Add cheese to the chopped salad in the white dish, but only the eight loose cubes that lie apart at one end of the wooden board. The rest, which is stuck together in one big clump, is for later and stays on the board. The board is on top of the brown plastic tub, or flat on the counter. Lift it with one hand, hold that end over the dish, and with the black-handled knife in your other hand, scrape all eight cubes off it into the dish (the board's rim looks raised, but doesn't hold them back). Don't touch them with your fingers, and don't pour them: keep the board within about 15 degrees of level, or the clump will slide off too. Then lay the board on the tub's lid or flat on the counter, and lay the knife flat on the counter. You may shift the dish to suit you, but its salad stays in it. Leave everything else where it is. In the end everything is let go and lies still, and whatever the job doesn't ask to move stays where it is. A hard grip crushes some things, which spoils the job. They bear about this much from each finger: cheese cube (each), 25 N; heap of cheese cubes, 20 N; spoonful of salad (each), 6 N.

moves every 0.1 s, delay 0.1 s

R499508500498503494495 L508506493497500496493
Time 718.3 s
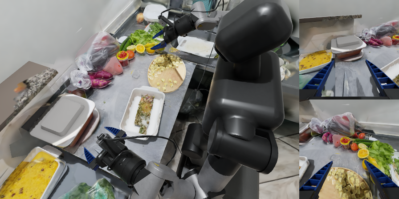C557 R500643448419558508511501599102e622608449 L443646300423527558560498580102e546669258

R497516501496505487500 L517512485494499492493
R496518501497505485494 L519513480492498491489e511485464
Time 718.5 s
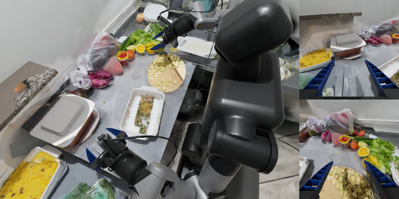C557 R500645447423563509515504599099e619604450 L446648299425532558560498580097e547668256

R496517501498505486500 L520513481492499491492e512480458
R498509502499503491500 L512510490494500494500
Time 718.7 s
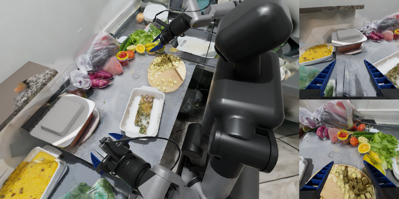C557 R499649447430571510519505598095e613594451 L450650295426540555559498581090e549666249

R500506509500504493495 L512509489495499494493
R498507502499503494495 L509506492497500496493e508484477
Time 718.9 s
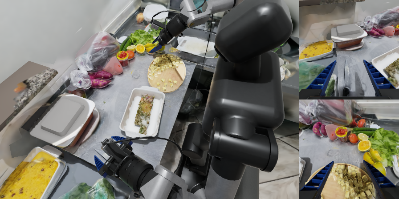C557 R499651448435576511522504598094e608586451 L452652293428545553559498581087e550663244

R495510498497503491500e473544510 L511507488495500495500e510478469
R493514497496505488495e462544508 L518515484492499491492
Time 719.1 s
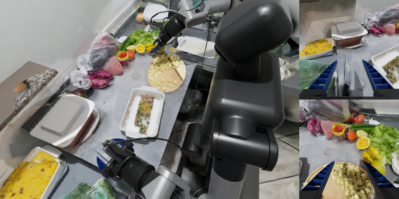C557 R500654449441580512525503597090e604591453 L454653291430548552558498581082e552659239

R491515497495505487495 L520514482492499490493
R491514498495505487493 L520513482493499490490e511472473
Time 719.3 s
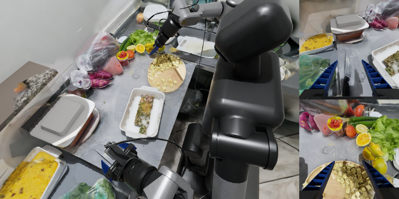C557 R499658449450586512529503596087e597600454 L458657288433556548558498582077e553655234

R492515498495506486495 L519513481492499491493e513467470
R494508498497503492500e476496497 L512510487494500495500
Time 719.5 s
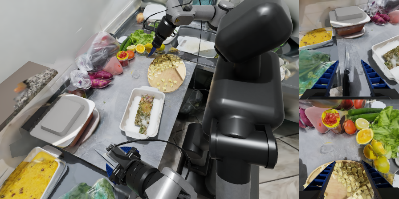C557 R498661449460591511534503594083e589604454 L462659284437563545557498582071e555650230

R495507499498503494500e481490497 L510507489496499495492
R499510503499504491500 L513508489495499494492e507475483
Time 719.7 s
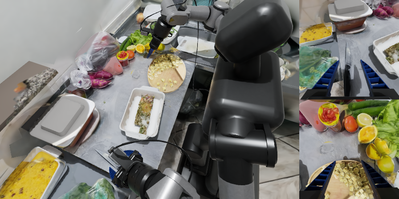C557 R497663448465593510536504593082e583604453 L465661282439567543557499582067e557646226

R497511499498503491500 L512508489495500495500e509469480
R497505499498502495500 L508506492497500496500
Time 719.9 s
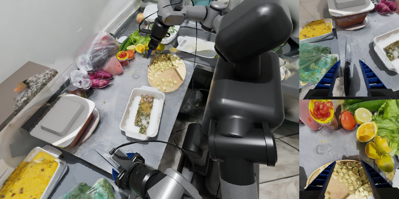C557 R497666449472596510539502592082e579604452 L467662280442571540556499583061e558642223

R498504500499502496492e490489497 L506504493498499497493
R499505500499502495492e489486497 L506504493497499497493e504480490
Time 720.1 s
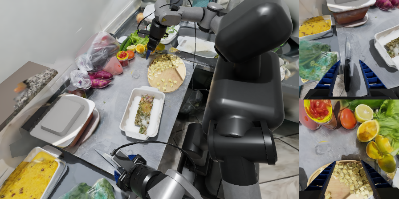C557 R496667448476597509540502592080e576604451 L469664278444573539556499583060e559638221

R499504503500502496500 L506504494497500497500e504475488
R498504501499502497500 L506505495497500497500
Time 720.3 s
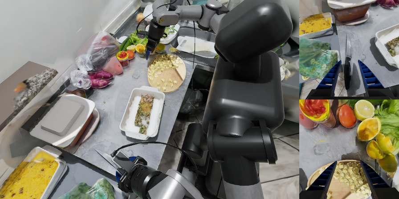C557 R496668449479597509542501591074e574602450 L470664277445575537556499583055e560634219

R499504499499501496500 L505503495
R499503499499501497500e492490497 L504502496498500498500
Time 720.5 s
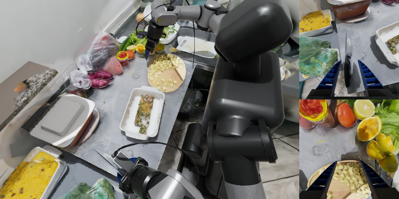C557 R496669449482598508543500590074e572601450 L471665276446576536556500583055e560632218

R499503499499501497500e493487497 L504503496e502484494
R500502504500502497500 L504503496499500498500e503481493
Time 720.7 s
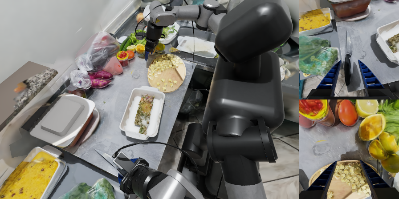C557 R496670448484598507543501590074e570600449 L472666276447577535556500583055e561630218

R499502501 L504503495
L501500498
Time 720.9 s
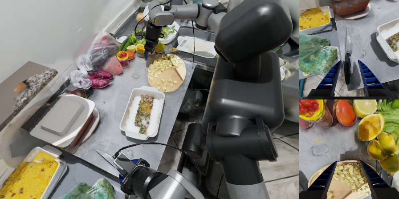C557 R496670449485599507544500590074e569599449 L473666275449578535556500583055e561627216

Re499494499
Re499494499
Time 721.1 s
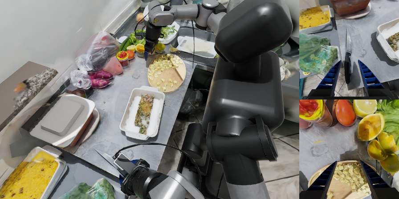C557 R496670448486599507544500590074e569599449 L473666275449579535556499583055e562626216

R500499502
hold
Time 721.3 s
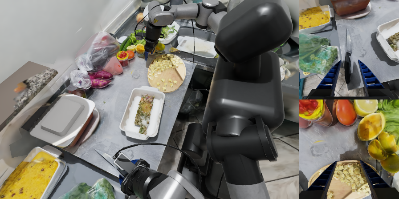C557 R496670448486599507544500590074e569598448 L473666275449579535556499583055e562626216

hold
hold
hold
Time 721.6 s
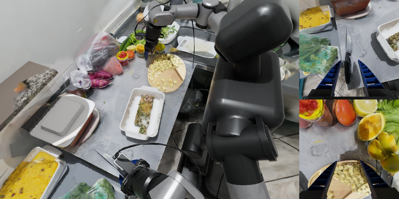C557 R496670449486599507544500590074e569598448 L473666275449579535556500583055e562626216

hold
hold
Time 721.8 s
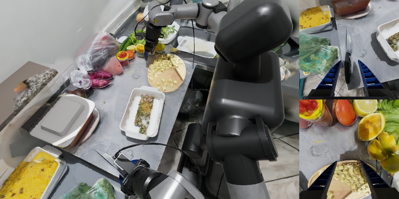C557 R496670449486599507544500590074e569598448 L473666275449579535556500583055e562626216

hold
R501513501 L499510498500501500500
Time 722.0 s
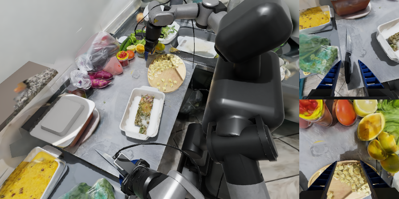C557 R496670449486599507544500590074e569598448 L473666275449579535556500583055e562626216

R503526502500501500500 L498519496499503500500
R506531502 L500524494500502499495
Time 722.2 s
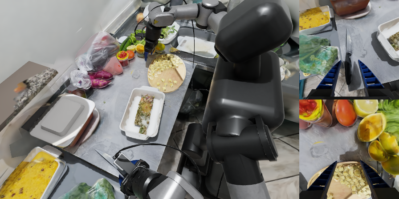C557 R496673449485599507545500589074e569599449 L472668274449578535557500582055e562627217

R504528500 L500523495500502499495
R506519497e501498500 L500521497500501499495
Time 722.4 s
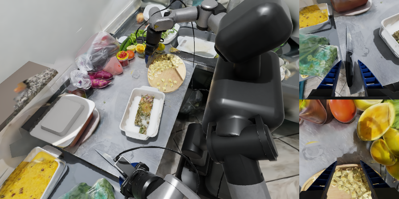C557 R496679450485599507545500589074e569600449 L472673273450579536559501581051e563628217

R510513495e504493501 L500517498
R515504493 L500514500
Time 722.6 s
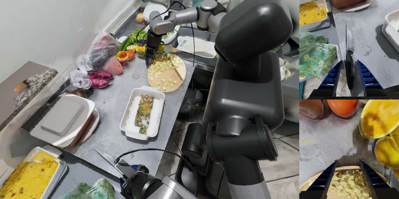C557 R498683449486599507546500589074e570600449 L472677273450579536559500581048e564629218

R520501488 L500513500
R523502486 L500513501
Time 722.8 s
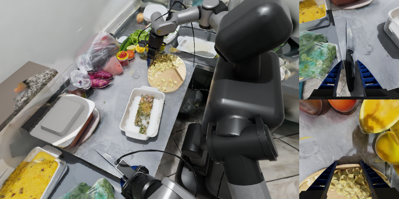C557 R500683447485599507546500589074e573599450 L472680272450579536559500581048e565630218

R525503484 L500513500
R525502483 L501507501
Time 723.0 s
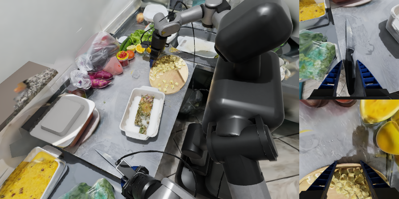C557 R505683444485599507546500589074e576597451 L472682272450579536559500581048e565631218

R524503484 L501502501
R522503484 L500501500500500500482
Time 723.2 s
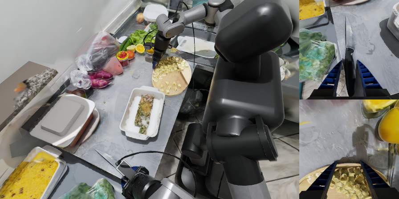C557 R509683441485599507546500589074e580596452 L472683273450579536559500581048e565632219

R522503483 L500501500500500500482
R521502483 L500501500500500500461
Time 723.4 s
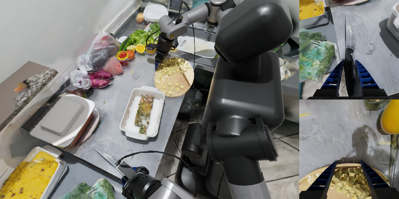C557 R513683438485599508546500589074e582595452 L472683273450579536559500581035e565632219

R520502483 L500500500500500500468
R519502483 L500500500500500500474
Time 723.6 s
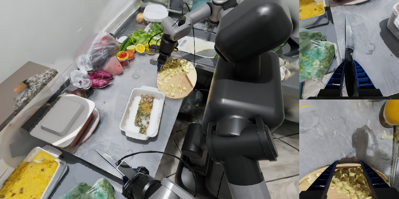C557 R517683435485599508546500589074e584594453 L472683272450579536559500581027e565632219

R519503482 L500500500500500500473
R506495492 L500500500500500500473
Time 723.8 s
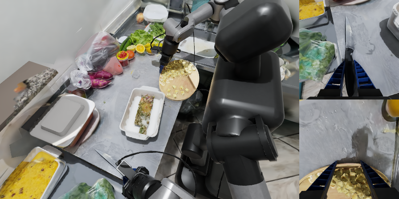C557 R520683432485599508546500589074e586593453 L472683272450579536559500581027e565632219

R493487503
R489480506
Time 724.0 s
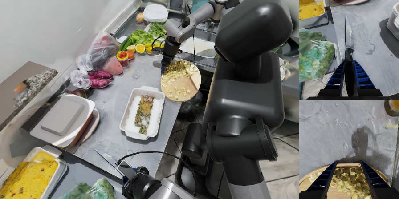C557 R521682431486599507545500589074e586592453 L472683273450579536559500581027e565632219

R494480502
R497482500
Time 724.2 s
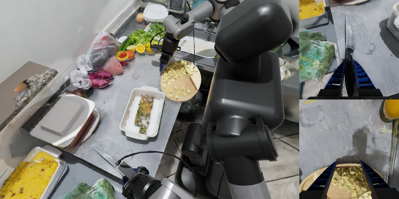C557 R519678432486599507545500589074e585591453 L472683273450579536559500581027e565632219

R498485501
R498488501e499489498
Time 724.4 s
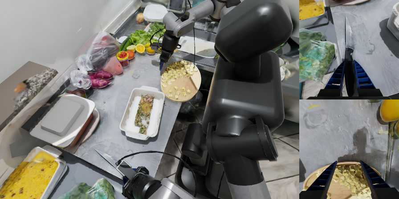C557 R519674432486599507545500589074e586590452 L472683273450579536559500581027e565632219

R499491501e499489498
R499492501
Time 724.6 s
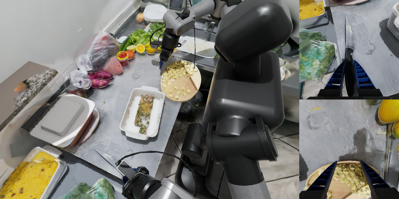C557 R519672432486599507545500589074e586588452 L472683273450579536559500581027e565632219

R499493500
R500494501
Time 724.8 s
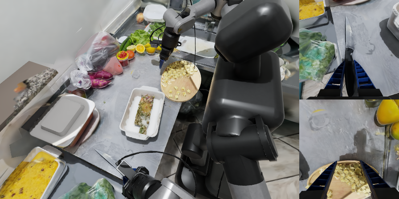C557 R519671432486599507545500589074e586587452 L472683273450579536559500581027e565632219

R499494501
R499494501
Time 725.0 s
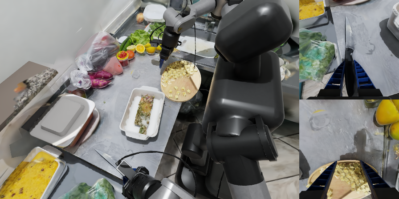C557 R519670432486599507545500589074e586587452 L472683273450579536559500581027e565632219

R500496500
R500498500
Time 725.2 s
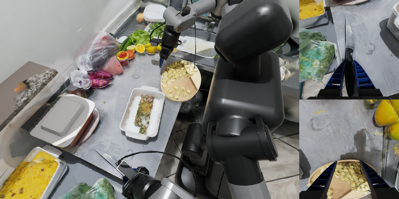C557 R518669432486599507545500589074e586586452 L472683273450579536559500581027e565632219

hold
hold
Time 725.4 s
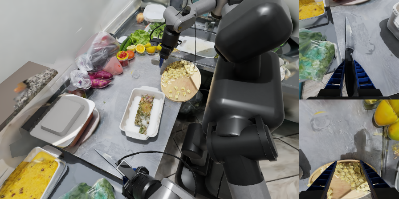C557 R518669432486599507545500589074e587586452 L472683273450579536559500581027e565632219

R506496503496503506495 L500491500
R513493506493506512495 L500482501
R519494511493507514493 L497472503500503501490
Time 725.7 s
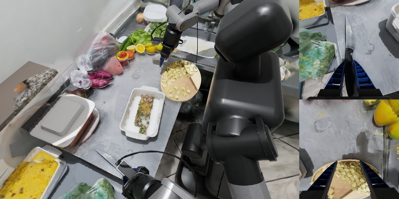C557 R519667432479598503548507588071e593584452 L472681273451579536559500581027e565631218

R519495509492506514495 L496466504500505501490
R514499507495504507500 L495477502
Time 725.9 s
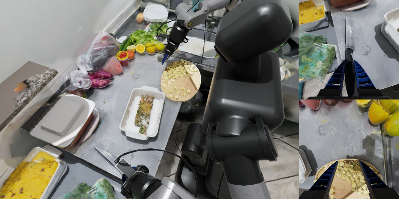C557 R522665434468595499550518585067e604580450 L472675274452579538561499579027e563629217

R515500506496505506495 L494477504500503501490
R515497504493505512495 L496470507500505500490
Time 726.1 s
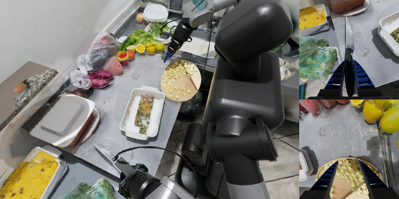C557 R524665435463593496551524583065e612577447 L472671274452579539563500578027e561627216

R515499506495504508500 L494475505500504501490
R517500504495506507495 L494477509500506501490
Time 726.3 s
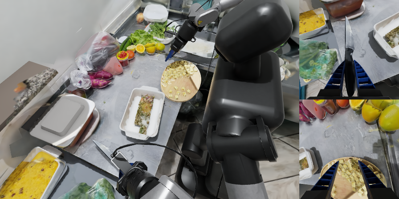C557 R527664436455589493551532580061e619574444 L471665276454579541565499576027e557624215

R518497499493506511495 L494472514499510500490
R517500502495505507500 L494478510499507501490
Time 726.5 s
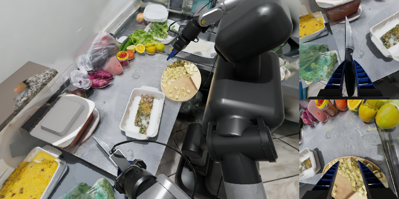C557 R529663436448585491551539576058e624572441 L470661278457579543570499572027e554622215

R517499499494505508495 L493482512500507501490
R521496494492506512495 L494481518500511500490e478475499
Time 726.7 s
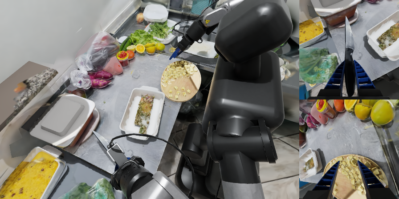C557 R533663436443581489551545573056e630571437 L469656280458579545573500568027e550619214

R529498492490509513493 L493479521500513500490e475470500
R529497488490509514495 L493482519499513500490
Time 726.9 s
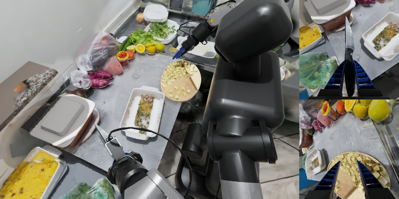C557 R538662435435575487549554568052e639573431 L468652284463579549579500561027e545614214

R529497484490509514494e536511462 L493483519500512500490
R529498482489508513500e500468475 L493483520500512500490
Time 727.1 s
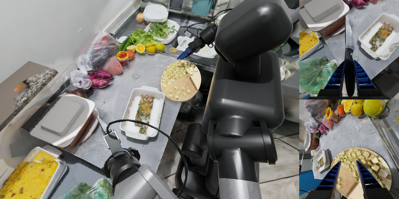C557 R544661433427567486547563562047e647577424 L466649288468579552585500553027e540609215

R524502489492507508500 L495489513500507500490
R531504489492510510500e448440512 L495490513500507500490
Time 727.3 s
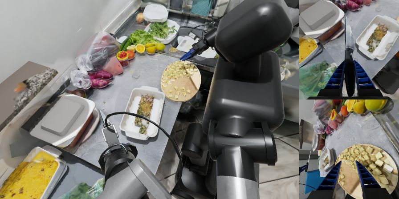C557 R546660429423561484543570557045e649574421 L465646292472579554589500546027e535605216

R539504487490513513500e423446535 L495488518500511500490
R533504498493515511500e427458537 L495490512500507501490
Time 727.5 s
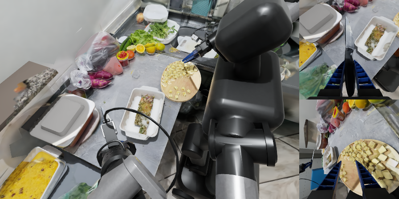C557 R549660423421557478539575553045e644568421 L465644295476579556592500540027e532601217

R537506508495523514494e418484555 L495492511500507500490
R543510511496527515494e424518568 L495491517500512500490
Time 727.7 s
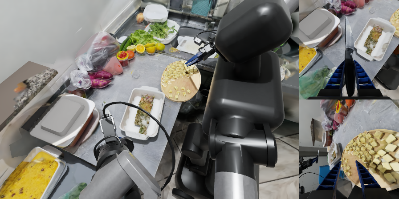C557 R553658417418550473534581547044e636563426 L464642297479579557594500535027e529597219

R548516510495531514500e441554571 L492490520499512500490
R553522506495532512500e467583563 L492492519499512499490
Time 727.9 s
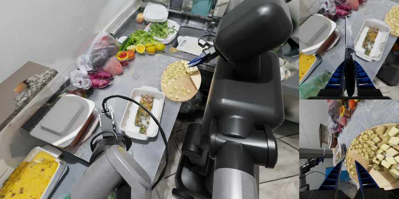C557 R556657415411540476528587540040e625564435 L463640301484579559597500525027e526590222

R554525497493530509500e496595542 L492494518499512500490
R546522484490523508500e538577505 L492497517499511500490
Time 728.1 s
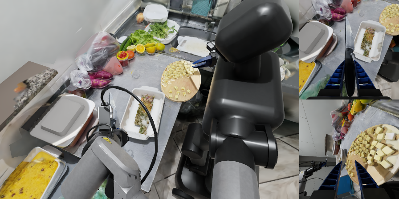C557 R564660417405530493526591532039e620578445 L461637306490579560599501515027e522580228

R535515480490518510500e565551475 L492500517499511499490
R533510481492519513500e578544456 L492501518499511499490
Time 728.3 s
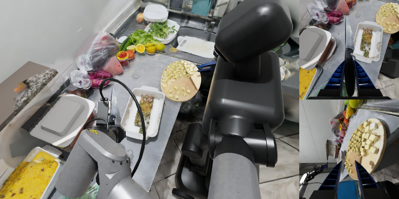C557 R570664413403526500525594523039e624591447 L460637310496579561600501506027e519572234

R537512484492523514500e586542439 L493502518499512499490
R537515487494523512500e579536426 L493502519499512499490
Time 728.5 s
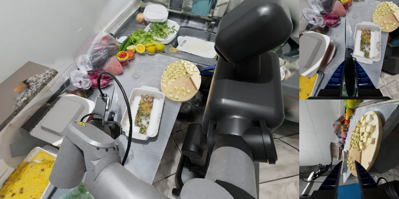C557 R574665408402517508518598513039e636600440 L458636314501579561600501497027e514569241

R523522492496516508500 L493502518499511499490
R508523494497510507500 L495502516499509499490
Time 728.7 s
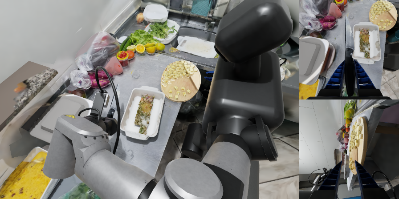C557 R581669406403510522512599506039e651607427 L457636317507580560599501487027e510568248

R502519495498507506500 L495501513500507499490
R501510497499504503500e512510473 L497501507500504500490
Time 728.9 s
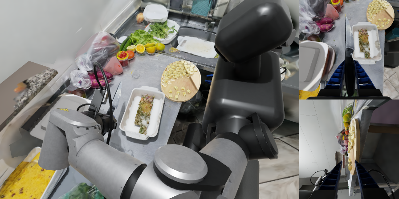C557 R583674404404506528507600503039e655613419 L456637320511580559598500481027e506568252

R499508499500502503500e511505476 L498501506500503500490
R500511501500503502500 L498500507500504500490
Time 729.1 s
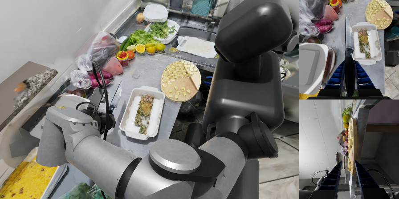C557 R582676404405504530505600502039e657616414 L455637321513580558598500478027e505568255

R499511500 L498500508500504500490
R499508499499502502500 L499500506500503500490
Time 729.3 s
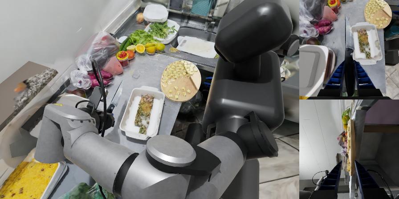C557 R582678404405503532504600502039e658618411 L455637323514580558597500475027e504569257

R499507499e507503477 L499500505500503500490
R499506499e508501475 L499500505
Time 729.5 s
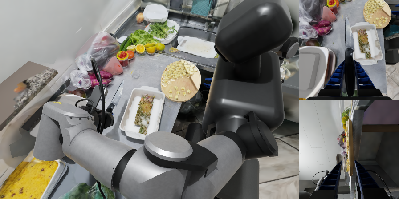C557 R582679403405502532502600500039e659620408 L454637323516580557596500473027e503569258

R502506503501503500500 L499500505500502499490
R501506501 L499500505
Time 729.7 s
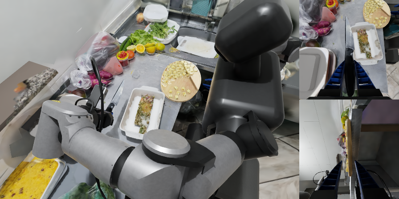C557 R582681403406502533502600500039e660620404 L454637324517580557596500472027e502569259

R500505499500501502500 L499501505500502500490
R499502499e503502486 L500500503
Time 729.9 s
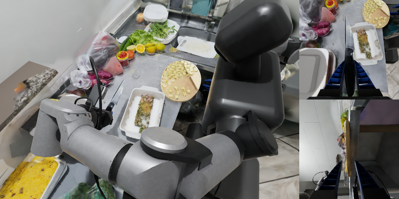C557 R582682404406501535501600500039e660621402 L454637325518580557596500471027e501570261

Re503498488 L500500502
R502500502
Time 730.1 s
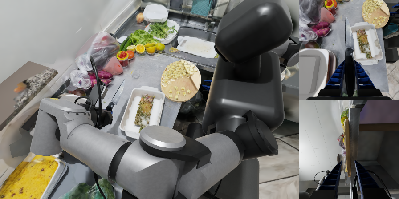C557 R582682403406500534500600500039e660622400 L454637325518581556595500470027e501570261

L501500502
L501499502
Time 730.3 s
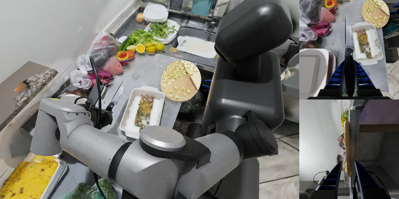C557 R582682403406500535500600500039e661622399 L454637325518581556595500470027e501570261

hold
hold
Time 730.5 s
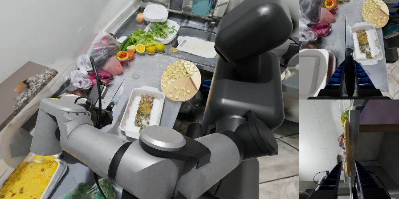C557 R582682403406500535500600500039e661622399 L454637325518580557595500470027e501570261

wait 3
R489501504
R478501508
R475499510
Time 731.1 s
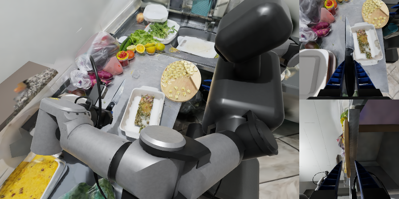C557 R579683404406501535501600500039e661622400 L454637325518580557595500470027e501570261

R479499508e501501493
R483499506e502500490
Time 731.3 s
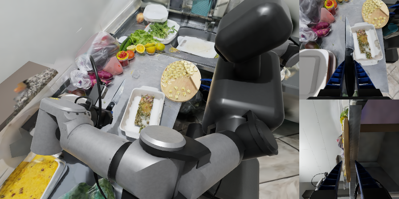C557 R574683406406500534500600500039e660623400 L454637325518580557595500470027e501570261

R491498506
R492499504
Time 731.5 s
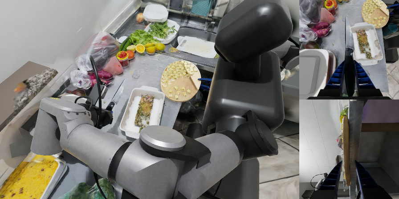C557 R572683407406500535500600500039e661623398 L454637325518580557595500470027e501570261

R492500503
R491499503
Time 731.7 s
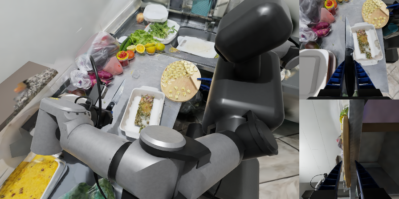C557 R570683408406500535500600500039e660623398 L454637325518580557595500470027e501570261

R492499503
R492500503e501501495
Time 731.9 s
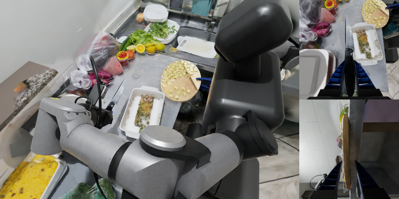C557 R569683408406500535500600500039e660623398 L454637325518580557595500470027e501570261

R492500503e501501494
R494499504
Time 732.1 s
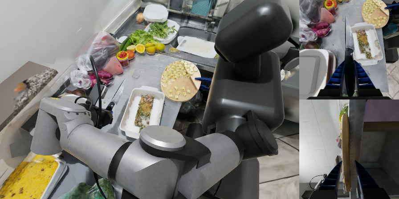C557 R567683409406500535500600500039e660624398 L454637325518580557595500470027e501570261

R495499502
R497500501500500500460
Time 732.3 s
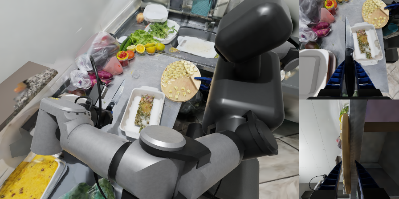C557 R566683409406500535500600500039e660624397 L454637325518580557595500470027e501570261

R498500501500501500460
R499499501500501500476
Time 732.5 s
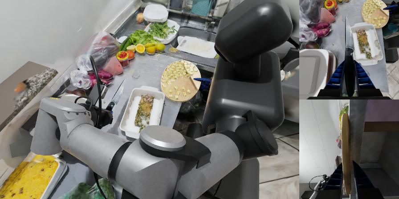C557 R566683409406500535500600500018e660624397 L454637325518580557595500470027e501570261

R499501500499500499489
R500501500500500499489
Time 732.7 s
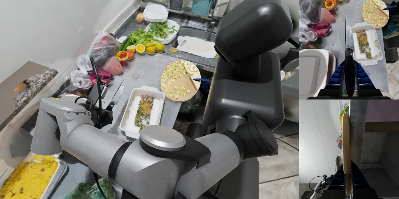C557 R566683409406500535500600500011e660624397 L454637325518580557595500470027e501570261

R500501500500500500489
hold
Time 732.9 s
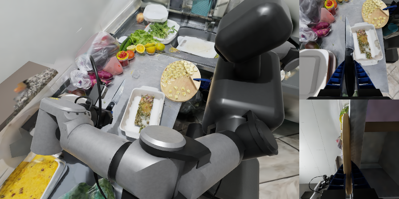C557 R566683409406500535500600500011e660624397 L454637325518580557595500470027e501570261

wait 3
R500492500
R499483500
R499468500500497500490
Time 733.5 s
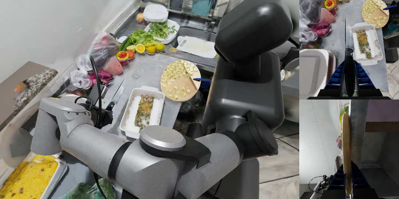C557 R566682409406502535502600500011e661622397 L454637325518580557595500470027e501570261

R497456501500496502490
R490452502501494504490
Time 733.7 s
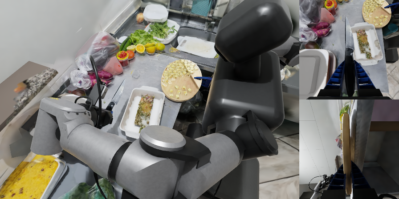C557 R566676409406504533504600499011e662616400 L454637325518580557595500470027e501570261

R485455500501492503490
R475465498501489503490e496478520
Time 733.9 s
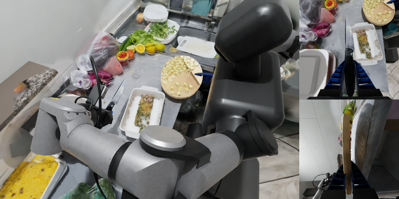C557 R564669409404503528503600499011e662609404 L454637325518580557595500470027e501570261

R466475496500487503490e493491522
R475483498501491503490
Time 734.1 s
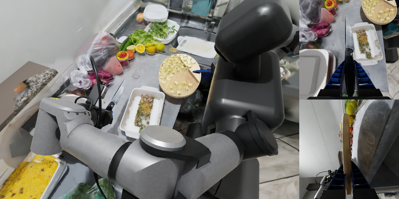C557 R559665408402504520504600499011e661605408 L454637325518580557595500470027e501570261

R473483498501491504490
R466486496500488503490
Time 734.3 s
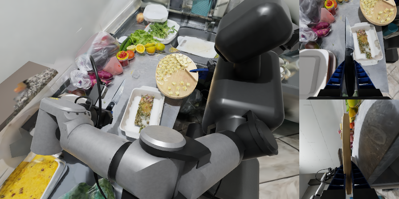C557 R555663408401504513504600499011e659605413 L454637325518580557595500470027e501570261

R471483496501490505490
R471483495501491505490
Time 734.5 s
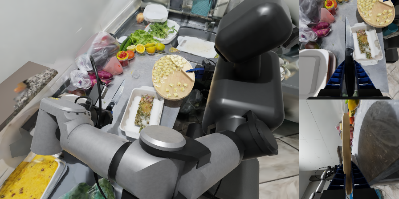C557 R549663407400504505504600500011e657606418 L454637325518580557595500470027e501570261

R465486494500489503490
R467483494500490504490
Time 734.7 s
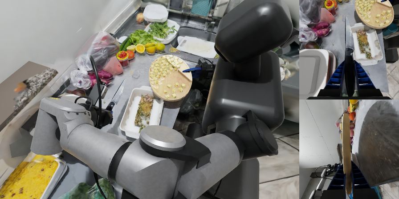C557 R543663406400505498505600500011e654607421 L454637325518580557595500470027e501570261

R467482493500491505490e489515513
R464485491500491504490e487520513
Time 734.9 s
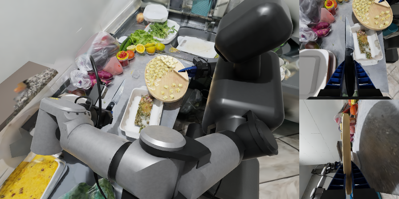C557 R537662405400505492505600499011e651610425 L454637325518580557595500470027e501570261

R468483493501492505490
R467483491500492506490
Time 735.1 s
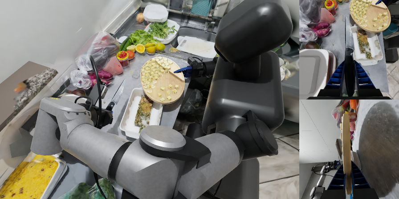C557 R531661403401505486505600500011e649613428 L454637325518580557595500470027e501570261

R464486489500492504490
R469487491500493504490
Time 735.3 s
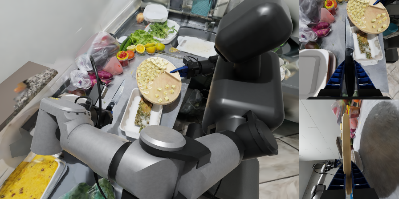C557 R524661402402504480504600500011e645617431 L454637325518580557595500470027e501570261

R469486490500494505490
R466488489500493503490e477524510
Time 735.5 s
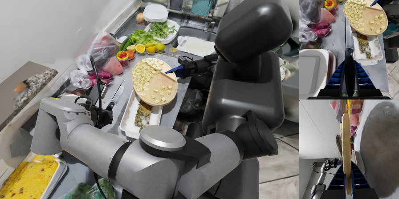C557 R518660400403504476504600501011e641621434 L454637325518580557595500470027e501570261

R470486490499494504490
R469485490500494505490
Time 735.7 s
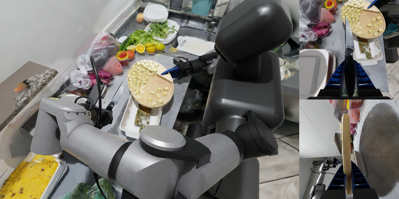C557 R512660398404504472504600500011e637625436 L454637325518580557595500470027e501570261

R466488488499493504490
R470487489500494504490
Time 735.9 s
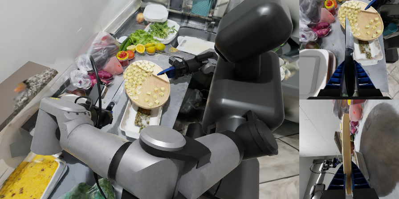C557 R506660397405504468504600500011e631628438 L454637325518580557595500470027e501570261

R469486489500494504490
R466487488499493503490
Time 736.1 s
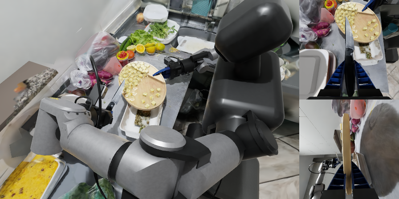C557 R500660395407504465504600501011e625631441 L454637325518580557595500470027e501570261

R470486489500494504490
R470485488500493504490
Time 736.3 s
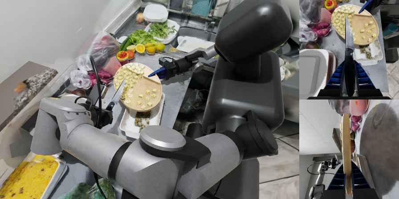C557 R494660393408504461504600500011e618632443 L454637325518580557595500470027e501570261

R467488487499493503490
R470486488500494504490e465503506
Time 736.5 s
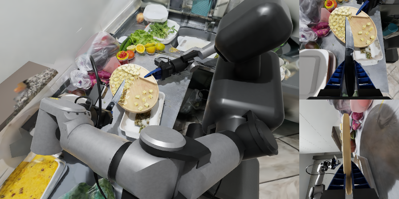C557 R488660392410504457504600500011e611633445 L454637325518580557595500470027e501570261

R475486489500494504490
R478487490500495504490
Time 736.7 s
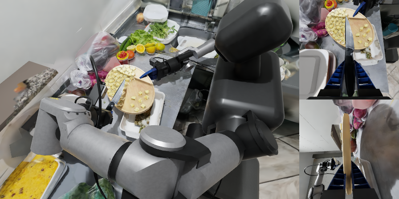C557 R482660390411504454504600501011e604633446 L454637325518580557595500470027e501570261

R481486491499495504490
R485485491498496504490
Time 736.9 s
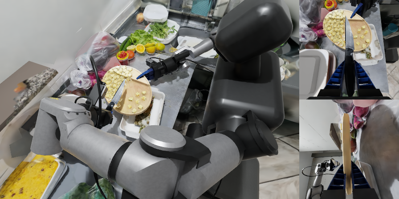C557 R478660389413504452504600501011e599633447 L454637325518580557595500470027e501570261

R491486493499497504490
R493487493499497503490
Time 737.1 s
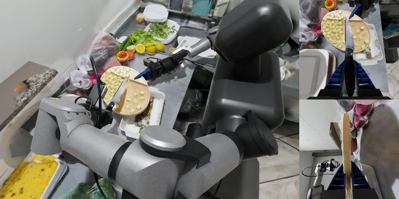C557 R476659388413504450504600501011e595632447 L454637325518580557595500470027e501570261

R492487493499497503490
R492486494499497504490
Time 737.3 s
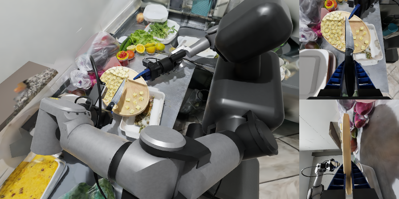C557 R474659388414504449504600501011e594632447 L454637325518580557595500470027e501570261

R493486494499497504490
R493487494499497503490
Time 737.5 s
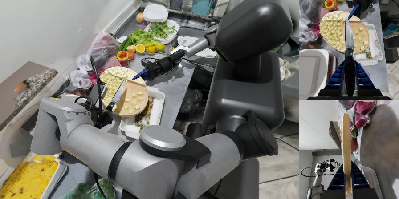C557 R473659387414504448503600501011e592632447 L454637325518580557595500470027e501570261

R493487493498498503490
R494487493498498504490
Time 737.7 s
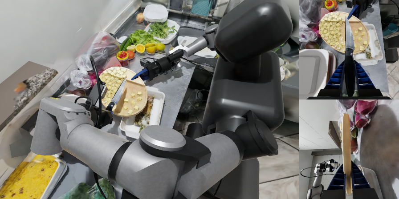C557 R472659387415504448504600501011e590631447 L454637325518580557595500470027e501570261

R497487495499498503490
R499487496499498503490
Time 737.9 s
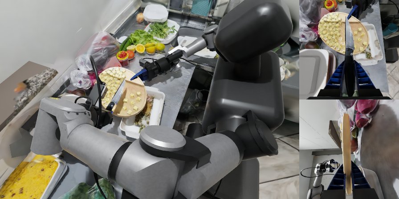C557 R471659387415503447503600501011e589632447 L454637325518580557595500470027e501570261

R499487496499498503490
R500488495499499503490
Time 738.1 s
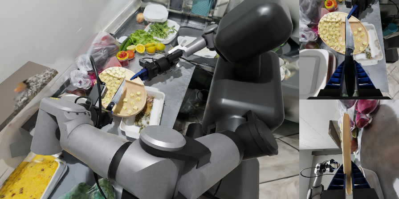C557 R471659387415504447503600501011e589631447 L454637325518580557595500470027e501570261

R500487496499499503490
R499490497498499502490
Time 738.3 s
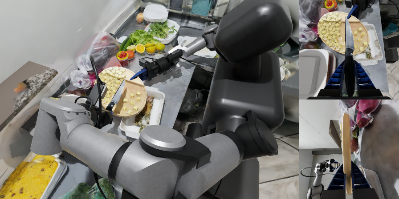C557 R471658386415503447502600501011e589631447 L454637325518580557595500470027e501570261

R499494498
R500498499
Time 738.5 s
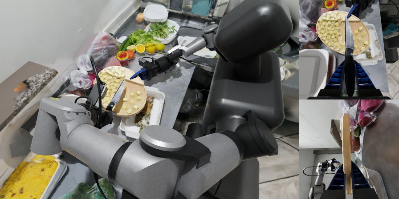C557 R470656386416501446501600500011e588631447 L454637325518580557595500470027e501570261

hold
hold
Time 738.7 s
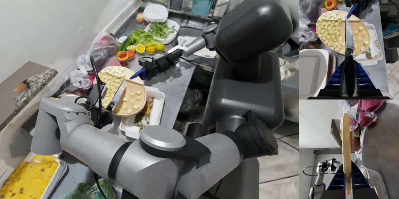C557 R470656386416501446501600500011e588631447 L454637325518580557595500470027e501570261

L496515498
L493529496
L496523496
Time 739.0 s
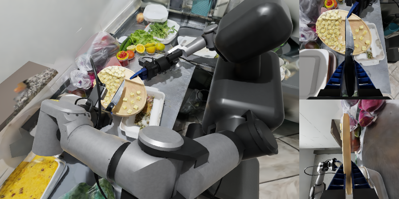C557 R470656386416501446501600500011e588631447 L453640325518580557595501469027e500571261

L497519497
L495523498
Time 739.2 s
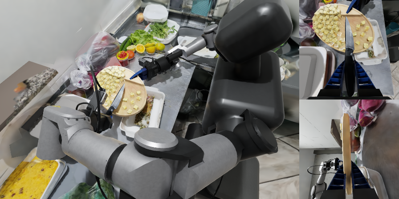C557 R471656386416501446501600500011e588631447 L452645324518580557595500470027e498573262

L500522497500500499490
L505514499
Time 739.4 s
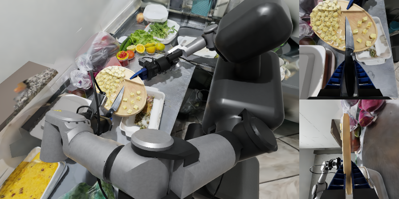C557 R471656386416501446501600500011e588631447 L451649324518580557595500469027e498575262

L512506499501502500490
L517502498
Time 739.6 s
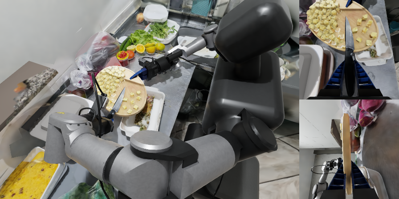C557 R471656386416501446501600500011e588631447 L453652324519580557595500469027e498576261

L518499499500502500490
L518500498500503500490
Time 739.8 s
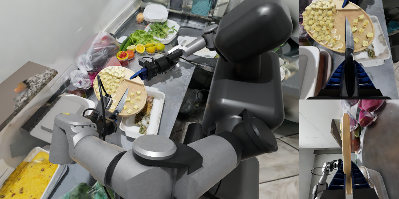C557 R471656386416501446501600500011e588631447 L457652324520580557595500467027e499575258

L518500498
L518500497500502500490
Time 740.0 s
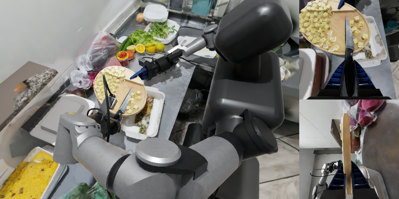C557 R471656386416501446501600500011e588631447 L460652324521580557594500466027e501574256

L517500498
L515501498
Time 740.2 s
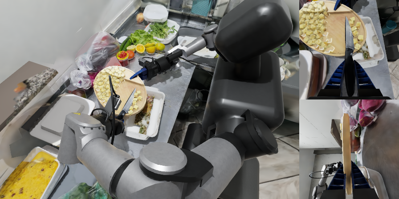C557 R471656386416501446501600500011e588631447 L464652324521580556593500464027e502573254

L515500498500501500490
L514500497
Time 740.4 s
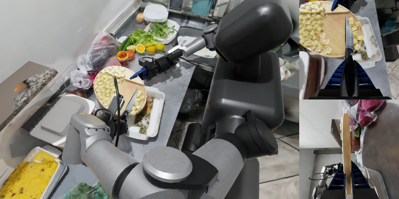C557 R471656386416501446501600500011e588631447 L467652324522580556593500464027e504572252

L513500498
L513500498
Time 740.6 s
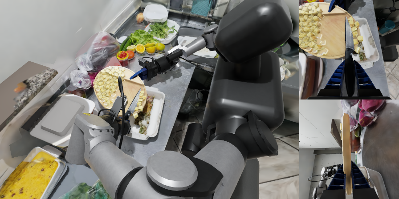C557 R471656386416501446501600500011e588631447 L470652323522580556593500463027e505572250

L514500498500501500490
L514501498
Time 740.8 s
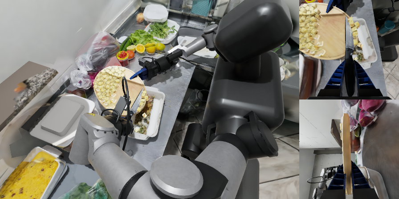C557 R471656386416501446501600500011e588631447 L473652323522580556593500463027e507571248

L513501498
L513500498500501500490
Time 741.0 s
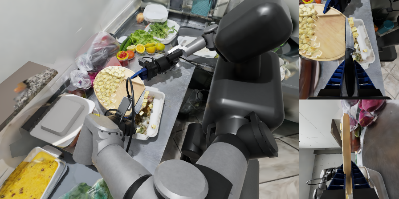C557 R471656386416501446501600500011e588631447 L476652323522580556593500462027e508571246

L511492497
L509484496500499500490
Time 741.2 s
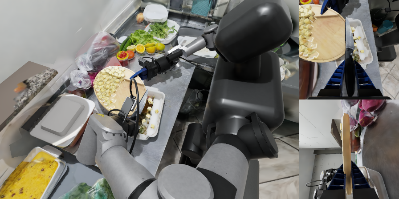C557 R471656386416501446501600500011e588631447 L479651323523580556592500462027e510571244

L503470494500498500490
L499459493500498500490
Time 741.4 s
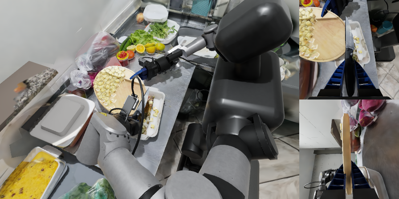C557 R471656386416501446501600500011e588631447 L480647322523580556593499463027e512571242

L496473497
L497492500
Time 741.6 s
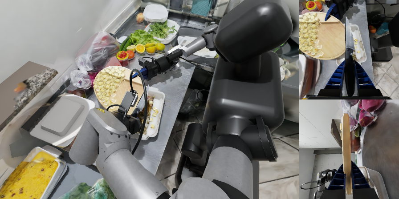C557 R471656386416501446501600500011e588631447 L480639320522580556593499464027e514570240

hold
hold
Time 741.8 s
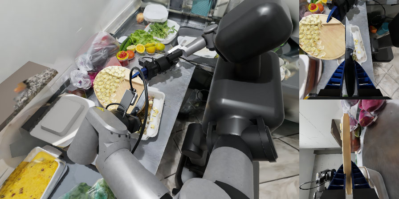C557 R471656386416501446501600500011e589631447 L480638321522580556593500464027e514570240

R514501504500503500490 L499502494500494500490
R528501508500506500490 L498505489500489500490
R529504509500505499490 L498504490500491500490
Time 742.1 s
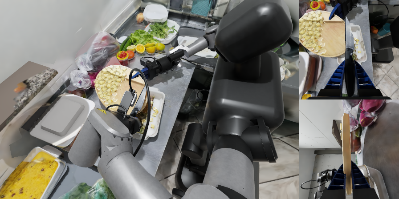C557 R474655386414500448500600500011e593632447 L479639319518580557595500470027e516571238

R530504510500505499490 L498503490500491500490
R533503511500507499490 L497504489501489500490
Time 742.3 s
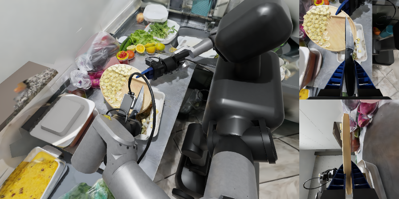C557 R480656388413500452500600500011e601633446 L479640317514580558597499477027e518574234

R529504509500506499490 L498504491501491500490
R530505509500506499490 L498503491501490500490
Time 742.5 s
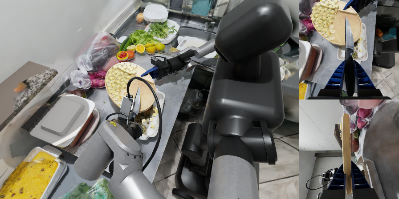C557 R486656390410500456500600500011e609633445 L478641314510580559599499485027e520577230

R533503509500506499490 L497504490500489501490
R530503507499505499490 L498503491500491501490
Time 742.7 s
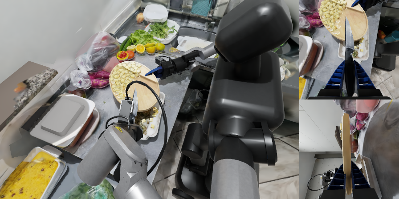C557 R492656392408500460500600501011e617633443 L478642312505580560600499493027e523581227

R530502508499505499490e536496484 L499502492501491500490
R533502509500506499490e540493480 L498503490501489500490
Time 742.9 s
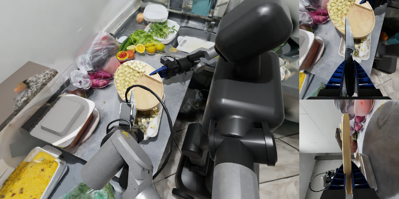C557 R498656394407500463500600500011e624632440 L477643310500580560600499500027e525586224

R530503508500506499490 L498503491501491501490
R530503507499506499490 L498503491501491501490
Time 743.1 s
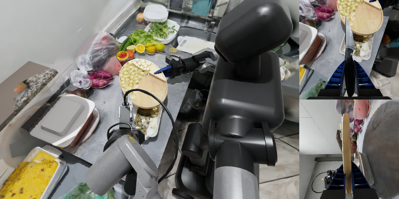C557 R505657396406501467501600501011e632630437 L477643308495580560600500508027e527590221

R534501508499506500490 L498505489500489500490
R530502507500505500490 L498504490500491500490
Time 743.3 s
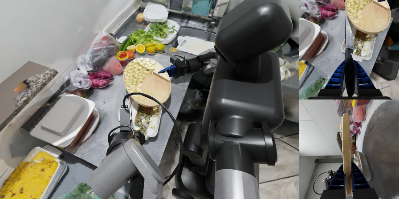C557 R511657398404500472500600500011e638628433 L476644306490580560599500516027e529594219

R530504506500506499490 L498504490500491500490
R534503507500507499490 L497505489500489500490
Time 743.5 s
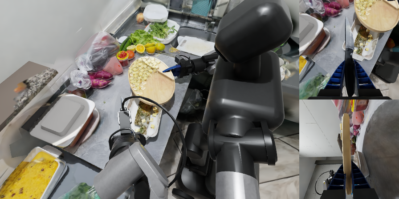C557 R517657400403500475500600500011e643624430 L475645304486580559597500523027e532597218

R530503506499506499490 L498504490500491500490
R530504506499507499490 L499504490500491500490
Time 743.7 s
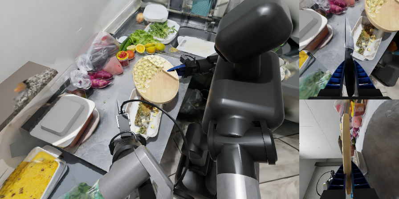C557 R523657402402500480500600500011e648620426 L475646302482580558595500530027e534600217

R534503506500508500490 L498505488500489500490
R530504505500507499490 L498505490500490500490
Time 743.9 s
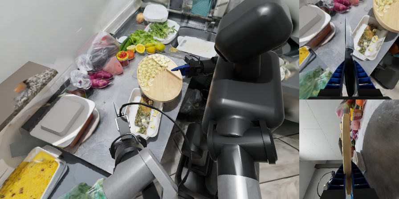C557 R530657404401500486500600500011e652617422 L474647299478580556593500538027e536602216

R530506505499508499490e518486471 L498506490500490500490
R534505506499510499490e519486465 L497508488500489501490
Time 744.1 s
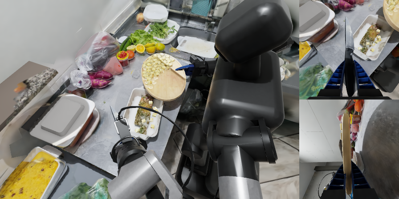C557 R535658405400500491500600500011e656613417 L474648297474580554590499545027e539604215

R530506507499510499490 L498508489500491501490
R531507506500511499490 L498513488500490500490
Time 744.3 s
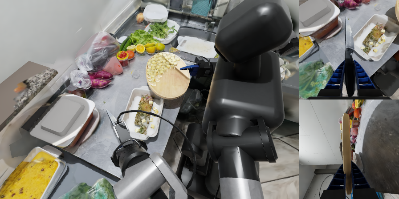C557 R542658407400500498500600500011e660611410 L473650295469580552586500551027e541606214

R535507505500513499490 L496518485501487500490
R527508503499510498490 L499516489501491500490
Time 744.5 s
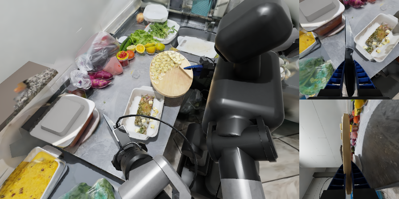C557 R548658409400499507499600501011e662609405 L472652292464579549581500559027e544607214

R527508502498510498490 L500520491500494499490
R532507503499513500490 L498527490500494499490
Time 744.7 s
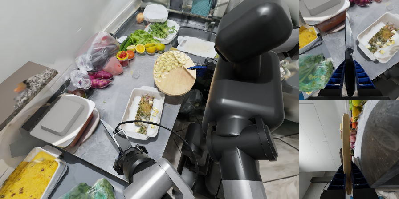C557 R554660410401500515500600501011e664607399 L472656290461579547577500563027e547609214

R524507501499509499490 L500521493500496499490
R520516499499508499490 L501521495
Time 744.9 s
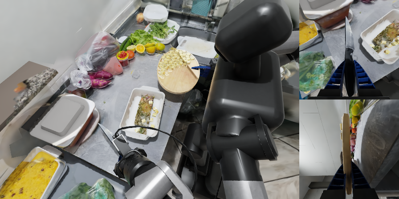C557 R559661412403500523500600501011e665606393 L471661288460579546575500566027e549611213

R523523500499511500490 L499527495
R515520499498507499490 L501520496e503510501
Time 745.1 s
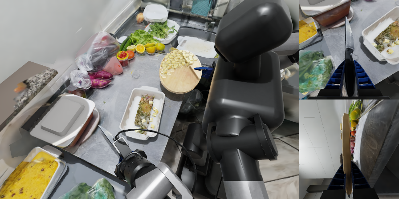C557 R564664412405499530500600501011e665607390 L471665287459579546575500566027e549612213

R505520497499503499490 L501518497e503510501
R501523496500503500490e497523485 L498520498
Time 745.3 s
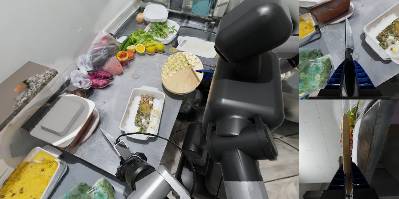C557 R566668413406500534501600500011e665610386 L471669286460579545575500567027e550613214

R502525495e496522484 L500520497
R501520496499501500490 L500517498
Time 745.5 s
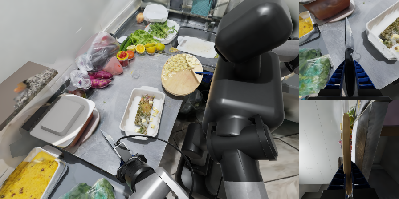C557 R567672413407500536500600501011e664614383 L471673286459579545575500567027e551615214

R500516497 L499515498
R499513496499501500490 L500513498
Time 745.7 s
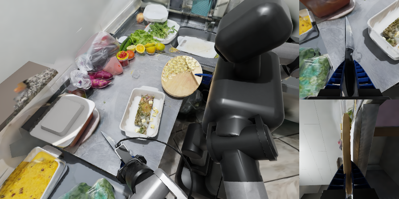C557 R567676413407500537501600501011e663617382 L471676285460579545575500567027e551616214

R499511495 L500511498
R500509495 L500509499
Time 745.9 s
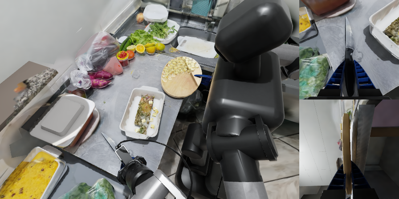C557 R567678413408500539501600500011e663620381 L471679285460579545575500567027e551616214

R500507495 L500507499
R499506494 L499505500
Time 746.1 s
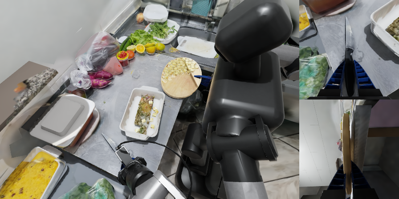C557 R567680413408501539501600500011e662621381 L471681284460579545574500567027e551617214

R499506494 L499505500
R500507495 L500505500
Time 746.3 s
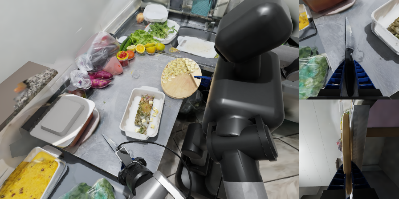C557 R567681413408501539501600500011e662622381 L470682284460579546574500567027e551617214

R500507495 L500505500
R499504495 L500503500
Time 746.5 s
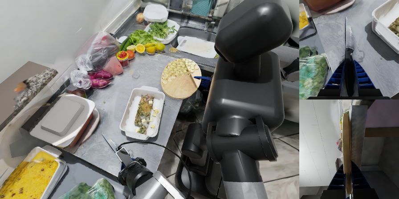C557 R567682413408500539501600500011e662623381 L470682284460579546574500567027e551617214

R499503495
R499502495
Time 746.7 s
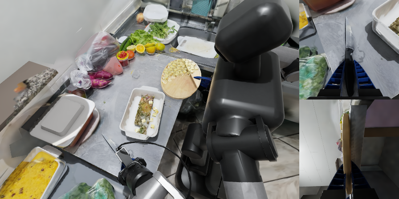C557 R567682413408500539500600500011e662623381 L470683284460579546574500567027e551618214

R500502495
R500502495
R500502495
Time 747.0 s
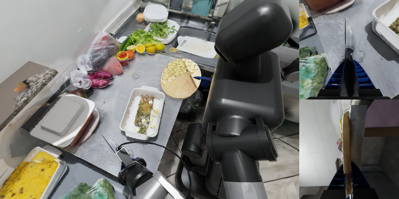C557 R567682413408500539500600500011e662623381 L470683284460579546574500567027e551618214

R500502496
R500502497
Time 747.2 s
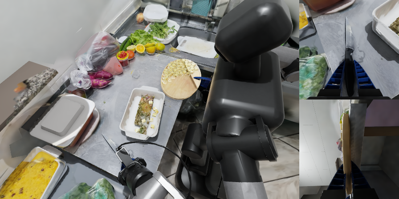C557 R567682413408500538500600500011e662623381 L470683284459579546574500567027e551618214

R500502498
R500502499
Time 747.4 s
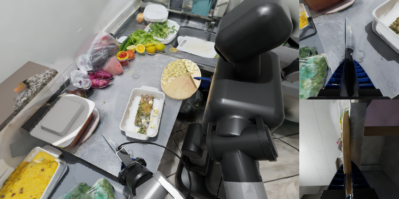C557 R567682412408500538500600500011e662623381 L470683284460579546574500567027e551618214

R500501499
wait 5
R501501500500500500523 L500500500500499500514
R501501500500500500523 L500500500500499500513
R501502500500500499517 L501500501500500500511
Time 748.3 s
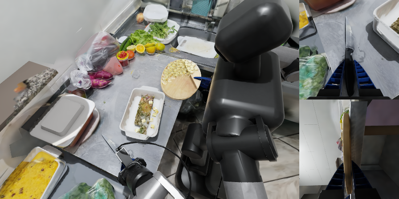C557 R567682412407500538500600500024e662623381 L470683284459579545574500567033e551618214

R500502501
hold
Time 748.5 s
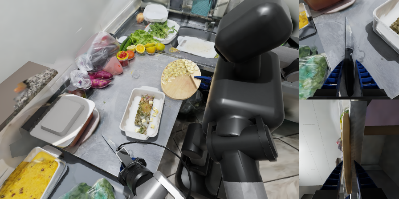C557 R567682412407500538500600500033e662623381 L470683284459579545574500567039e551618214

hold
hold
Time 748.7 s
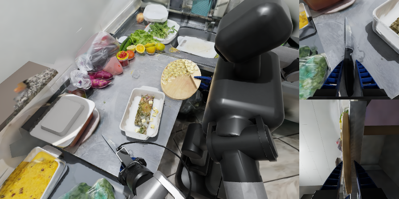C557 R567683412407501538501600500033e662623381 L470683284459579545574500567039e551618214

R511500497 L500487500500500500508
R521501493 L500473500500500500508
R524503490 L497466500500500501510
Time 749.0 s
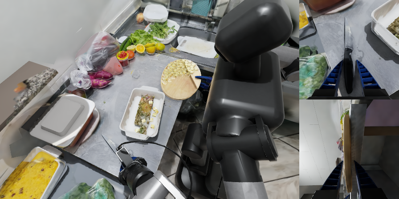C557 R569682411408500538500600500033e662622381 L471680284460580545574499567045e551617214

R520502491 L498470499500500501507
R516501493 L498476500
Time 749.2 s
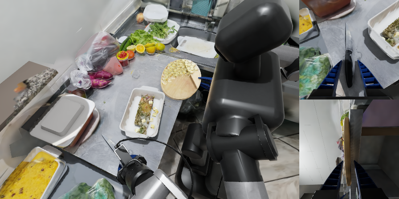C557 R574682410408500538500600500033e662621380 L471673284460579545574499567051e551615214

R509501496 L498487500
R507501496 L499489500500500501506
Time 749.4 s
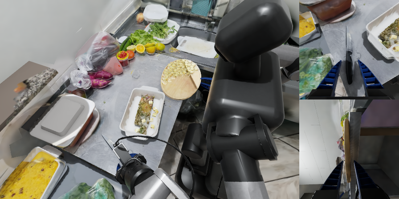C557 R577683409408500538501600500033e663620380 L471669284459579545574499567053e551614214

R508501496 L499487500500500500506
R508501496e499499492 L499486500
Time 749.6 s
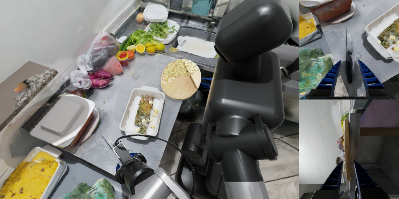C557 R578683408408500538501600500033e663620379 L471667284460579545574499567057e551614213

R506501496e499500492 L498488500
R506500499 L498491501
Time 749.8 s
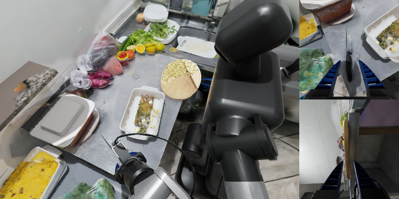C557 R579683407407501538501600500033e663619378 L471665284460580545574499567059e551613213

R505500498 L498492501
R505500498 L499492501
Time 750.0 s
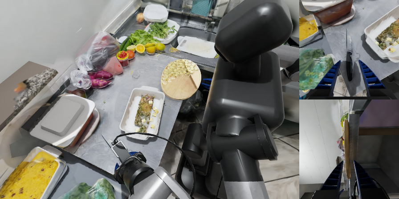C557 R581683407407501538501600500033e663619378 L471664284460580545574499567059e551613213

R504500498 L499492500
R504500498 L499492501
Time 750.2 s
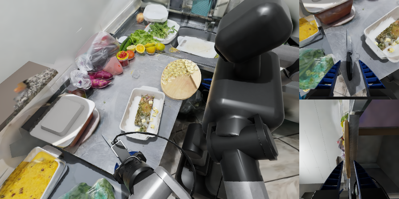C557 R581683407407501538501600500033e663619378 L471663284460580545574499567059e551612213

R503500498 L498494501
R502501498 L498496501
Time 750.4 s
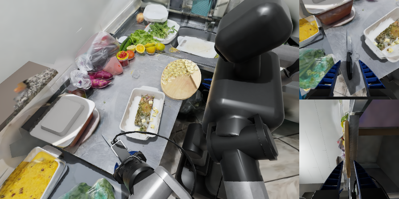C557 R582683407407501538501600500033e663619378 L471661284460580545574499567059e550612213

L499497500
L499498500
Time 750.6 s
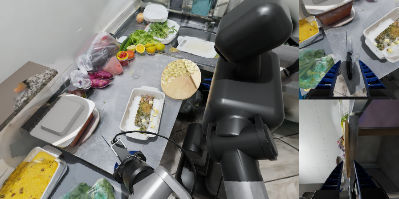C557 R582683407407501538501600500033e663619378 L471661284460580545574499567059e550612213

L499498501
hold
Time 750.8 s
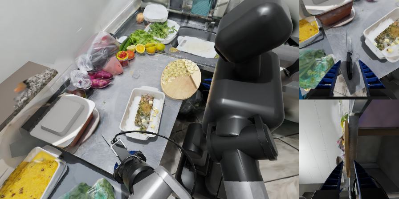C557 R582683406407501538501600500033e663619377 L471661284459579545574499567059e550612213

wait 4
R500500500500500501472
R500500500500500501472
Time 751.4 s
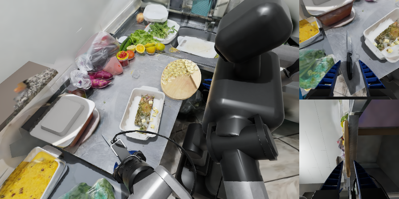C557 R583683406407501538501600500026e663619377 L470661284459579545574499567059e550612213

R499500500500500500485
hold
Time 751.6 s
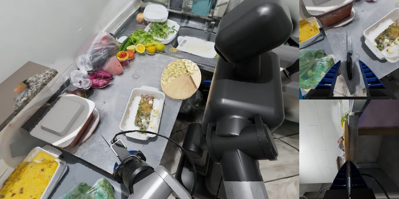C557 R582683406407500538500600500002e663619377 L470661284459579545574499567059e550612213

hold
R500500500500500500505
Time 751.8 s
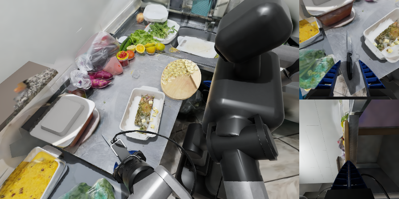C557 R582683406407500538500600500001e663619377 L470661284459579545574499567059e550612213

R500500500500500500505
R493500504
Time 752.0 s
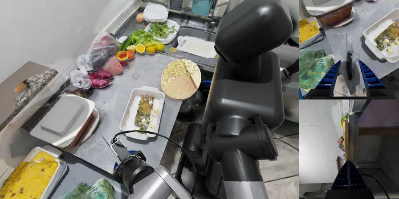C557 R582683406407500538500600500001e663619377 L470661284459579545574499567059e550612213

R486500507
R482499509
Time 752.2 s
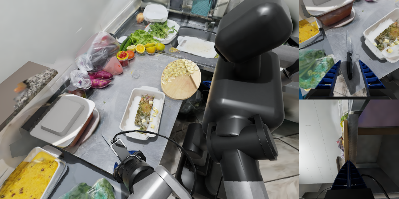C557 R581683407407501538501600500001e662620378 L470661284459579545574499567059e550612213

R482498509
R482498510
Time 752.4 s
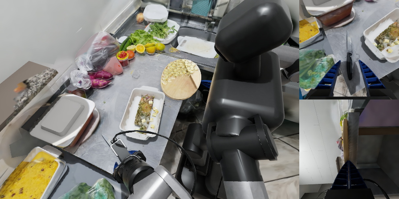C557 R577684408407501538501600499001e662621378 L470661284459579545574499567059e550612213

R482498510
R482498510
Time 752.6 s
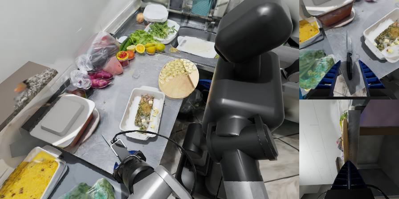C557 R574684410407501538501600499001e662621379 L470661284459579545574499567059e550612213

R481498510e497507497
R498498502e499501493
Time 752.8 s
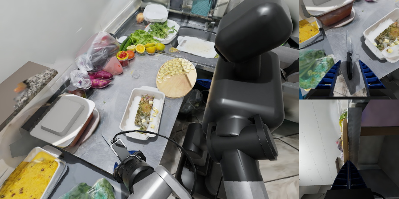C557 R570684411407501538501600499001e662623379 L470661284459579545574499567059e550612213

R514497495
R518501494
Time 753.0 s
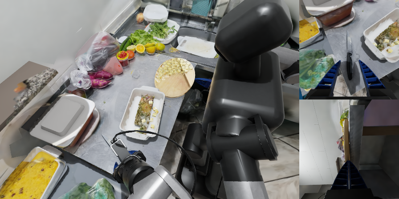C557 R570683411407500538500600500001e661623377 L470661284459579545574499567059e550612213

R514501494500500499523
R512500494500500500523
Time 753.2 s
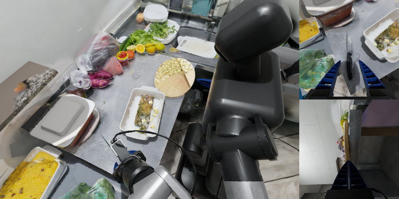C557 R574683410407500538500600500006e662622377 L470661284459579545574499567059e550612213

R511501495499500500511
R509501496
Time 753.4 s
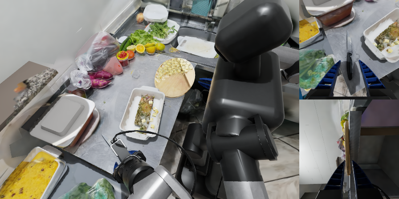C557 R576683409407500538500600500022e662621376 L470661284459579545574499567059e550612213

R507500496
R506500496
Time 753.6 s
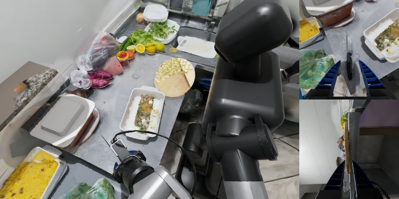C557 R578683408407500538500600500023e662620376 L470661284459579545574499567059e550612213

R506500497
R507500497
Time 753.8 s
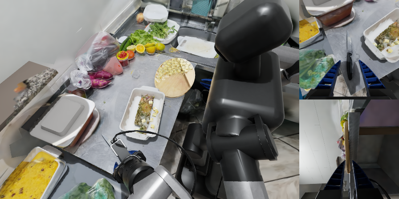C557 R579683407407500538500600500023e662620376 L470661284459579545574499567059e550612213

R506501497
R503501499e499500494
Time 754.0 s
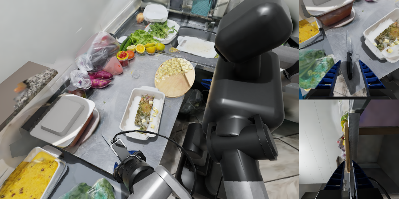C557 R580683407407500538500600500023e662620376 L470661284459579545574499567059e550612213

Re499500494
R501500502
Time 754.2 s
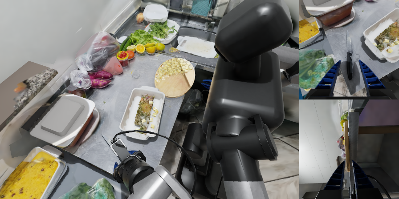C557 R580683406407500537500600499023e662620375 L470661284459579545574499567059e550612213

hold
hold
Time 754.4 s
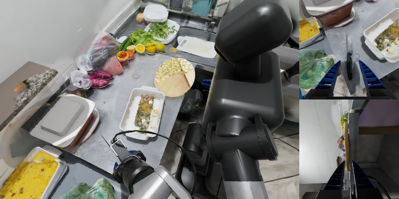C557 R580683406407500538500600499023e662620374 L470661284459579545574499567059e550612213

hold
hold
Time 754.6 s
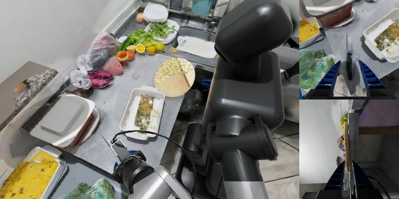C557 R580683406407500538500600499023e662620374 L470661284459579545574499567059e550612213

hold
hold
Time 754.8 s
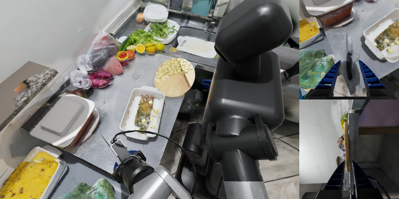C557 R580683406407500538500600500023e662620374 L470661284459579545574499567059e550612213

hold
hold
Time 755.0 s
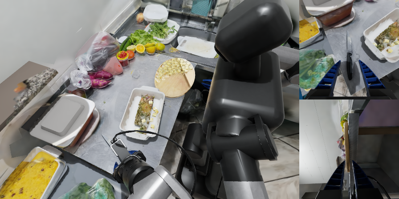C557 R580683406407500538500600500023e662620374 L470661284459579545574499567059e550612213

hold
hold
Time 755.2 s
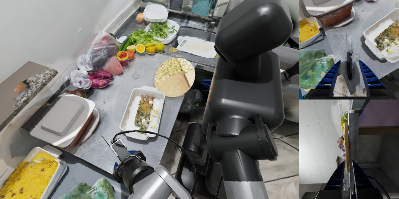C557 R580683406407500538500600499023e662620374 L470661284459579545574499567059e550612213

hold
hold
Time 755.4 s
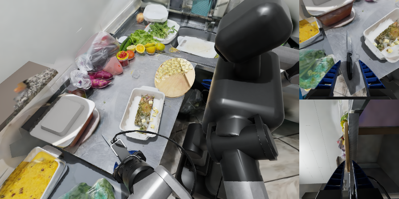C557 R580683406407500538500600499023e662620374 L470661284459579545574499567059e550612213

done
